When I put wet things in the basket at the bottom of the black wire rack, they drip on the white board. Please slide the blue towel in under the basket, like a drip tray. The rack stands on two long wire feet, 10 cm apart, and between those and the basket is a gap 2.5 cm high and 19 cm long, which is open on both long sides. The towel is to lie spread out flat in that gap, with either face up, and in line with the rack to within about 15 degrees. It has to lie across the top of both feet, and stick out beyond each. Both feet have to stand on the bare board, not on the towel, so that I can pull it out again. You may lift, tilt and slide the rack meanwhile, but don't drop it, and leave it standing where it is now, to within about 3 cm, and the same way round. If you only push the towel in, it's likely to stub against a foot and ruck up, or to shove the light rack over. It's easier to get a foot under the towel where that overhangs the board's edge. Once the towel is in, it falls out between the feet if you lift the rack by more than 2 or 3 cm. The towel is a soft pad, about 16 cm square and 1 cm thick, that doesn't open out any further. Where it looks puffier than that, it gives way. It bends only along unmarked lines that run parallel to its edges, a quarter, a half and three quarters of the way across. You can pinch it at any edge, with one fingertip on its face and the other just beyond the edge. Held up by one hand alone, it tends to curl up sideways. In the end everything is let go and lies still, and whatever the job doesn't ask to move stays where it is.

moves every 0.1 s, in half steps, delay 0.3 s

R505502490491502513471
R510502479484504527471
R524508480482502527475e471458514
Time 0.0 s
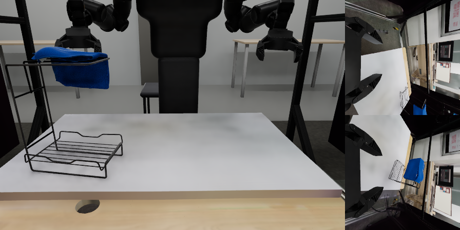C520 R425529451521556420404497472095e430493582 L587531452476555420404497527095e582496583

R528506478482500527487e450458506
R525516484484500529500
R524510480482502527500
R524512480484502527500
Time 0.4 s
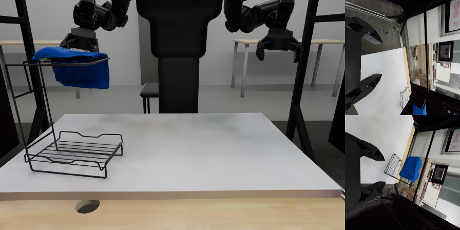C520 R426529446506547412407471478066e428489583 L587531452476555420404497527095e582496583

R526508476482502527500e460514473
R526508476482502527500e463522469
R524510478482500529500
R522510476482502529500
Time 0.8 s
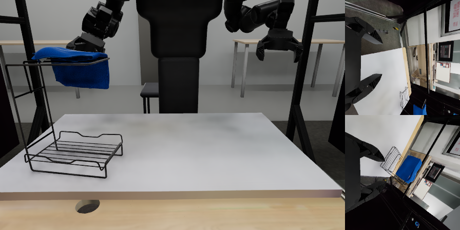C520 R429530441493534406416448487066e422490581 L587531452476555420404497527095e582496583

R522510476482502529500
R522508474482502529500
R520508474482504529500
R520508474480504530500
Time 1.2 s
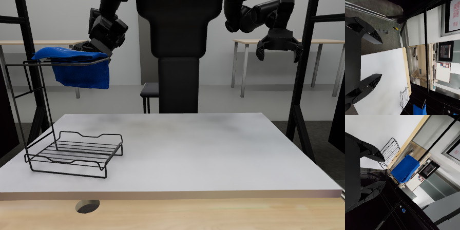C520 R432530436485518403431428498066e418496574 L587531452476555420404497527095e582496583

R520508476482502529500
R518510476482502529500
R516508475480504530500
R516510475482504531500
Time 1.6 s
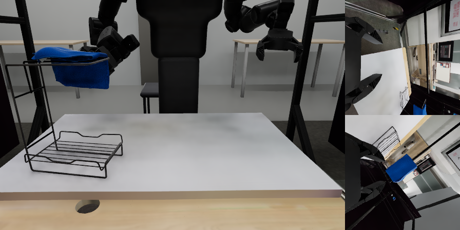C520 R436531431480499402449415511066e419505566 L587531452476555420404497527095e582496583

R518508474482504531500
R518508474482504529500
R516508475482504529500
R509506483489502519500
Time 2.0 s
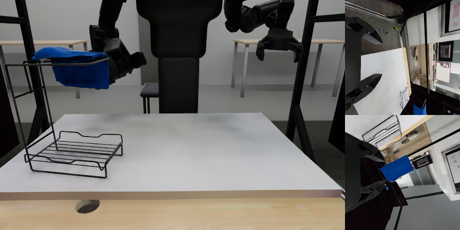C520 R439531426480480404471408525066e422513558 L587531452476555420404497527095e582496583

R509506485491502517500
R511502485487502519500
R511504483487502519500
R505504490493502511500
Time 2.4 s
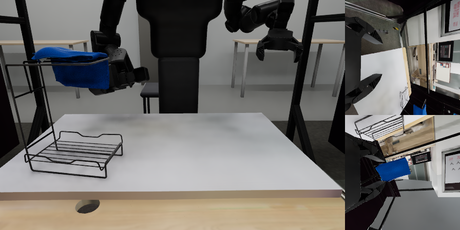C520 R441532422482467407487407535066e425518551 L587531452476555420404497527095e582496583

R505504492497502508500
R506502494495502510500
R505502492493500511500
R507502491493500513500e496508474
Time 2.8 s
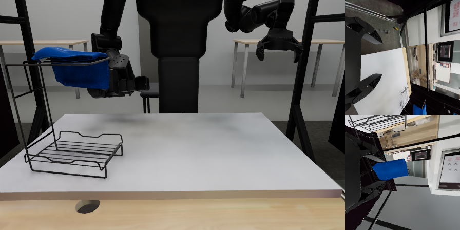C520 R443532420485460410497409541066e426521546 L587531452476555420404497527095e582496583

R507502489493502513500
R507502491495500508500
R504502496
hold
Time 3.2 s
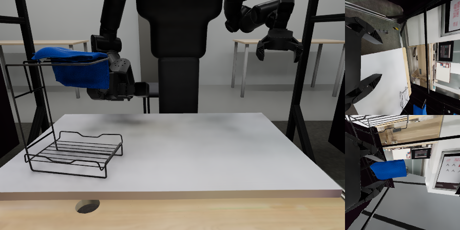C520 R444532418487454412505411546066e427522543 L587531452476555420404497527095e582496583

hold
hold
hold
hold
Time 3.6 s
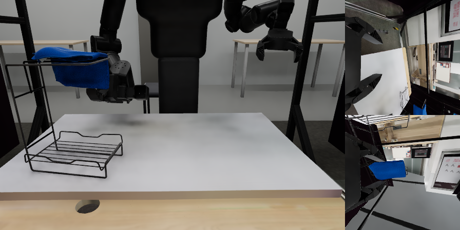C520 R444533417488453413506412547066e427523540 L587531452476555420404497527095e582496583

hold
R499498482500502500500
R495498464
R493494456500504500500
R493498458
R494498474
R494498478
R494498476
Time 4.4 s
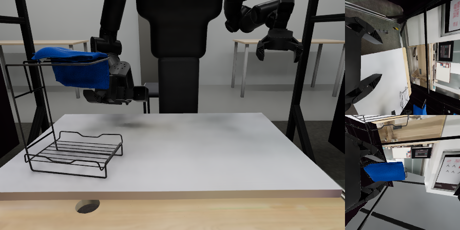C520 R443532410487453413507412547066e428524536 L587531452476555420404497527095e582496583

R494496474e492502471
R494498478e490500473
R497498484
R497500492
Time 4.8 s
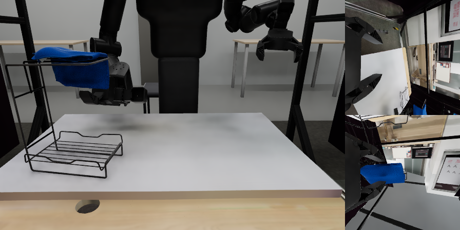C520 R442532405486453413507412546066e428525532 L587531452476555420404497527095e582496583

R498490496
R498480496
R498484498
R498496500
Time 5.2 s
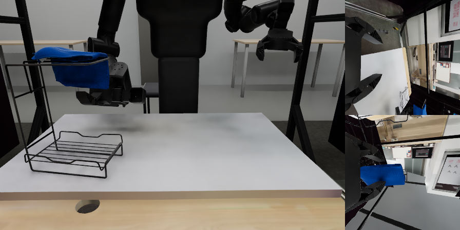C520 R442531403487453413507412546066e427525529 L587531452476555420404497527095e582496583

hold
hold
hold
hold
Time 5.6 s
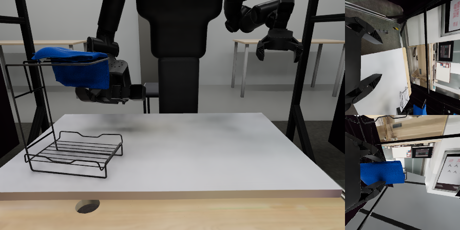C520 R442529403487453413507412546066e426525529 L587531452476555420404497527095e582496583

R498500500500502500460
R500500502500502500460
R502500506500500500460
R501500512500500500460
R504502524500500500471
R504504530500500500484
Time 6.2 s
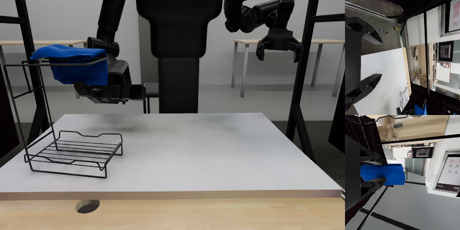C520 R442529403486453413507412546029e426525530 L587531452476555420404497527095e582496583

R504504520500500500491
R503502518500500500491
R504500520498500500491
R504502520
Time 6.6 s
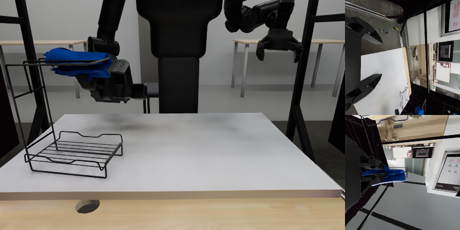C520 R443530407486453413507412546009e426524533 L587531452476555420404497527095e582496583

R503500516
R503500512
R501500510
R501498510e490496503
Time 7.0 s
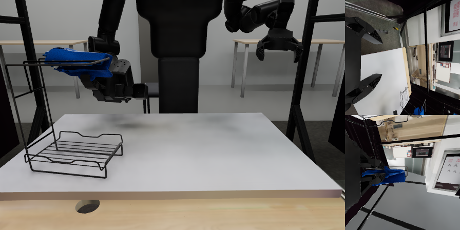C520 R443530411486453413507412547009e426524535 L587531452476555420404497527095e582496583

R503496512
R505498512
R503500508
hold
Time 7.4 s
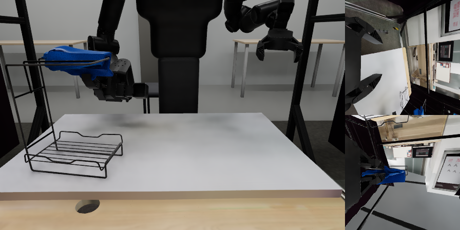C520 R443529413486453413507412547009e425523537 L587531452476555420404497527095e582496583

hold
hold
hold
hold
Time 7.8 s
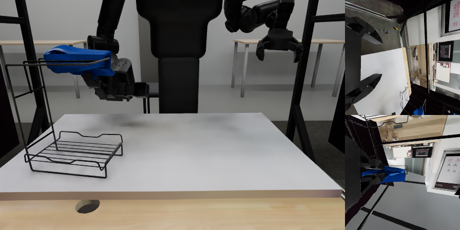C520 R444529414486453413507412547009e424522538 L587531452476555420404497527095e582496583

hold
R501476508518500499491
R503452514534500495491
R505436518533500491491
R505438512533500491491
R502438504536498493491
R502438500536498493491
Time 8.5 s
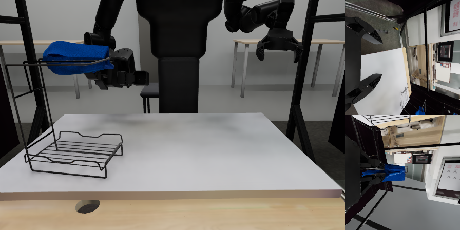C520 R444522415485471405505404528009e418518543 L587531452476555420404497527095e582496583

R502436494534500493491
R501434486533500491491
R498428476533500491491
R495422468532500493491
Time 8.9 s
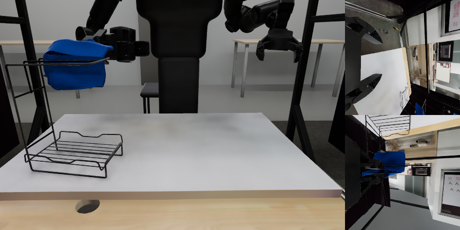C520 R444512415484501401501400499009e411514541 L587531452476555420404497527095e582496583

R495416468530500496491
R494412470530500494491
R494402474530500494491
R492394481530502496491
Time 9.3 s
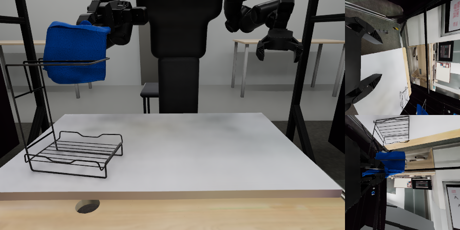C520 R444501411485531406496405469009e410516526 L587531452476555420404497527095e582496583

R492394481520498494491e689548375
R495430484506500498491e796570440
R490480497506504494491e737550479
R486500501506506496491e636516491
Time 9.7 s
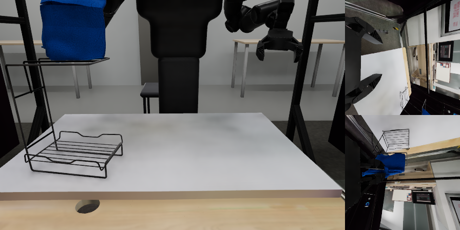C520 R444482407487550414495414450009e421519502 L587531452476555420404497527095e582496583

R490502501
R496500500
hold
hold
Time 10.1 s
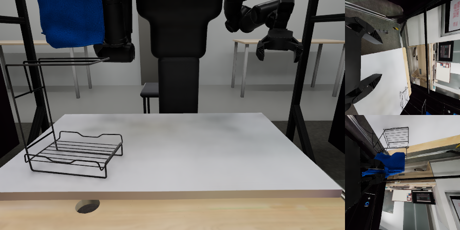C520 R443480407487552416492415448009e449525497 L587531452476555420404497527095e582496583

hold
hold
hold
hold
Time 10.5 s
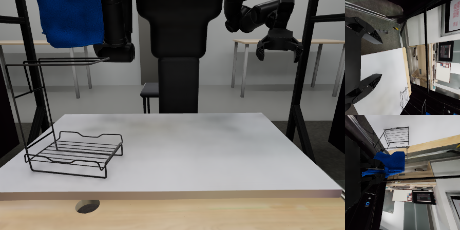C520 R443480407487553416492415448009e449525497 L587531452476555420404497527095e582496583

hold
hold
hold
hold
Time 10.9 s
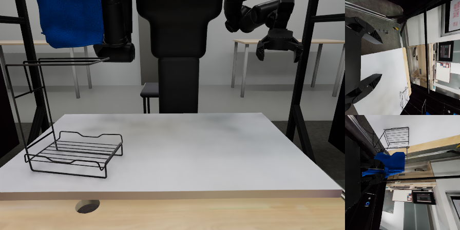C520 R443480407487553416492415448009e448526498 L587531452476555420404497527095e582496583

R510494525498484498491
R522488552494468498491
R529496560496466500491e394504559
R538506551498466502491e387496563
R551516542498466504491
R555520538498468504491
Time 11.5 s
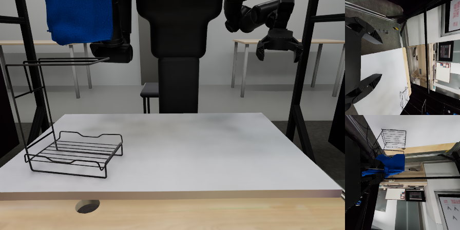C520 R448479415504550414501414450009e442526503 L587531452476555420404497527095e582496583

R532514522500480502491e455490536
R505506508e463490513
hold
hold
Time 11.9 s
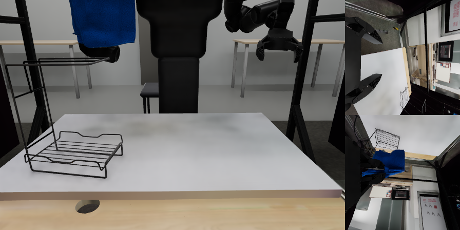C520 R458481421522549416513413453009e429526513 L587531452476555420404497527095e582496583

hold
hold
hold
hold
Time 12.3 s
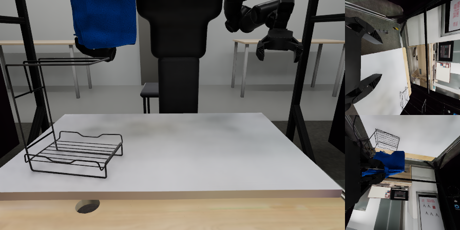C520 R457481422522550416514413452009e426525514 L587531452476555420404497527095e582496583

hold
hold
hold
hold
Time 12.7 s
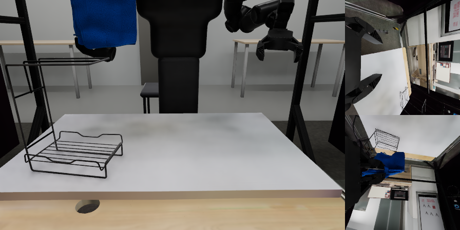C520 R457482422522550416514413452009e426525514 L587531452476555420404497527095e582496583

hold
hold
hold
hold
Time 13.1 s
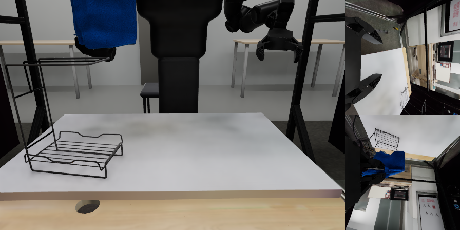C520 R458482422522550416514413452009e426525514 L587531452476555420404497527095e582496583

hold
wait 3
R528498494500486502491
R553498490498470502491
R559498485496464502491e444474482
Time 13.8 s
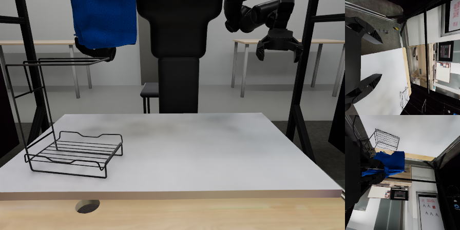C520 R458482422522550416514413452009e425524514 L587531452476555420404497527095e582496583

R555500484496466502491e440470479
R559510489498466504491
R566516493500464504491
R564524497500466506491
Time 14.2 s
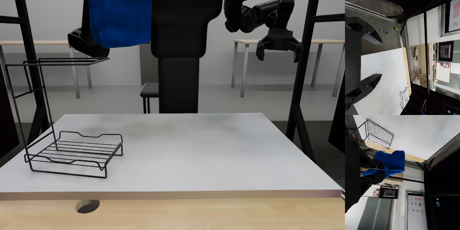C520 R470481420542548423525412459009e419521510 L587531452476555420404497527095e582496583

R560530499500470506491
R546526500500478504491
R546526502500480504491e489490483
R557532506500474506491e490488477
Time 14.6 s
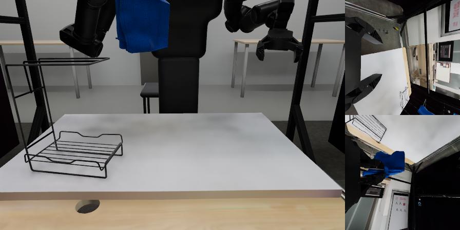C520 R484486419558550436538413467009e414518506 L587531452476555420404497527095e582496583

R549530506502478506491
R545532506502482504491
R553538514500480504491
R553544516500480504491
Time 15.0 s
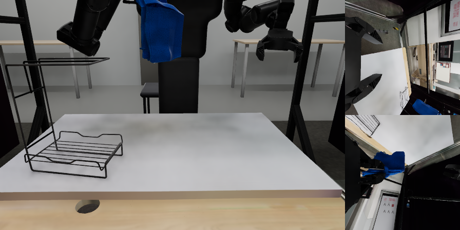C520 R494491420566552446545415473009e413517502 L587531452476555420404497527095e582496583

R551544516500482504491
R552546518500484504491
R554544520500484504491
R533528513500490504491
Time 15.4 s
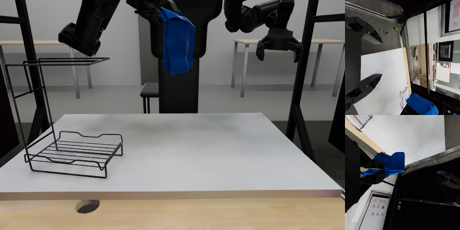C520 R505500424571554455551416479009e415517500 L587531452476555420404497527095e582496583

R533528513500490504491
R545538516500486504491
R554546520500484504491
R533530511500490502491
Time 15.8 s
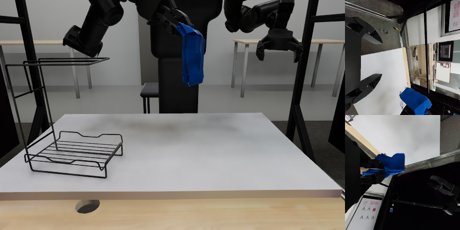C520 R513507427573556462555418484009e417518499 L587531452476555420404497527095e582496583

R533530513500490502491
R543538517500488504491
R554546522500486504491
R535528513500490502491
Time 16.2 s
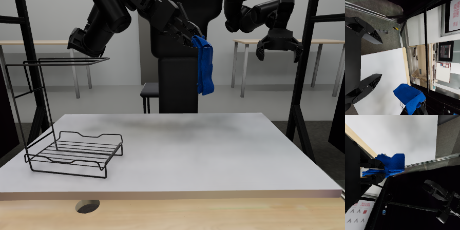C520 R521515430575558468557419489009e421519497 L587531452476555420404497527095e582496583

R533528513500492504491
R543536515498490504491
R556544524500488504491
R533530513500492502491
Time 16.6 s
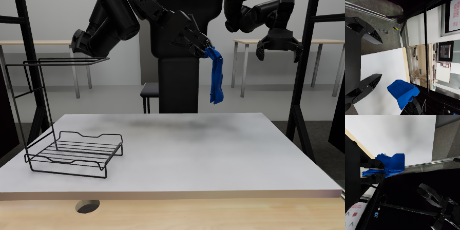C520 R530522433576560474560420493009e425520496 L587531452476555420404497527095e582496583

R533528515500492502491
R541540515498492504491
R552546524500490504491
R532558520500492504491e503496490
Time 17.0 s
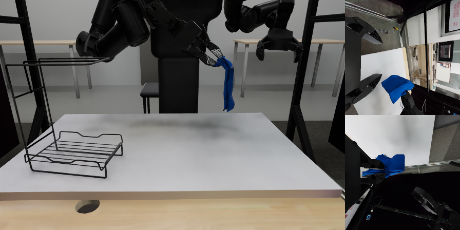C520 R538530437576561479562422497009e429521495 L587531452476555420404497527095e582496583

R515566515498492502491e487494493
R498548506500496504491
R480538504
R462546499
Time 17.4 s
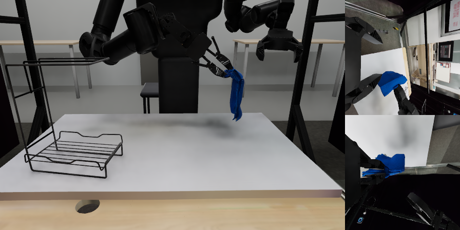C520 R545541441576562483563423501009e431522494 L587531452476555420404497527095e582496583

R456550497
R454544498
R450546498
R448548496
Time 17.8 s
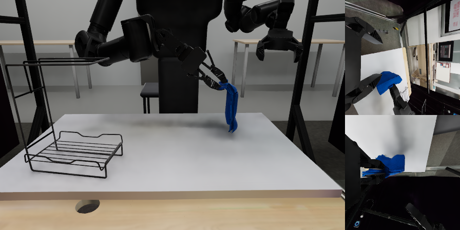C520 R540549441576563484564423501009e426520496 L587531452476555420404497527095e582496583

R446548498
R444546496
R446546496
R448546498
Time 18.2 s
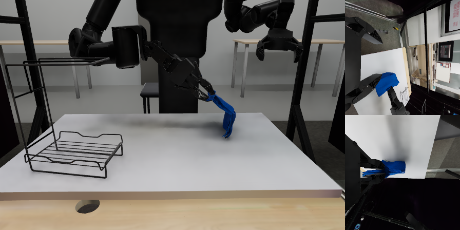C520 R530558441577562484563423501009e418519499 L587531452476555420404497527095e582496583

R446550498
R446548498
R446546498
R446542498
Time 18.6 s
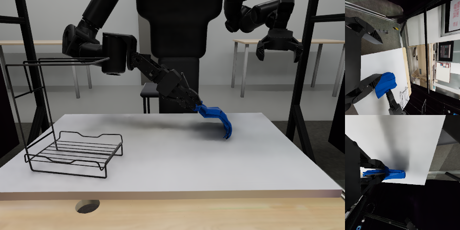C520 R519567441576562484563423501009e412516502 L587531452476555420404497527095e582496583

R450540498
R468524499
R472516498
R472514498
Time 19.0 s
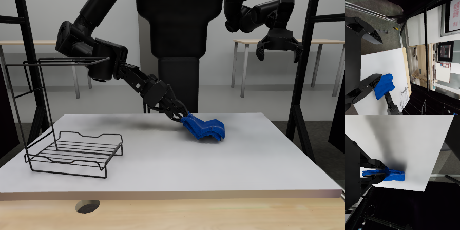C520 R509576441576563484564423501009e408514504 L587531452476555420404497527095e582496583

R470516498
R478512500
R480510498
R482508497
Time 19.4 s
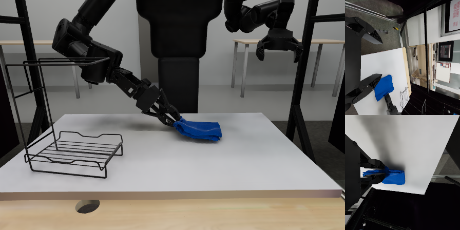C520 R504578441576563484564423501009e406512504 L587531452476555420404497527095e582496583

R484508497
R484510499
R482512499
R482512499
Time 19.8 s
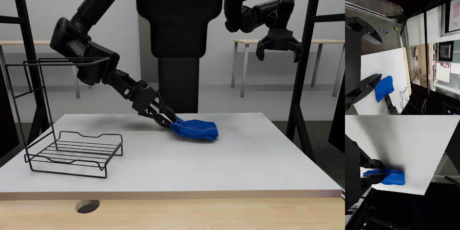C520 R502579441577562484563422501009e404511505 L587531452476555420404497527095e582496583

R484512499
R488510499
R490510501
R490508501
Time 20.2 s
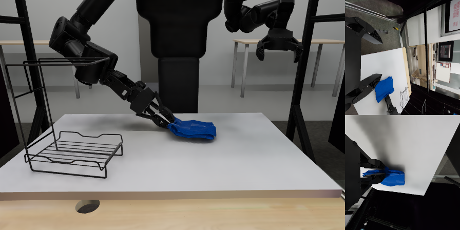C520 R500580441577562484563422501009e404511505 L587531452476555420404497527095e582496583

R490508501
R492506501
R496506500
R496504500
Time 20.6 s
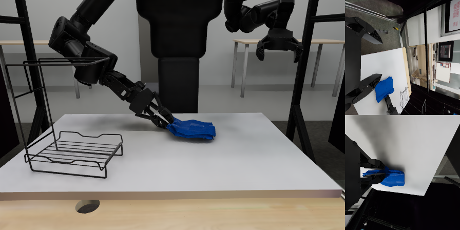C520 R500580441577562484563422501009e404511505 L587531452476555420404497527095e582496583

R498504500
hold
hold
hold
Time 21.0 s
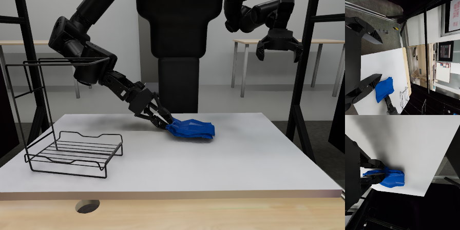C520 R499580441576563484564423501009e403511505 L587531452476555420404497527095e582496583

hold
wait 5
R498492500500500500540
R498484500500500500540
R496472498498500498540
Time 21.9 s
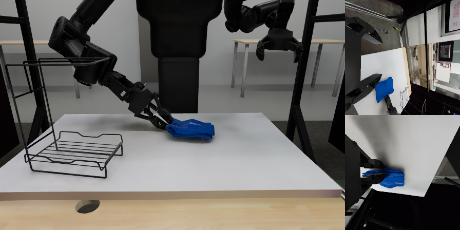C520 R499581441576563484564423501009e403511505 L587531452476555420404497527095e582496583

R490474499498498498540
R474468500500498498530
R462460499500500496519
R457442487510512497508
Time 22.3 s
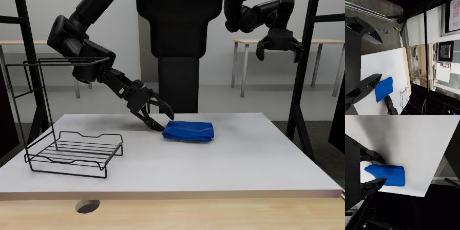C520 R496579441575564484565424501055e401508506 L587531452476555420404497527095e582496583

R461430485520524498500
R462422479522528496500
R463424483522528496500
R462424481522528498500
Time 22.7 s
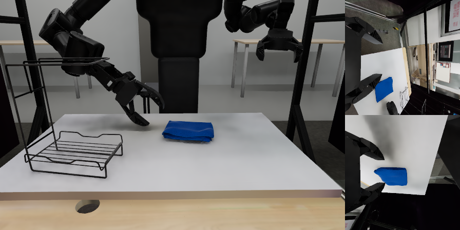C520 R486570439572567482566426489074e394502508 L587531452476555420404497527095e582496583

R463424483522528498500
R462424481522528498500
R462424481522526498500
R464424481520526498500
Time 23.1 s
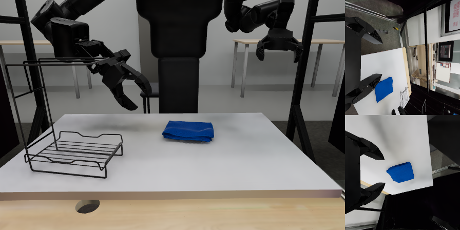C520 R476557436568571480561431461074e387494511 L587531452476555420404497527095e582496583

R462424479520528500500
R462426477522528500500e482458503
R462424473522528498500e486464499
R461424469522528498500
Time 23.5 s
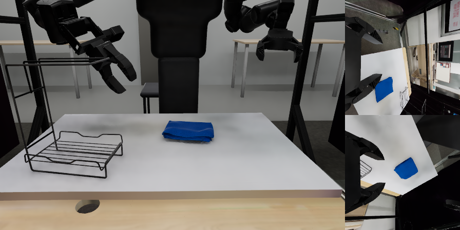C520 R466543432562576479551441437074e382483513 L587531452476555420404497527095e582496583

R459424465520526500500
R461422463520528500500
R459422463520528500500
R461422463520528498500
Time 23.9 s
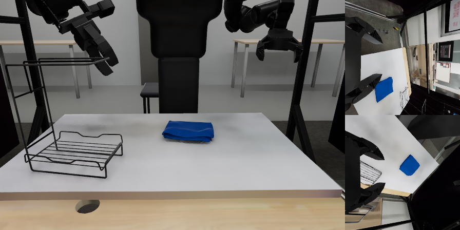C520 R456530427557580482536456418074e379475512 L587531452476555420404497527095e582496583

R459424461520528498500
R460440455520528500500
R464456451520528498500
R485474467510516497500
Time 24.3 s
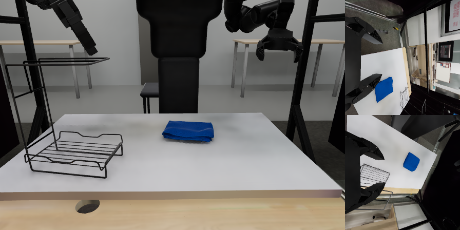C520 R445516420551585485518473405074e378472508 L587531452476555420404497527095e582496583

R487490461508514499500
R481502457514516499500
R484500455514516497500
R494494472506510498500
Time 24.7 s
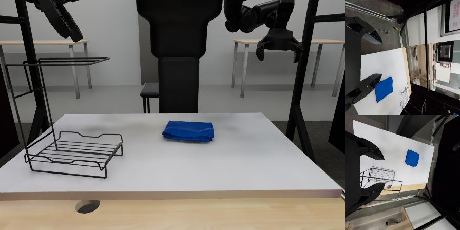C520 R437512412548587488503485401074e381474500 L587531452476555420404497527095e582496583

R498496478504508498500
R494500476506508500500
R496500476506506500500e506486475
R498498480504506498500e503480482
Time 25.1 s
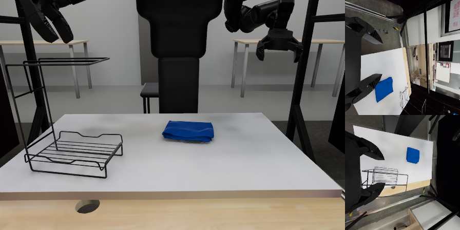C520 R434513407547588490494492401074e384477494 L587531452476555420404497527095e582496583

R497496482502506500500
R501498486502504500500
R505496488502502498500
R503498490502502498500
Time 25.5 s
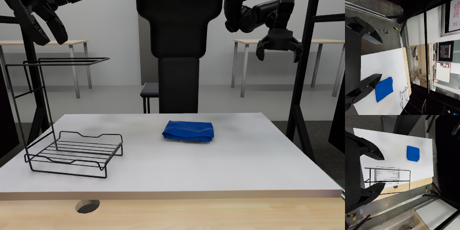C520 R431514402546589492488497401074e385476490 L587531452476555420404497527095e582496583

R503498488502504498500e499484492
R503498488e499482492
R499494492
R506494496
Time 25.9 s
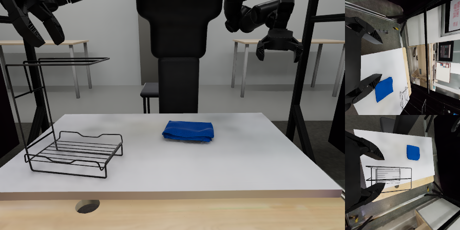C520 R431514400546588493485500401074e386475488 L587531452476555420404497527095e582496583

R510494497
R510496497
R510496499
R510494499
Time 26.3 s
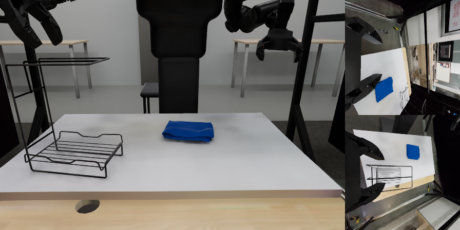C520 R429514400546589493484500401074e386473487 L587531452476555420404497527095e582496583

R506496498
R504498498
hold
hold
hold
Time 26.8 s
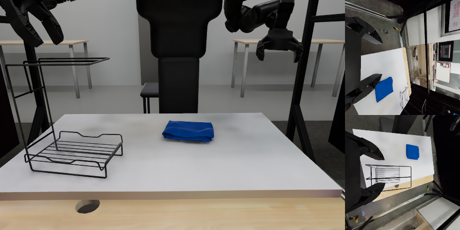C520 R430514399546588492485499401074e386474487 L587531452476555420404497527095e582496583

hold
R510516497
R518528495
R520534496
R510520497
R506516500
R504518498
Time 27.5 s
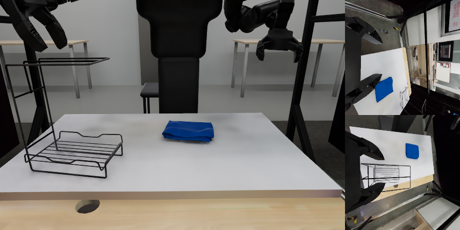C520 R433518398547588492485499401074e387475486 L587531452476555420404497527095e582496583

R506520500e500494496
R506516500e500492498
R500510500
R502508500
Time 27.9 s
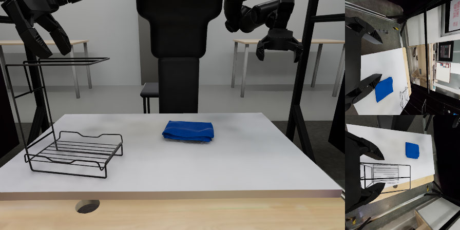C520 R436521398547588492485499401074e388476485 L587531452476555420404497527095e582496583

R504510500
R506512500
R502510500
R500506500
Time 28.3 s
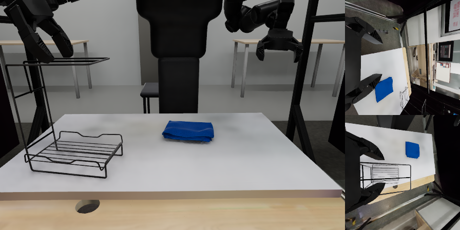C520 R436523398547588492485499401074e387476485 L587531452476555420404497527095e582496583

hold
hold
hold
R498502500502500502460
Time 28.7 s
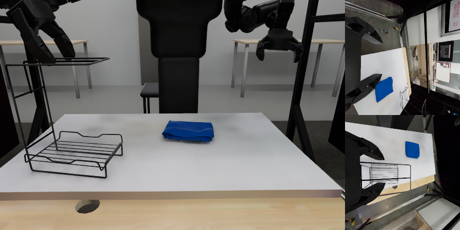C520 R437524398547588492485499401074e388476485 L587531452476555420404497527095e582496583

R498500500502500500460
R500498500500500500460
R498498500500500500460
R498498500500500500460
R498498500500500500460
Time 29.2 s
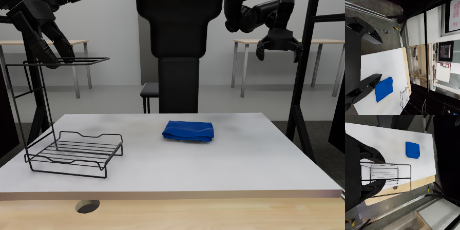C520 R437524398546588493485500401057e388476485 L587531452476555420404497527095e582496583

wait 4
R504488500
R506478500
R536476499498496500490
R562480501
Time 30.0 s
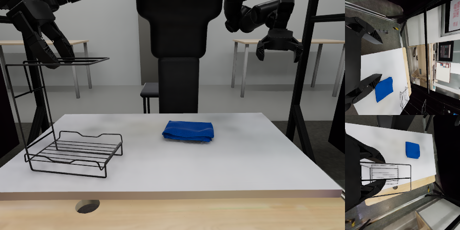C520 R437524398546588494485501401057e388476484 L587531452476555420404497527095e582496583

R569488505500492500490
R564494503500492500490
R568496501
R579498504498494500490
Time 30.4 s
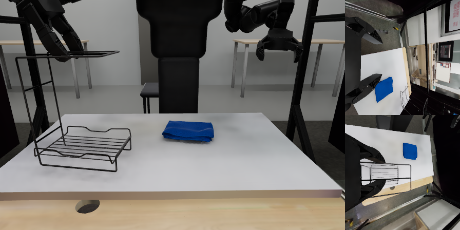C520 R446520399546588495488500401057e390477481 L587531452476555420404497527095e582496583

R554498504
R552498504500494500490
R562500501
R579498506500492498490
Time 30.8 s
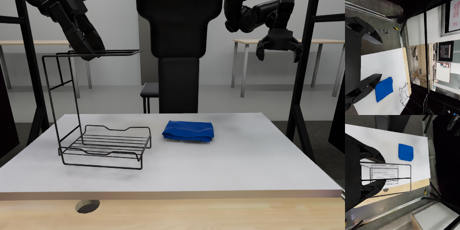C520 R459520399547588496492500400057e395479476 L587531452476555420404497527095e582496583

R577500504500492500490
R574498502498494500490
R575498504498494500490
R573498504500494500490
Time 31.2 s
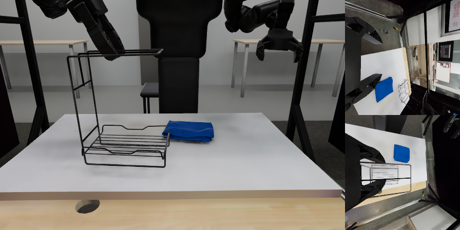C520 R472520400547588498495500400057e401481470 L587531452476555420404497527095e582496583

R575498504500492500490
R575500504500494500490
R574500502500494500490
R570500502498494500490
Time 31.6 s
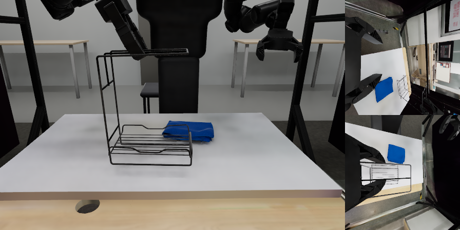C520 R487520401547588500499500400057e409482464 L587531452476555420404497527095e582496583

R560500503498496500490
R540502503
R532506501500498502490
R530508500500498502490
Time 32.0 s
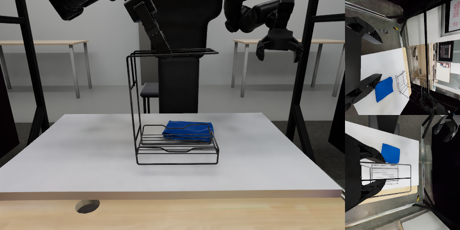C520 R501520401547588501503500400057e418482459 L587531452476555420404497527095e582496583

R530508502
R524506500498498500490
R520506500
R516504501
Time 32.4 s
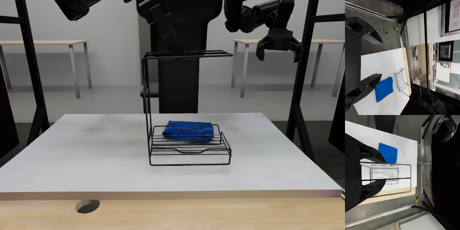C520 R507521402547588502504500400057e423483457 L587531452476555420404497527095e582496583

R512504501500498500490
R510504499
R508506499
R506508500
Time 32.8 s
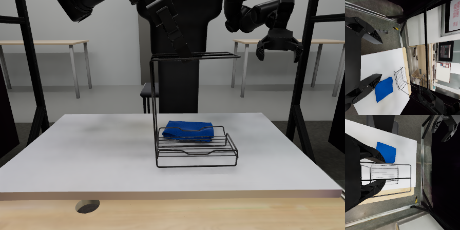C520 R510522402547588502505500400057e425483456 L587531452476555420404497527095e582496583

R506512502
R504510502
R504504502
hold
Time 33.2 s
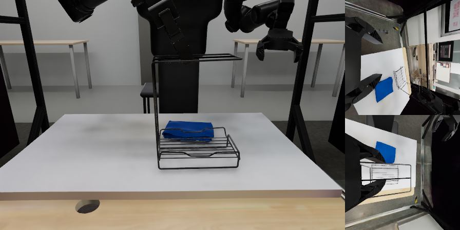C520 R511523401547588502505500400057e426484456 L587531452476555420404497527095e582496583

hold
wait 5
R500500500500500500515 L497496486502504498481
R500500500500500500515 L494490470502508498481
R486474499500500500513 L490480455500510496485e580520451
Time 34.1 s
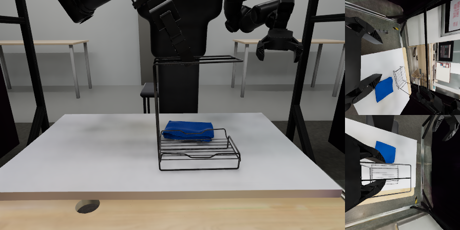C520 R511524402547588502506500400057e426484456 L587531452476555420404497527095e584496581

R472448500500500500507 L490480449502512494493e589518439
R476458496 L497488468502508494500
R479474510498496500500 L491478461502512494500
R474478526496492500500 L480474449506518494500
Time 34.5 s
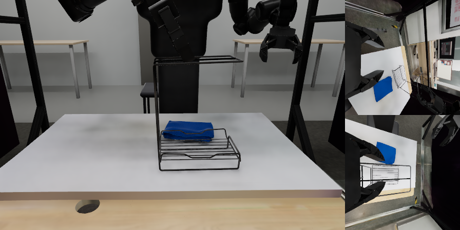C520 R509519402547588503506500400070e424483456 L585530445472558424406498534076e595500573

R474478522494494500500 L483466443501518492500
R475490534490488501500 L478466448503520490500e580498395
R472500550488484501500 L472462448505524490500e587480381
R474504546490486501500 L476462454503522490500
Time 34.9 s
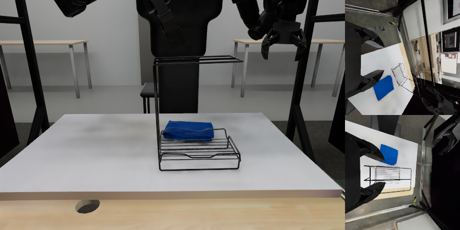C520 R504514404546589501510496401071e418480458 L582525436466561429410501544076e610503557

R476502548488484501500 L476464454503522490500
R470502553486482503500e445496538 L470462448505524490500
R472502548488486503500e451494536 L474464452505520490500e559424403
R477514544486484501500 L470468454505522490500e555400413
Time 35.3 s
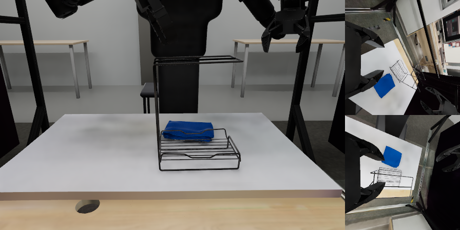C520 R499513414546589498521487403071e409481464 L575519428459567438419505559076e624498535

R480524546484480501500 L464472453507524489500
R481522538490484503500 L469476460505520492500
R486532531488482503500 L467478462503518490500e508430423
R488546527482478501500 L449482464507524489500e484474401
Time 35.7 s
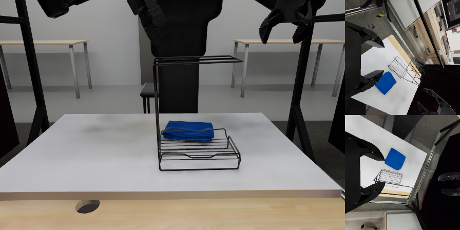C520 R494516423545589493534476409071e400480471 L568513419454573449431507572076e633483515

R486548529488482503500 L455480465505520492500
R488548529488482503500 L449476460503520492500
R488552529484478501500 L445480460505524492500
R488550529490482503500 L451482468503520492500
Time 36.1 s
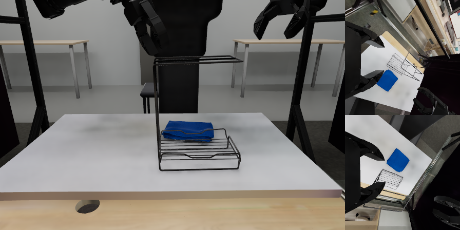C520 R492522428545589490546467417071e393481479 L560510412453578459442507581076e633474497

R488548527488484503500 L453484468503520492500
R490552527484480503500 L447484464507524489500e462454427
R486548529488482503500 L455486467505520492500e465454441
R494550525488482503500 L455488465503516492500
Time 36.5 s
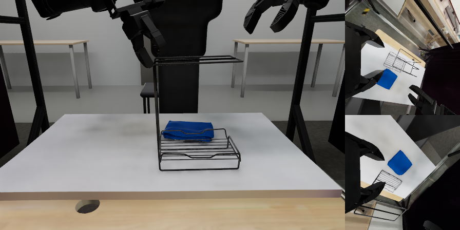C520 R490531432546587485557457430071e389481486 L550507405452582470456507590076e626472481

R496560520484478503500 L445496466505518492500
R498552522490482503500 L452498476504516494500
R501554516488484503500e503522514 L456506475504514494500
R511560511482480503500e509530509 L446514474504514494500
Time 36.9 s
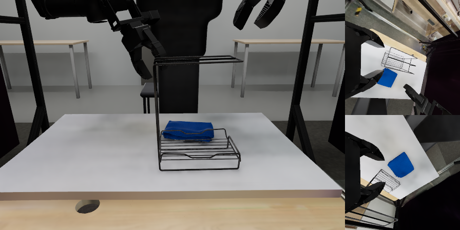C520 R490541436548586481568450446071e387481491 L538505399453586481471505596076e617465469

R511554513490484503500 L452514482504512494500
R509552511490484503500 L456512481504510494500
R511554509486482501500 L454512476504512494500
R509554515488482503500 L454512480504512496500
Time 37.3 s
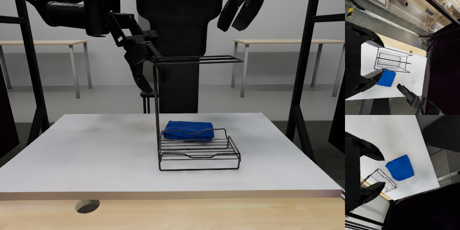C520 R492551438548585478575447461071e388485493 L528507395455589488481504598076e608462460

R503532510494490502500 L479508486
R503524508496494500500 L481506489502504498500
R504526504494492500500 L477506490502506498500
R505528510496492502500 L475506492500506498500
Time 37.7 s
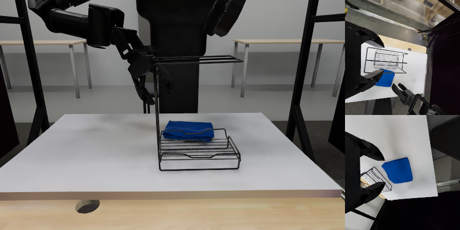C520 R494559439550583476579445475071e389488492 L520509391457590493488502599076e599460455

R502522506496494502500 L483504491500504498500
R502520506496494500500 L485504493
R502518504 L489502493502502498500
R500514506500496502500 L492502495
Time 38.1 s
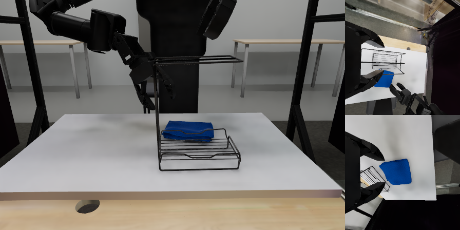C520 R495564440551582475581444482071e390489492 L516510390458591495492501600076e595459453

R500512506498496500500 L491502493500502498500
R500512502496496500500 L492502495
R500514504 L490502495500504498500
R500510504 L494500496
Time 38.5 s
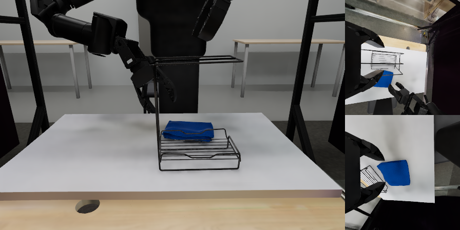C520 R496566440552581474581444486071e391490492 L514511388459591496493501600076e592459451

R498506504
R498504502
R498504502
R498504502
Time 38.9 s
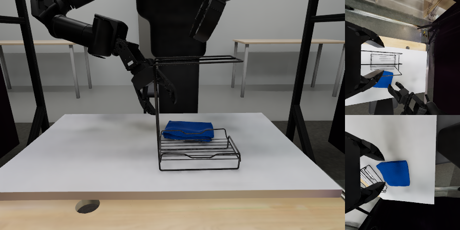C520 R496567440552581474582444488071e391491492 L512511388460591497495501600076e590458451

hold
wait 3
R500520502500498500463 L492514499
R502540502500498500463 L482526499
R500548504500498500470 L478536504502502500500
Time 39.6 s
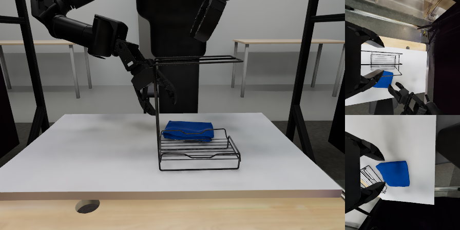C520 R496568441552582474582444488071e392491492 L512511388460591497495501600076e590459450

R500542504500498500487 L480536502
R500524502 L490524501
R500514500 L492520503
R500514500 L490522501
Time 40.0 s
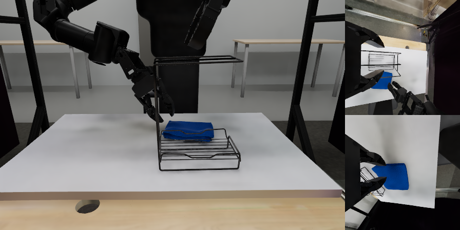C520 R496576441553581475582444489035e393493492 L509516388460591498495501600076e588461450

R500516502 L488524501
R502508502 L494516500
R500506500 L496512500
R500506498 L494512500
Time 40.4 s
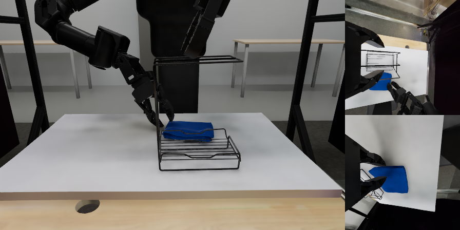C520 R496579441552581475582444489035e394495491 L507520388460591498495501600076e586463450

R500506500 L494514502
R502506500 L494514500
R502506502 L494514500
R500506500 L494514500
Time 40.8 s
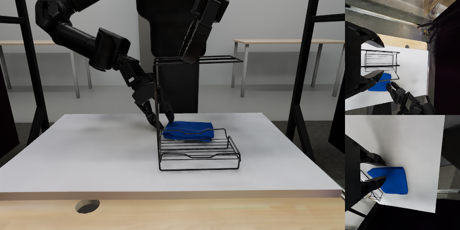C520 R496580441552581475582444489035e395495491 L506522388460591498495500600076e585464449

R500504500 L496510500
L498506502
hold
hold
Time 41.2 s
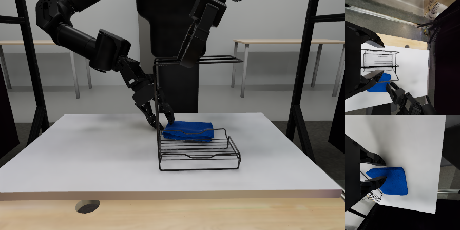C520 R496581441552581475582444489035e395496491 L505524388460592498495500600076e584465449

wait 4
R500500500500500500465 L500500500500500500460
R500500500500500500465 L500500500500500500460
R500500500500500500475 L500500500500500500460
R500500500500500500492 L500500500500502500460
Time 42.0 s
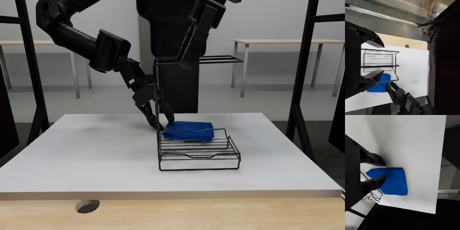C520 R496581441552581475582444489026e395496491 L505525388460592498496500600069e584465449

R500500500500500500491 L500500500500502500460
R500500500500500500491 L500500500500500500460
hold
hold
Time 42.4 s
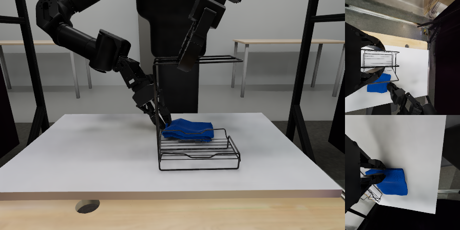C520 R496581441552581475582444489009e395496491 L505525388460591498496500600057e584465449

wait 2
R492476501499500490491 L510486499500496500490
R482450501496500480491 L518472499500494500490
R476450498497502482491 L540470499498486504490
R482456501499500484491 L558474501498478506490
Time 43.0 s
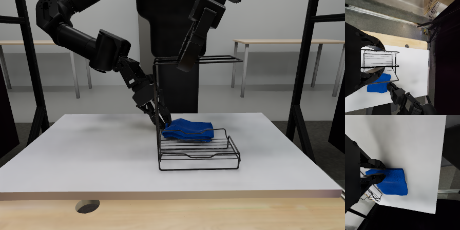C520 R496580441556579475580441489009e393494492 L506524388460592498495500600057e586465450

R486462501499500484491 L564484503498476506490
R482486497497502492491 L559486509498478506490
R482508501 L561486509498476506490
R482514501500500498491 L561486507498476506490
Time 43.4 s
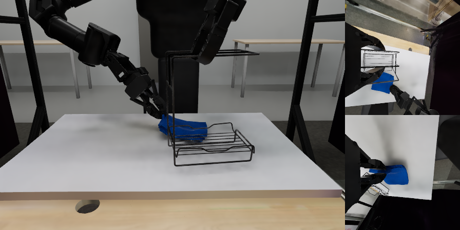C520 R492570442565571474571431490009e388489496 L517521388459591492480500598057e594466453

R478522500 L561488511498476504490
R478530502 L563492515498476502490
R480532504 L563494515498476502490
R482528503 L563494515496476504490
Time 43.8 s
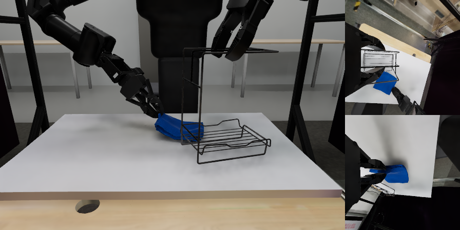C520 R489572442567569473570429491009e387487498 L531519390459590483462500593057e604470459

R484526503 L563494515496476504490
R484528503 L566494517498476502490
R496518502 L564494517498476502490e545486539
R506508500 L571492512498474502490
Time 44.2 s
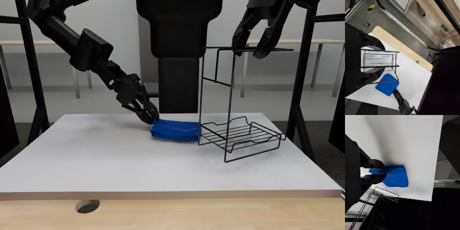C520 R486578442567569473570429491009e387488498 L546519393462589475446501584057e612473466

R512502497 L573490510498474502490
R526502498 L570494517498474502490
R544502499500498500491 L568496523500474500490
R554500502500494498491 L568498525500474500490
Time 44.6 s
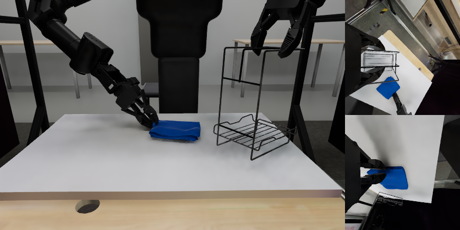C520 R486580443567570473570429491009e388490498 L559519397466589468432500573057e621473475

R530500500e516522499 L541496511500484500490
R532500497e518524501 L539498513500486502490
R546500496500498502491 L550496524500480502490e536466551
R560498499 L570498529500474498490e543454563
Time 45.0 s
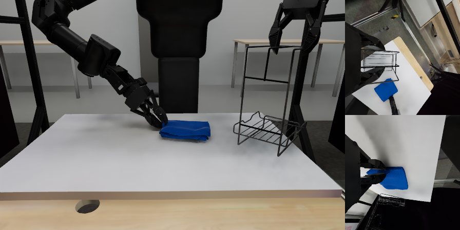C520 R495580443568569475570429493009e392494495 L572519402473589464421501561057e628471484

R536498497 L543498517500484498490
R538500499500496498491 L539498517500486500490
R550502496 L548498524500480500490
R564500499500496500491 L568500529502474498490
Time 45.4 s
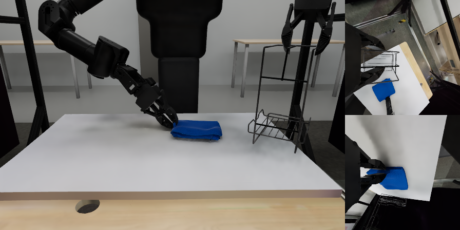C520 R504580443568570476570429493009e397500493 L583519407478590461413501549057e634466493

R538500499 L538498519500484500490
R540500497498498500491 L536502523500484500490
R552502494498496502491 L545502537502480500490
R566500499 L559506541504476498490
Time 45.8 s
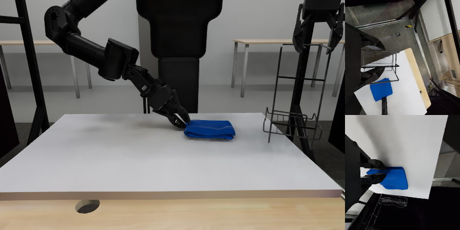C520 R515580443569569478570429495009e403504490 L593519412484590459407500537057e637461503

R564500497500496500491e549530488 L552506544502476500490
R564500497 L546508549502476500490
R558500497500496500491 L542508549502480498490
R534500497 L524504530502488498490
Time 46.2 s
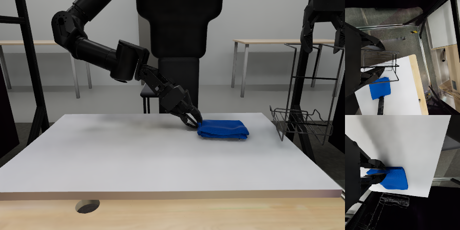C520 R527581443569569480571429498009e411508487 L603520420491590458402500521057e639453513

R526500496 L518502523502490500490
R528502496 L520502521500488502490
R530500498500498500491 L522502522500490500490
R522502496 L516502519500492500490
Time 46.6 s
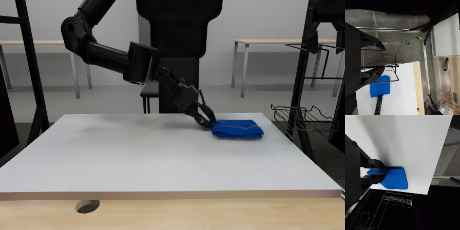C520 R536580443570569481571429499009e419512485 L610521428496591459400500510057e639445523

R518502497 L511500513500494500490
R514502499 L509498509500494500490
R510500497 L506498506
R508500495 L506498504498496500490
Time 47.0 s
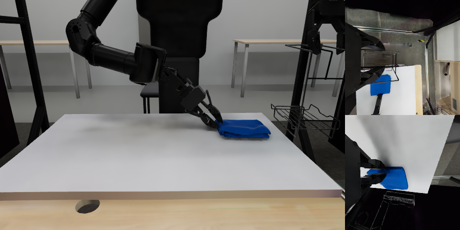C520 R541580443570569482570429500009e423513483 L614522432499592460400501503057e639442528

R510500497500498500491 L506496504
R510500497 L506496504498496500490
R508500497 L506498504
R504500498 L502498502
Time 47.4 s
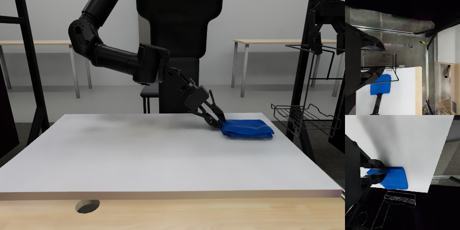C520 R544580443570569483570429500009e425514483 L615523434500592460400500500057e638440530

R502502498 L500496498
L500494496
L500494496
L500496496
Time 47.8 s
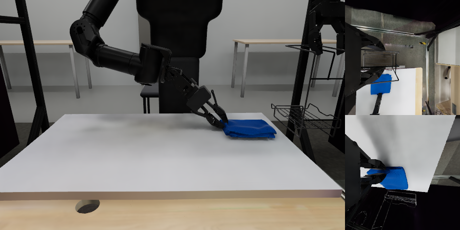C520 R545580443570569483570429501009e426514482 L616523435501592460400500499057e638439531

L500496496
L500496496
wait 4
R512500503 L494510498
R527500508 L488520499
R535500513 L484528503
R535500513 L484528505
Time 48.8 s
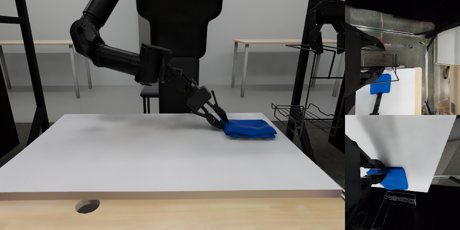C520 R546581442570569483570429500009e427514482 L616522434501591459400500499057e638439531

R547500510 L490518505
R561500505 L494510504
R567500505 L500504502
R564500501 L500504502
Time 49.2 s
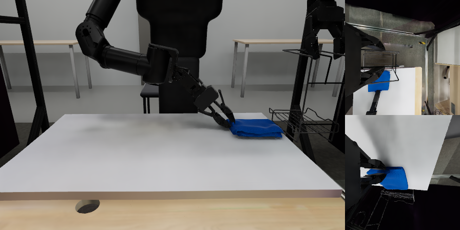C520 R554580444570569483570429501009e434516481 L614527434501591459400500499057e638440530

R564502501 L498504502
R564502501 L498504502
R564500501
R562500499 L500502502
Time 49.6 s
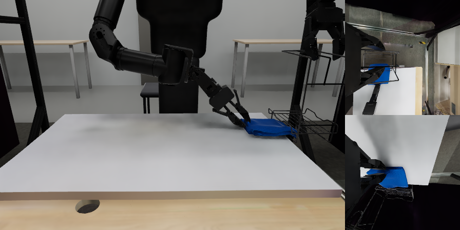C520 R568580445570569483570429501009e446517480 L614527434501591459400500499057e638440530

R536502499 L506494502500498504490
R512502499500500496491 L514488501500498506490
R500502498 L522482498500498506490
R496502500500500496491e491496493 L520480496498500506490
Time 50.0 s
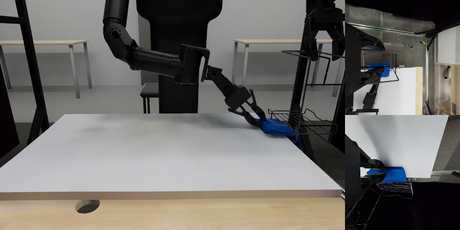C520 R579580445570569483570429501009e456517479 L613527434499591460400499499057e638440530

R478502500500500494491e469498492 L500488496499500508490
R458502499500498494491 L482498495498498506490
R450502500500500494491 L468504497499500508490
R452498502499500492491 L466506499501500508490
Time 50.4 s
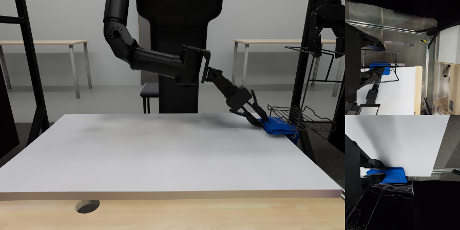C520 R578580445573566483567426501009e454516479 L616525435495591460400494498057e638440531

R452498502501500492491 L466506501501500508490
R450498500501500492491 L466506499499500508490
R452498500501500492491 L464508501499500508490
R456500501499500492491 L464508501500500506490
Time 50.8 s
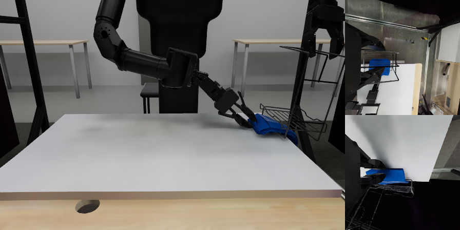C520 R567581445576563483564423501009e443516480 L609526434490591460401489498057e638440531

R474498500 L478504500
R492498503501500484491 L478500500500502500490e499494492
R500494502502500472491 L476498498500500496490e499494490
R492506501501500484491 L480500502
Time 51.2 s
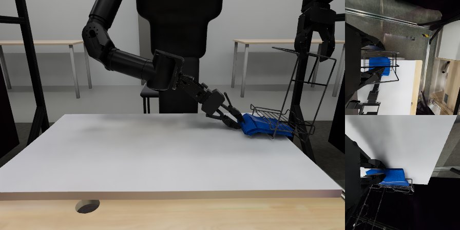C520 R559581444579559483560420501009e435516481 L603527434487591460401484498057e638441530

R496504500501500490491 L480500500
R502498500501500488491 L482498499500500498490
R502500500501502490491 L480498500
R502500500500500494491 L488498499
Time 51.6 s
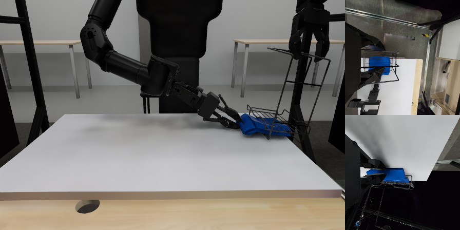C520 R559580445587547484548412501009e434517483 L600527434489591460401487497057e639441528

R502500502500500494491 L490498499
R502498502499500492491 L490498499
R502498502501500492491 L486498499
R502500502501500492491 L486498499
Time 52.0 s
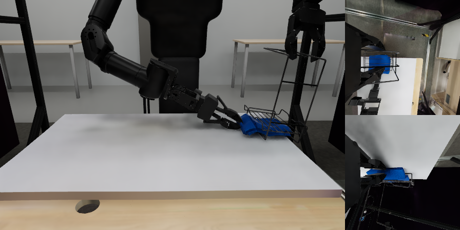C520 R559581444589542483543410501009e434517484 L597527434490591460401488497057e639442527

R502498502500500494491 L488498499
L492500499
L496500498
hold
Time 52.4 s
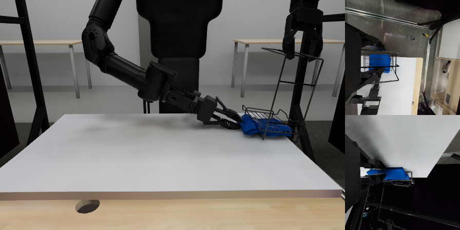C520 R559580444591537483538408501009e434518484 L595527434489591460401487498057e639442526

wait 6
R504500500 L490496501500500496490
R506500500 L480490500499500492490
R504500500 L466488499499502488490
L462486499499502484490
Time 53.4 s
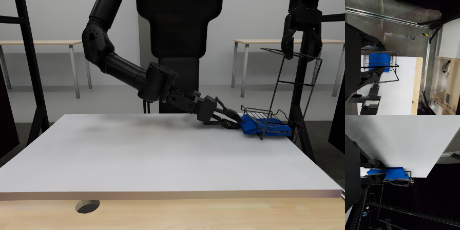C520 R559580445591537483538407501009e435518484 L594527434491591460401489497057e639444525

L456486499501502484490
L456486499501502486490
R486502499 L458492497500502494490
R476502498 L464498499
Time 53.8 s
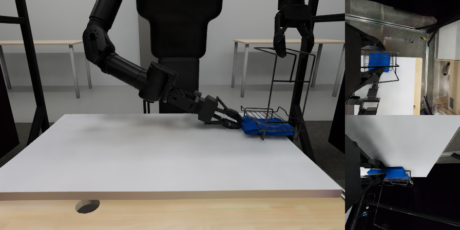C520 R560580445591537483538407501009e435518484 L588524434502592460400501497057e640449519

R474502500 L472500500
R486500501 L484500501
R488500501 L488500501
R486500501 L488500499
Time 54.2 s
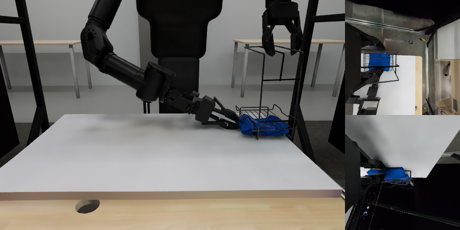C520 R557580445591537483538407501009e433518484 L580523434504591460400503498057e640455513

R486500501 L484500499
R490500501 L486500501
R490500501 L488500501500500502490
R488500501 L490502501
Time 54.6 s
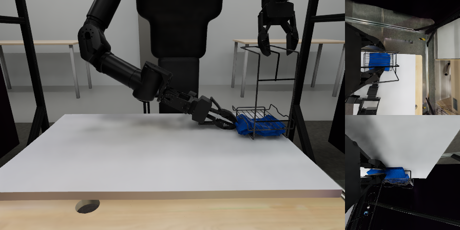C520 R554580445591537483538407501009e430517485 L578523434504591460400503498057e639458511

R488500501 L490502501
R492500501 L492502501
L496502500
hold
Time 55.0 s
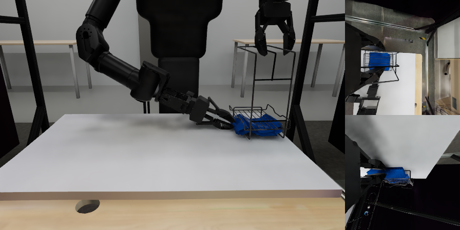C520 R552580445591537483538407501009e429517485 L576523434503591460400503498057e639459510

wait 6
L498502500500500502490
L494504500498500506490
L496502500
hold
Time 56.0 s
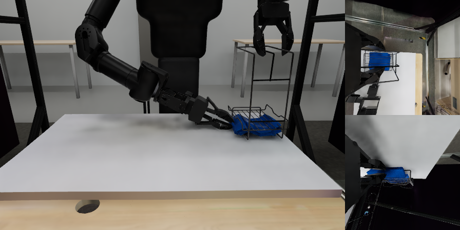C520 R552580445591537483538407501009e428517485 L575523434503592460400502498057e639460509

hold
hold
hold
hold
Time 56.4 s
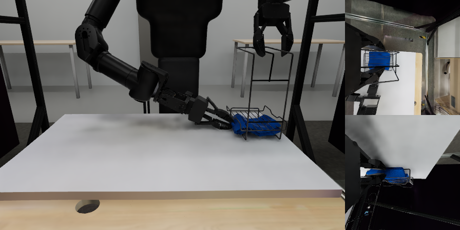C520 R552580445591537483538407501009e428517485 L575524434501591459400500498057e639459510

hold
R500500502500500498514
R500500500500500498510
R486500501500500500508 L498496506498500500490
R472500500500500502506 L499494516496500500490
R448498498500500502505 L498496502498506498490
R432496497 L503498482500512496490
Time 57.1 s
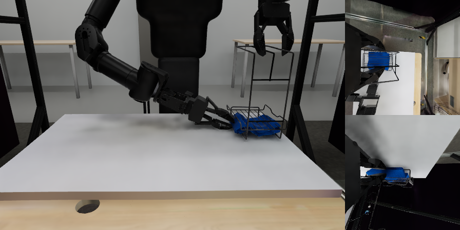C520 R551580445592536483537407501014e426516485 L574523434501591458400500497057e639459510

R448498496 L504496476498508498490
R454486498508506501500 L501494466498512500490
R444472498516512505500 L497496458498520500490
R443472494514512505500 L499494456496516498490
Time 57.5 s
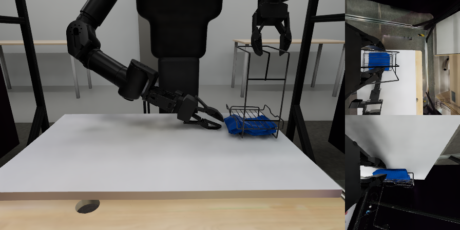C520 R540579444591537483538408501018e418513487 L573523433498591458400500504057e639460509

R448468496512510503500 L499494458498516498490
R442468497516512505500 L493496456498522500490
R445472492514512505500 L495494458498518500490
R447470494512512505500 L493494460498516498490
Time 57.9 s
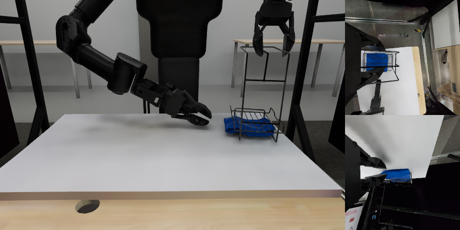C520 R529574445589543481541410487018e409509491 L571523427492591459402500519057e637464503

R441468495515514507500e456472530 L489496457498520498490
R447470494514512505500e462474527 L491496463498518500490
R451466490514512505500 L489494463498516500490
R445462486517514507500 L485494461498520498490
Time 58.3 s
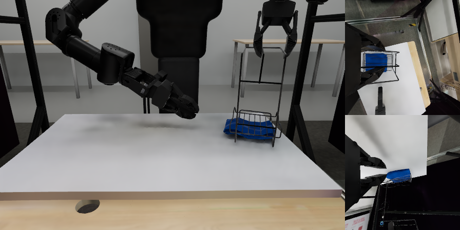C520 R517569444584550479544414472018e399503495 L568523420485591460406500535057e634469495

R449462484514514505500 L485494463498518498490
R452462482514512505500 L485496465500516498490
R450458478519514507500 L481496465500518500490
R450454472517514507500 L481494465498518500490
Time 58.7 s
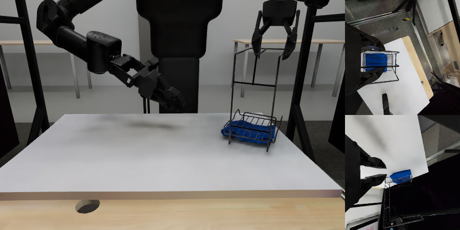C520 R507563443580555478544420459018e392497498 L564523414480590462411500546057e629473487

R452452474515514507500 L481492465498518500490
R450454474517516509500 L475492466498520500490e477490466
R452454476517514509500 L473494468498518500490e486478471
R452452474517514507500 L475490468496518498490
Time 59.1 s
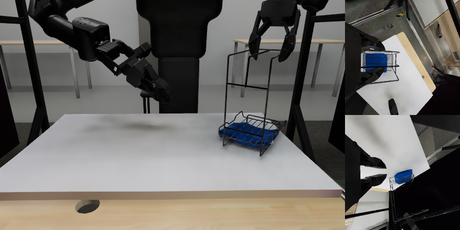C520 R496554439575563479543430442018e386487500 L559523408474591467420500560057e623475478

R448452472517516507500 L470494472498522498490
R450454472515514507500e487472509 L470494474498520498490
R452454472517514509500e491476507 L468494472498520498490
R450454472519516509500 L464496473498520500490e490458477
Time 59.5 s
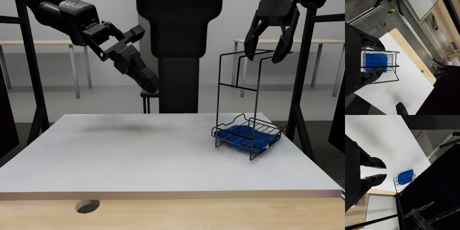C520 R485545435569570481539442428018e382479501 L553523402469591471430499572057e619472472

R454454472515514507500 L466496475498520498490e490452481
R457452465515516507500 L470496472498520496490
R459450461519518509500 L464496471496520498490
R465454461515514507500 L464496477498518500490
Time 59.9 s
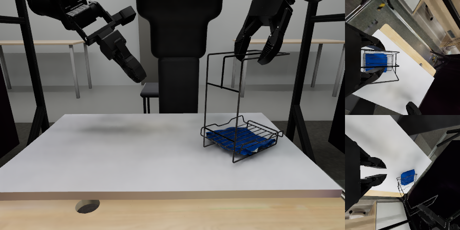C520 R475536431563576485535455417018e380474502 L545523398464590477443498582057e615467467

R472454456515514507500 L466498477498518498490
R472452452519516509500 L458496475498520498490
R478452452514514505500 L458496479498518498490
R476452452514516505500 L458496479498518498490
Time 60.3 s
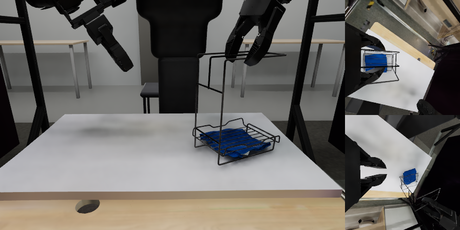C520 R468528424557582491528471408018e381472498 L537523394461590482456499590057e610462462

R474452450519518509500 L454496480498520500490
R480454453515514507500e526510452 L456496481498518500490
R480456455514514505500 L459498483498516498490
R477458458516516505500 L457496485496516498490
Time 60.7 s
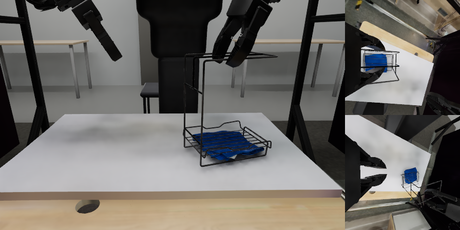C520 R462519416551586497518486403018e385474490 L526523392458590489471499596057e604459457

R479460460514514505500 L459496487496516500490
R488474471510510505500 L473496488498510500490
R495486482504504502500 L479498488498506498490
R498496494 L479496490498508498490
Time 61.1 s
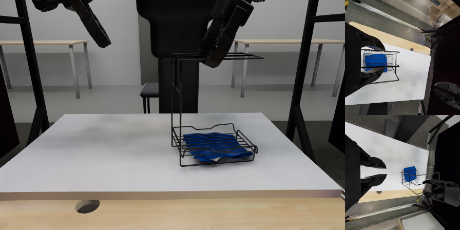C520 R458511408548588503510498400018e389474481 L516523390457590494484499599057e597458453

Re492480503 L479496492498506500490
Re492478503 L485496489498504500490
R496498496 L491496491
L495500490
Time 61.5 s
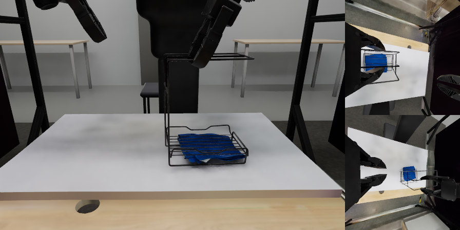C520 R458509407548588504509500400018e391472478 L511523390457590496490499599057e593457451

L497502490498500498490
L497506490498500496490
L495506492
Re494482502 L497506492498498496490
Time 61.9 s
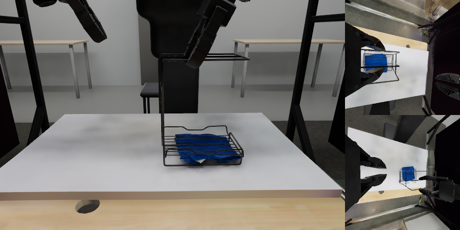C520 R457509406547588504508500400018e390470478 L509523390458591497492499600057e590457451

Re494484502 L501504492
L503502492
L505500492
L505500492
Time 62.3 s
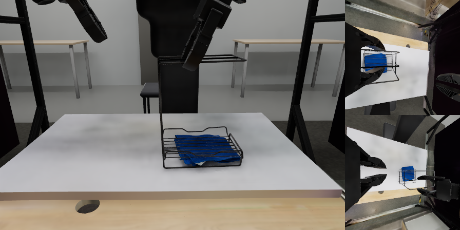C520 R457509406547588504508500400018e390469478 L507525390459591497493500600057e589457450

L507500491
L507500491
L506500494
L504500494
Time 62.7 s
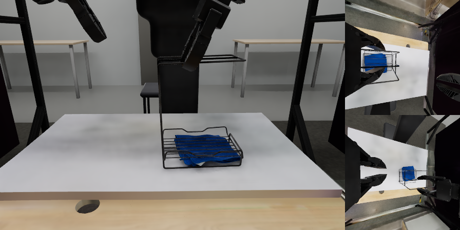C520 R457509406547588504508500400018e390469478 L508525390459591497493500600057e588457450

L502500496
hold
hold
hold
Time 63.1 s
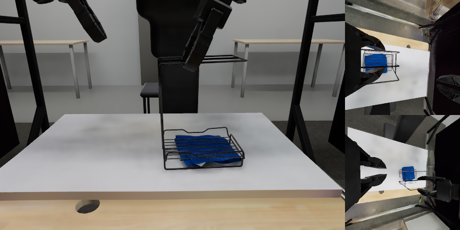C520 R457509406547588504508500400018e390468478 L508525389460591496492500600057e589457450

L510498503
L521496508500500502490
L521498516
L512498523
L500498520
L497498516
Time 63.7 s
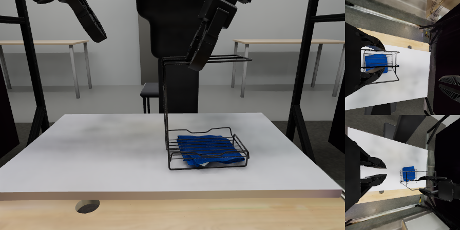C520 R457509406547588504508500400018e390468478 L512524389460591495490501600057e591457451

L497498518
L500498520
L497498516
L495498516
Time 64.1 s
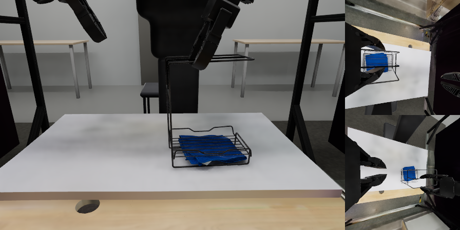C520 R457509406547588504508500400018e390468478 L513524392460591495491501600057e594457452

L495498516
L495498518
L497498516
L495498512
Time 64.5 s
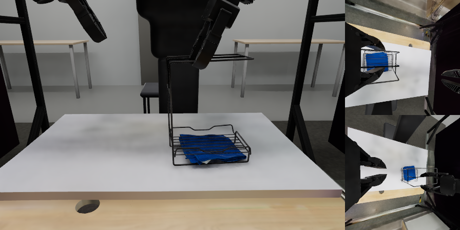C520 R457509406547588504508500400018e390468478 L513524395460591496491501600057e596457453

L494498506
L494498506
L496498506
L494498506
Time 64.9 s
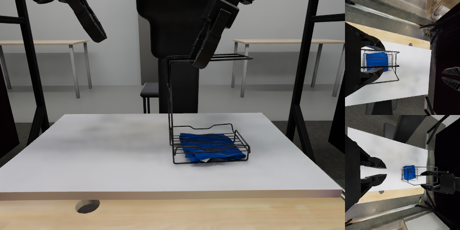C520 R457509406547588504508500400018e390468478 L513524396460591496491501600057e597457453

L496498502
hold
hold
hold
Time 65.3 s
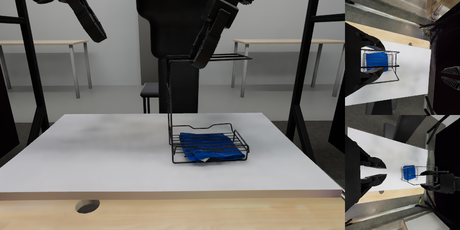C520 R457509406547588504508500400018e390468478 L513524397459591496491500600057e597458453

hold
R506502502500500500540 L500500500500500500518
R512502501500500500540 L500502500500500500518
R526502502500500500540 L508484501500500500516
R534502503500500500530 L516470501500500500507
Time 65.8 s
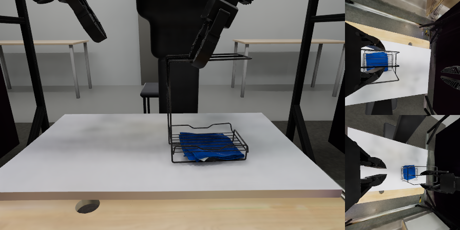C520 R457509406547588504508500400027e390468478 L513524397459591496491500600057e597457453

R524502504500500500519 L514476499
R518502503500500502510 L512480501
R518502501 L512482503
R520500502 L512480499
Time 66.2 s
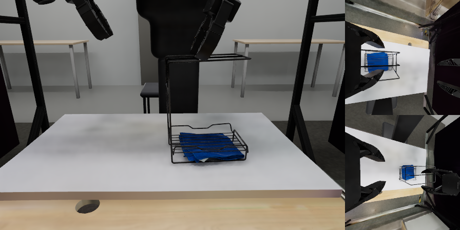C520 R462510407547588504508500400072e391469476 L514520396458591496492501600074e598455454

R514500501 L510484501
R512500501 L510488501
R510502501e500490498 L508490501
R508502499e498490498 L508492501
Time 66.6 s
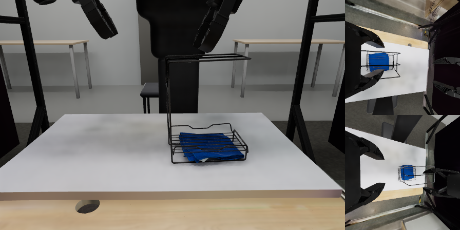C520 R465510407546589504507500400075e393469475 L516516397458591496492500600074e599453454

R506500500 L508492501
R508500501 L508492501
R508500501 L506492502
R504500502 L504496502
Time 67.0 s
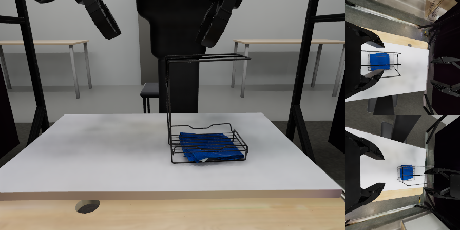C520 R467510407546589504508500400075e393468474 L517514397458591496492500600074e600452455

hold
L504502502
L504502502
hold
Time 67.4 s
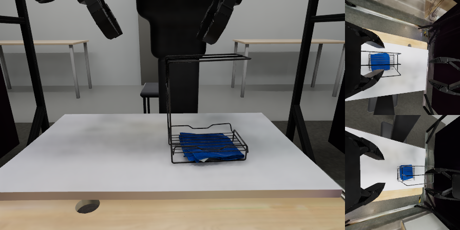C520 R468510407546589504508500400075e393468473 L518513397458591496492500600074e601451455

hold
L514502527496498496460
L526500554489498491460
L527498566485498491460
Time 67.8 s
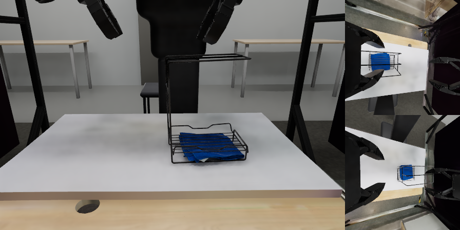C520 R468510407546589504508500400075e393468473 L518513397458591496492500600074e602451456

L513498543492500495460
L515502543494500494465
L522504554489498493477
L527502568487500491493
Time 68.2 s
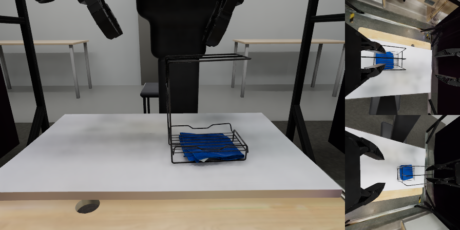C520 R468510407546589504508500400075e393468473 L523513407464593489490508599024e608452460

L515500543492500495500
L513506541490500495500
L522514554487498491500e515510513
L521516563487500491500e513508511
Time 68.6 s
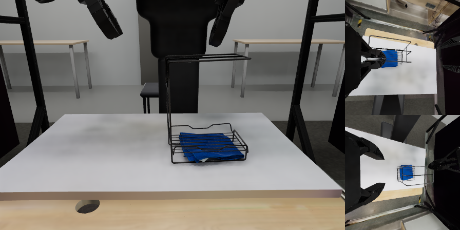C520 R468510407546589504508500400075e393468473 L528513418469593481489516598000e613454463

R514502501 L515532539485498491500
R526502502 L506556528485496489500
R528502502 L500562528489498489500e487514489
R528502502 L500564522489498491500
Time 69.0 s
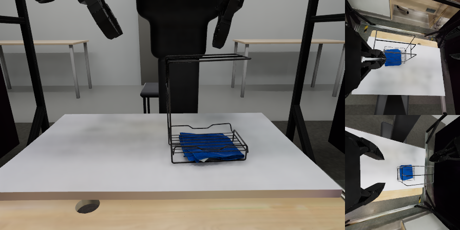C520 R469510407546589504507500400075e394468473 L532517427476592470488528595000e614456465

R534502501 L499568516487496491500
R538502503 L498576522489498489500
R524500502 L499554516495498492500e483494487
R526502502 L499554516493498492500e483492485
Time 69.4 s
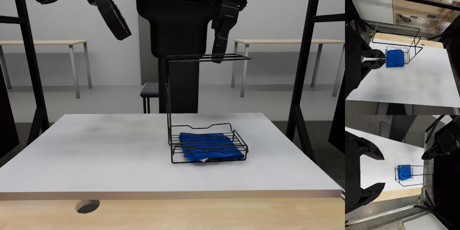C520 R475511407546589504507500400075e397469470 L532530431483590459488539591000e611460463

R538502501 L501558508485498489500
R548504504 L500576524489498487500
R528502502 L501552516495498492500
R528502504 L499554514496498494500
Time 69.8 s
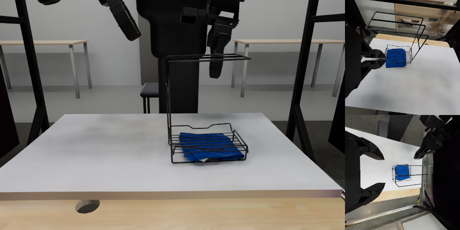C520 R482511408546589504507500400075e400470467 L532541433490587452490547587000e607463460

R540502503 L496562502487496493500e465526485
R550502504 L497578516491496491500e457532483
R548504502 L498574506489498489500
R548504502 L496576504491498491500
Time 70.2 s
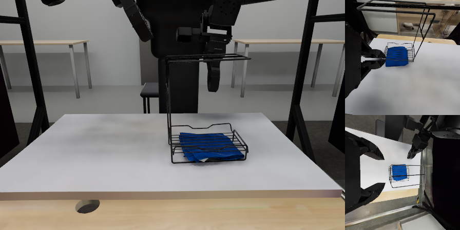C520 R490512408546588504507500400075e405471463 L531553435495584445490554584000e601470457

R544504503 L494572504493498492500
R540502501 L496566502493496492500
R534502501 L496556500494498494500
R530502502 L498548500496498496500
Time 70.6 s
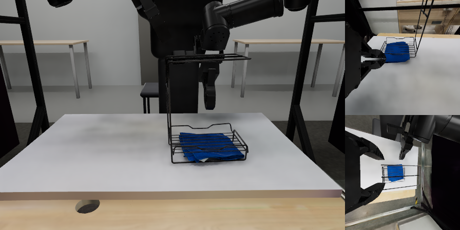C520 R500512409546588504508500400075e412473458 L530567435501579439493561579000e593478455

R522502500 L500538500498498496500
R512502499 L500522500
R510502499 L498518498
R510502499 L498520496
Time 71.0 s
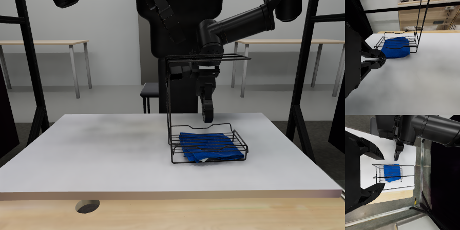C520 R507513410546588504508500400075e417473456 L530576435505577436494564577000e588484456

R512500499 L500520500
R508500497 L500516500
R508500499 L500514498
R506502500 L500514498
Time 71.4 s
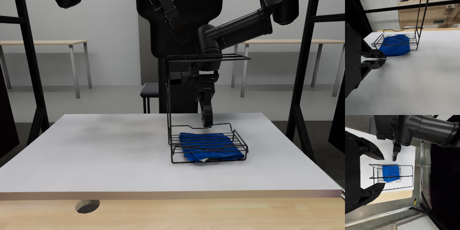C520 R509513410546588504508500400075e419473455 L530580435505577436494564576000e587486456

R506500500 L500512498
R506500498 L500512500
R506500498 L500510500
L500506500
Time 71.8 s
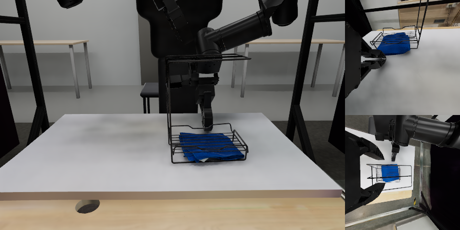C520 R511513410546588504508500400075e420473454 L530582434505577436494564576000e586487457

L498504500
hold
hold
hold
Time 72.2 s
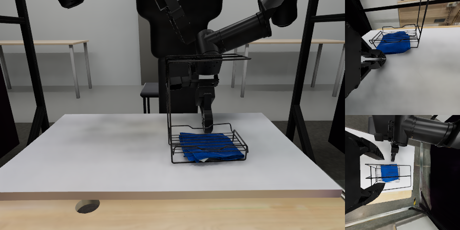C520 R511513410546589504508500400075e422474454 L530583434505577436494564576000e586488457

hold
R508518501 L500500494
R516532501 L501500488
R516534505 L501498486
R512526503 L501498486
R512522503 L501498486
R510520503 L501498488
R508516503 L501498490
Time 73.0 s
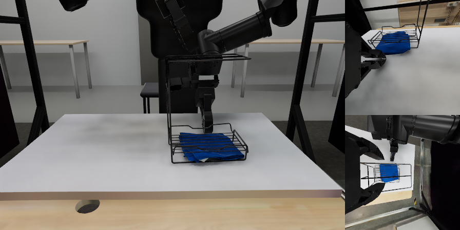C520 R514518410546589503507500400075e423476454 L530584432505577436494564577000e586487457

R506512502 L501498492
R506508502 L502498494
R504508502 L501498492
R506510502 L501498492
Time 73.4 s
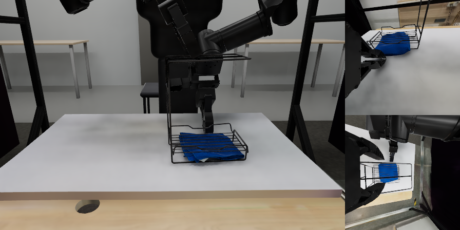C520 R516521410546589503507500400075e424478454 L530584431505577436494564577000e586487456

R506512502 L501498490
R506510504 L501500492
R504506502 L502498494
R502504502 L500498496
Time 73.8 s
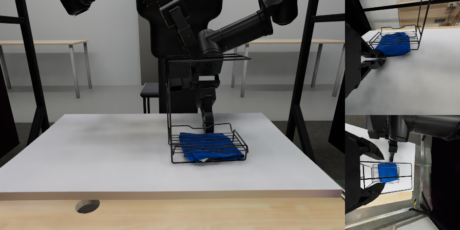C520 R517523410546589503507500400075e425479454 L530584430505577436494564577000e586486456

hold
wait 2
R502500502500498498460 L500498496
R502500502500498498460 L502500494
R498500500500500500460 L501500488
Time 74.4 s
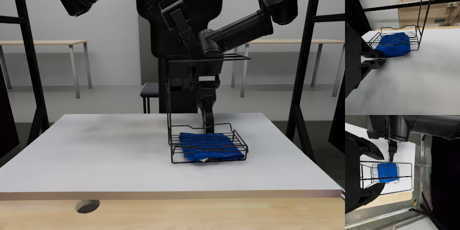C520 R517524410546589504507500400075e425480454 L530584429505577436494564576000e586486456

R500498498498500500460 L501500484
R500498500500500500460 L501498488
R500498500500500500460 L501498490
L501500490
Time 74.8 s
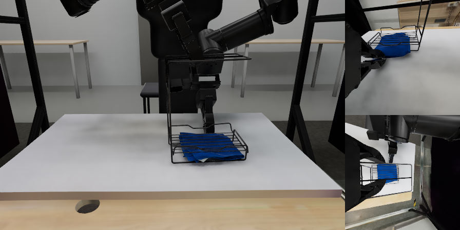C520 R517524410547588504508500400057e425480454 L530584427505577436494564577000e585485456

L501500488
L501500490
L501500490
L502500494
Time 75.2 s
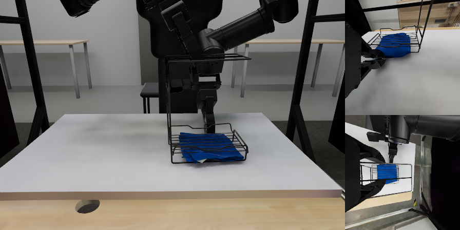C520 R517524410546588504508500400057e425480454 L530584425505577436494564577000e585485455

hold
hold
hold
hold
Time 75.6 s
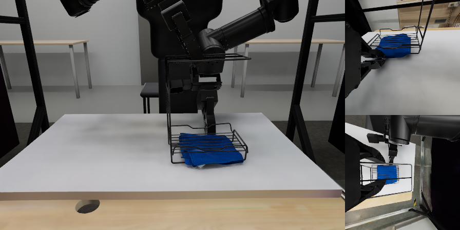C520 R517524410546589504508500400057e425480454 L530583424505577436494564577000e585484455

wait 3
R504498500 L497496518
R508494499498500504490 L497494536
R492496497498494504490 L500484554
R473498494500488502490 L507472562
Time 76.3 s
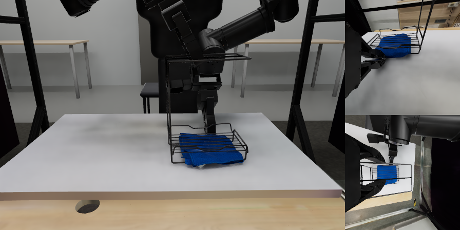C520 R517524410546589504508500400057e425479454 L530583424506576435494565576000e586484455

R445504484500488502490 L521464542
R432504481500486500490 L536464523e549488514
R445504484500490500490 L533470505e541488513
R445504484500494500490 L535468507
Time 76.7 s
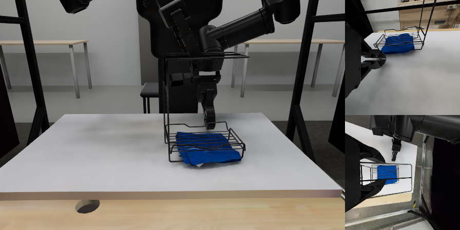C520 R513523409545589507516500401057e422477455 L532578435505577436494564577000e590485457

R439502485500492500490 L545458510
R436504481 L543460509
R440502483500498502490 L543462511
R436500483 L549458512
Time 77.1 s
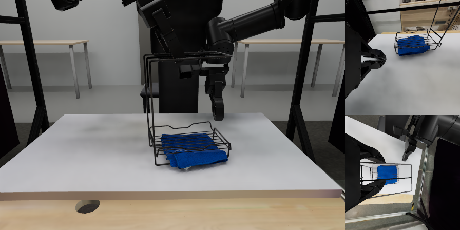C520 R500523406544589510523500403057e414475458 L541571436505577436494564576000e599481460

R440502481 L543462509
R444502482 L535468507
R449502488 L531472508
R451502488 L529476508
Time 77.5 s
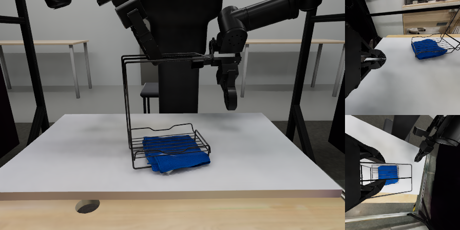C520 R488523403544589511524500403057e408473462 L551563438505577436494564576000e609475464

R463502491 L523480506
R471502492 L516484505
R475502494 L510488503e506478502
R480502496 L508492503e504480498
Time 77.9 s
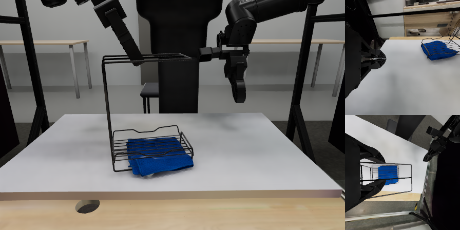C520 R479523401543589511524500403057e404472464 L556558439505577436494564576000e615470468

R484502497500502498490 L506492502
R486502497 L504494504
R488502497 L504496504
R488502497 L504496504
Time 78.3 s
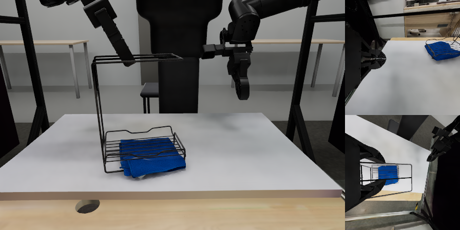C520 R475523400544589511523500403057e402472466 L558556440505577436494564576000e617467469

R488502497 L506496502
R488502497 L504496502
R494500500 L502498502e498490496
Le498490494
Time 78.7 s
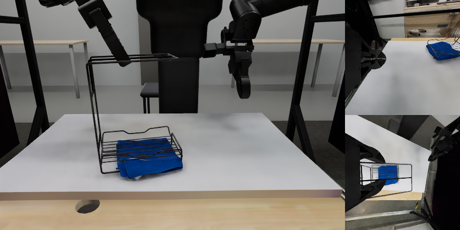C520 R472523399544589510523500403057e401472467 L559556440505577436494564576000e618466469

hold
hold
L498500504
hold
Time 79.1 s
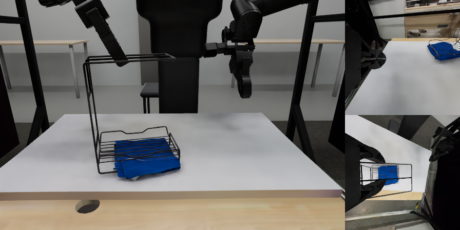C520 R472523399544589510523500403057e401472467 L560555440505576436494565576000e618465469

hold
hold
hold
hold
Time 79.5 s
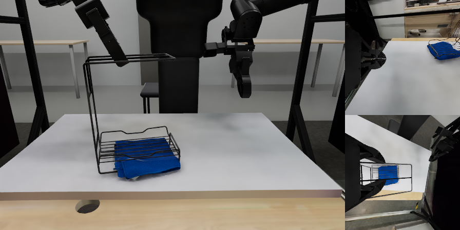C520 R472523399544589510523500403057e400472467 L560555440505577436494564576000e618465469

R482502495500506500490
R463502493500510500490
R443502488500514502490
R437500489500514500490
R431500489500518500490
R431500493500518500490
R434500497498520500490
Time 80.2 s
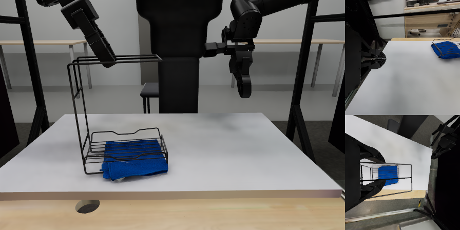C520 R461523398545589507515500401057e396471471 L560555440505577436494564576000e618465469

R442502499498520500490
R464500501500512500490
R472500502500510500490
R472500502500512500490
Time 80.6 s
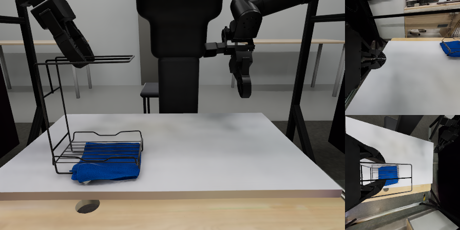C520 R447523397545589500500500400057e391470477 L560555440505577436494564576000e618465469

R468500503500512502490
R482500501500508500490
R486500501500506500490
R486500501500506500490
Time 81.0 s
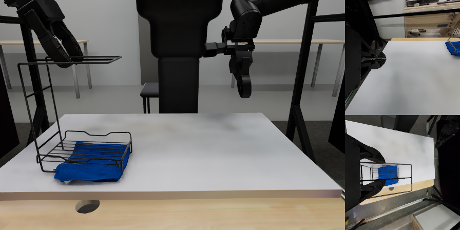C520 R442524397545589496492500400057e388469481 L560555440505577436494564576000e618465469

R486500501500506500490
R488500503500506500490
R490500503
R494500500
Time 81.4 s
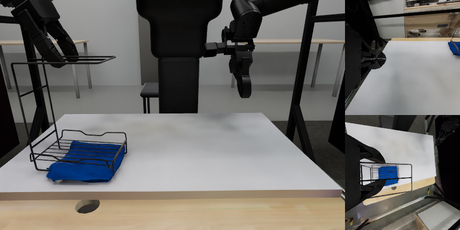C520 R439523397545589495488500401057e387468482 L560555440505577436494564576000e618465469

R494502498498502498490
R492504501
R492504501
hold
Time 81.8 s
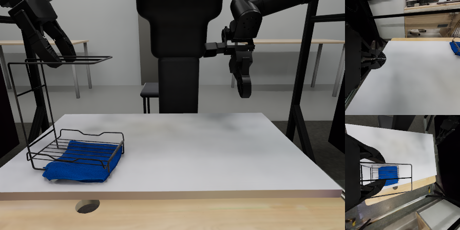C520 R437524398545589493486500401057e386468484 L560555440505577436494564576000e618465469

hold
hold
hold
hold
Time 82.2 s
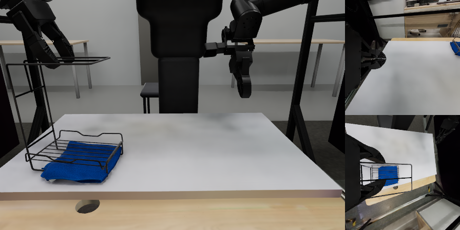C520 R436524398546589493485500401057e386468484 L560555440505577436494564576000e618465469

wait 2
R504500496
R505498492
R503498492
R499498490
R499500490
R502500494
R500500496
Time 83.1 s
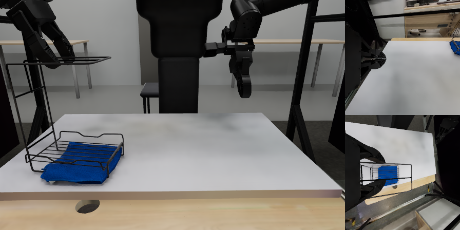C520 R437524396546589493485500401057e386468483 L560555440505577436494564576000e618465469

R500500496
hold
hold
hold
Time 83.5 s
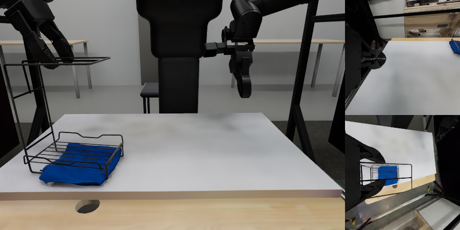C520 R437524395546589493485500401057e387468482 L560555440505577436494564576000e618465469

hold
R500502500500500498519
R500502500500500498519
R494490500500500500517
R486480503502500500508
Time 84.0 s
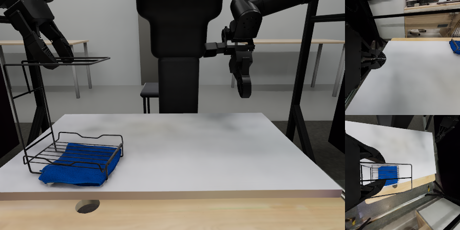C520 R437524395546588493485499401057e387468482 L560555440505577436494564576000e618465469

R474456502
R464438503
R456430522
R453434542
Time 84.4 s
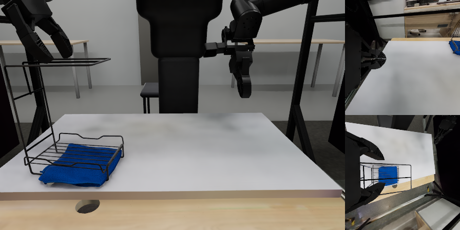C520 R435519396546588494486501401075e386466483 L560555440505577436494564576000e618465469

R472462530
R495490508
R504504502
R500504502
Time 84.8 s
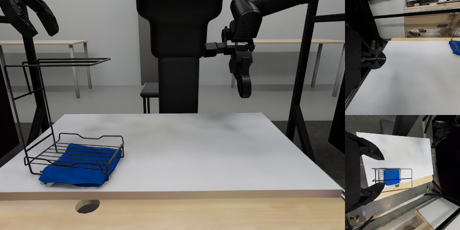C520 R427507401546588493485500401075e383462488 L560555440505577436494564576000e618465469

R500504502
R500504502
R500504502
hold
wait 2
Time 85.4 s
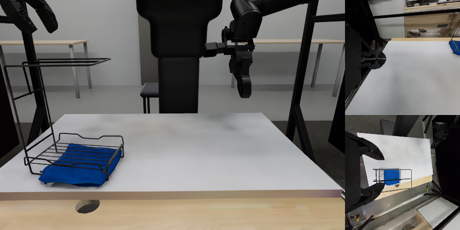C520 R427507401546588493486500401075e382461489 L560555440505577436494564576000e618465469

hold
hold
hold
hold
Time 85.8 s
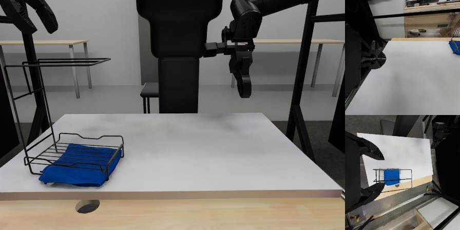C520 R427507401546588493485500401075e382461489 L560555440505577436494564576000e618465469

hold
hold
hold
hold
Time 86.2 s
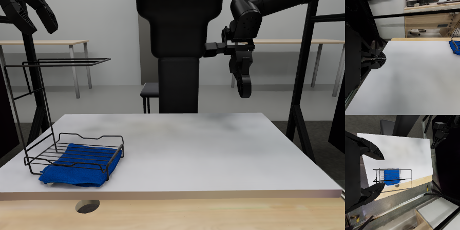C520 R427507401546588493485500401075e382461489 L560555440505577436494564576000e618465469

hold
hold
hold
hold
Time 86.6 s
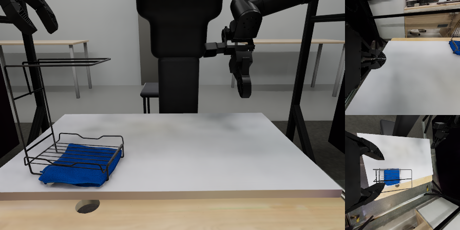C520 R427507401546588493485500401075e382461489 L560555440505577436494564576000e618465469

done
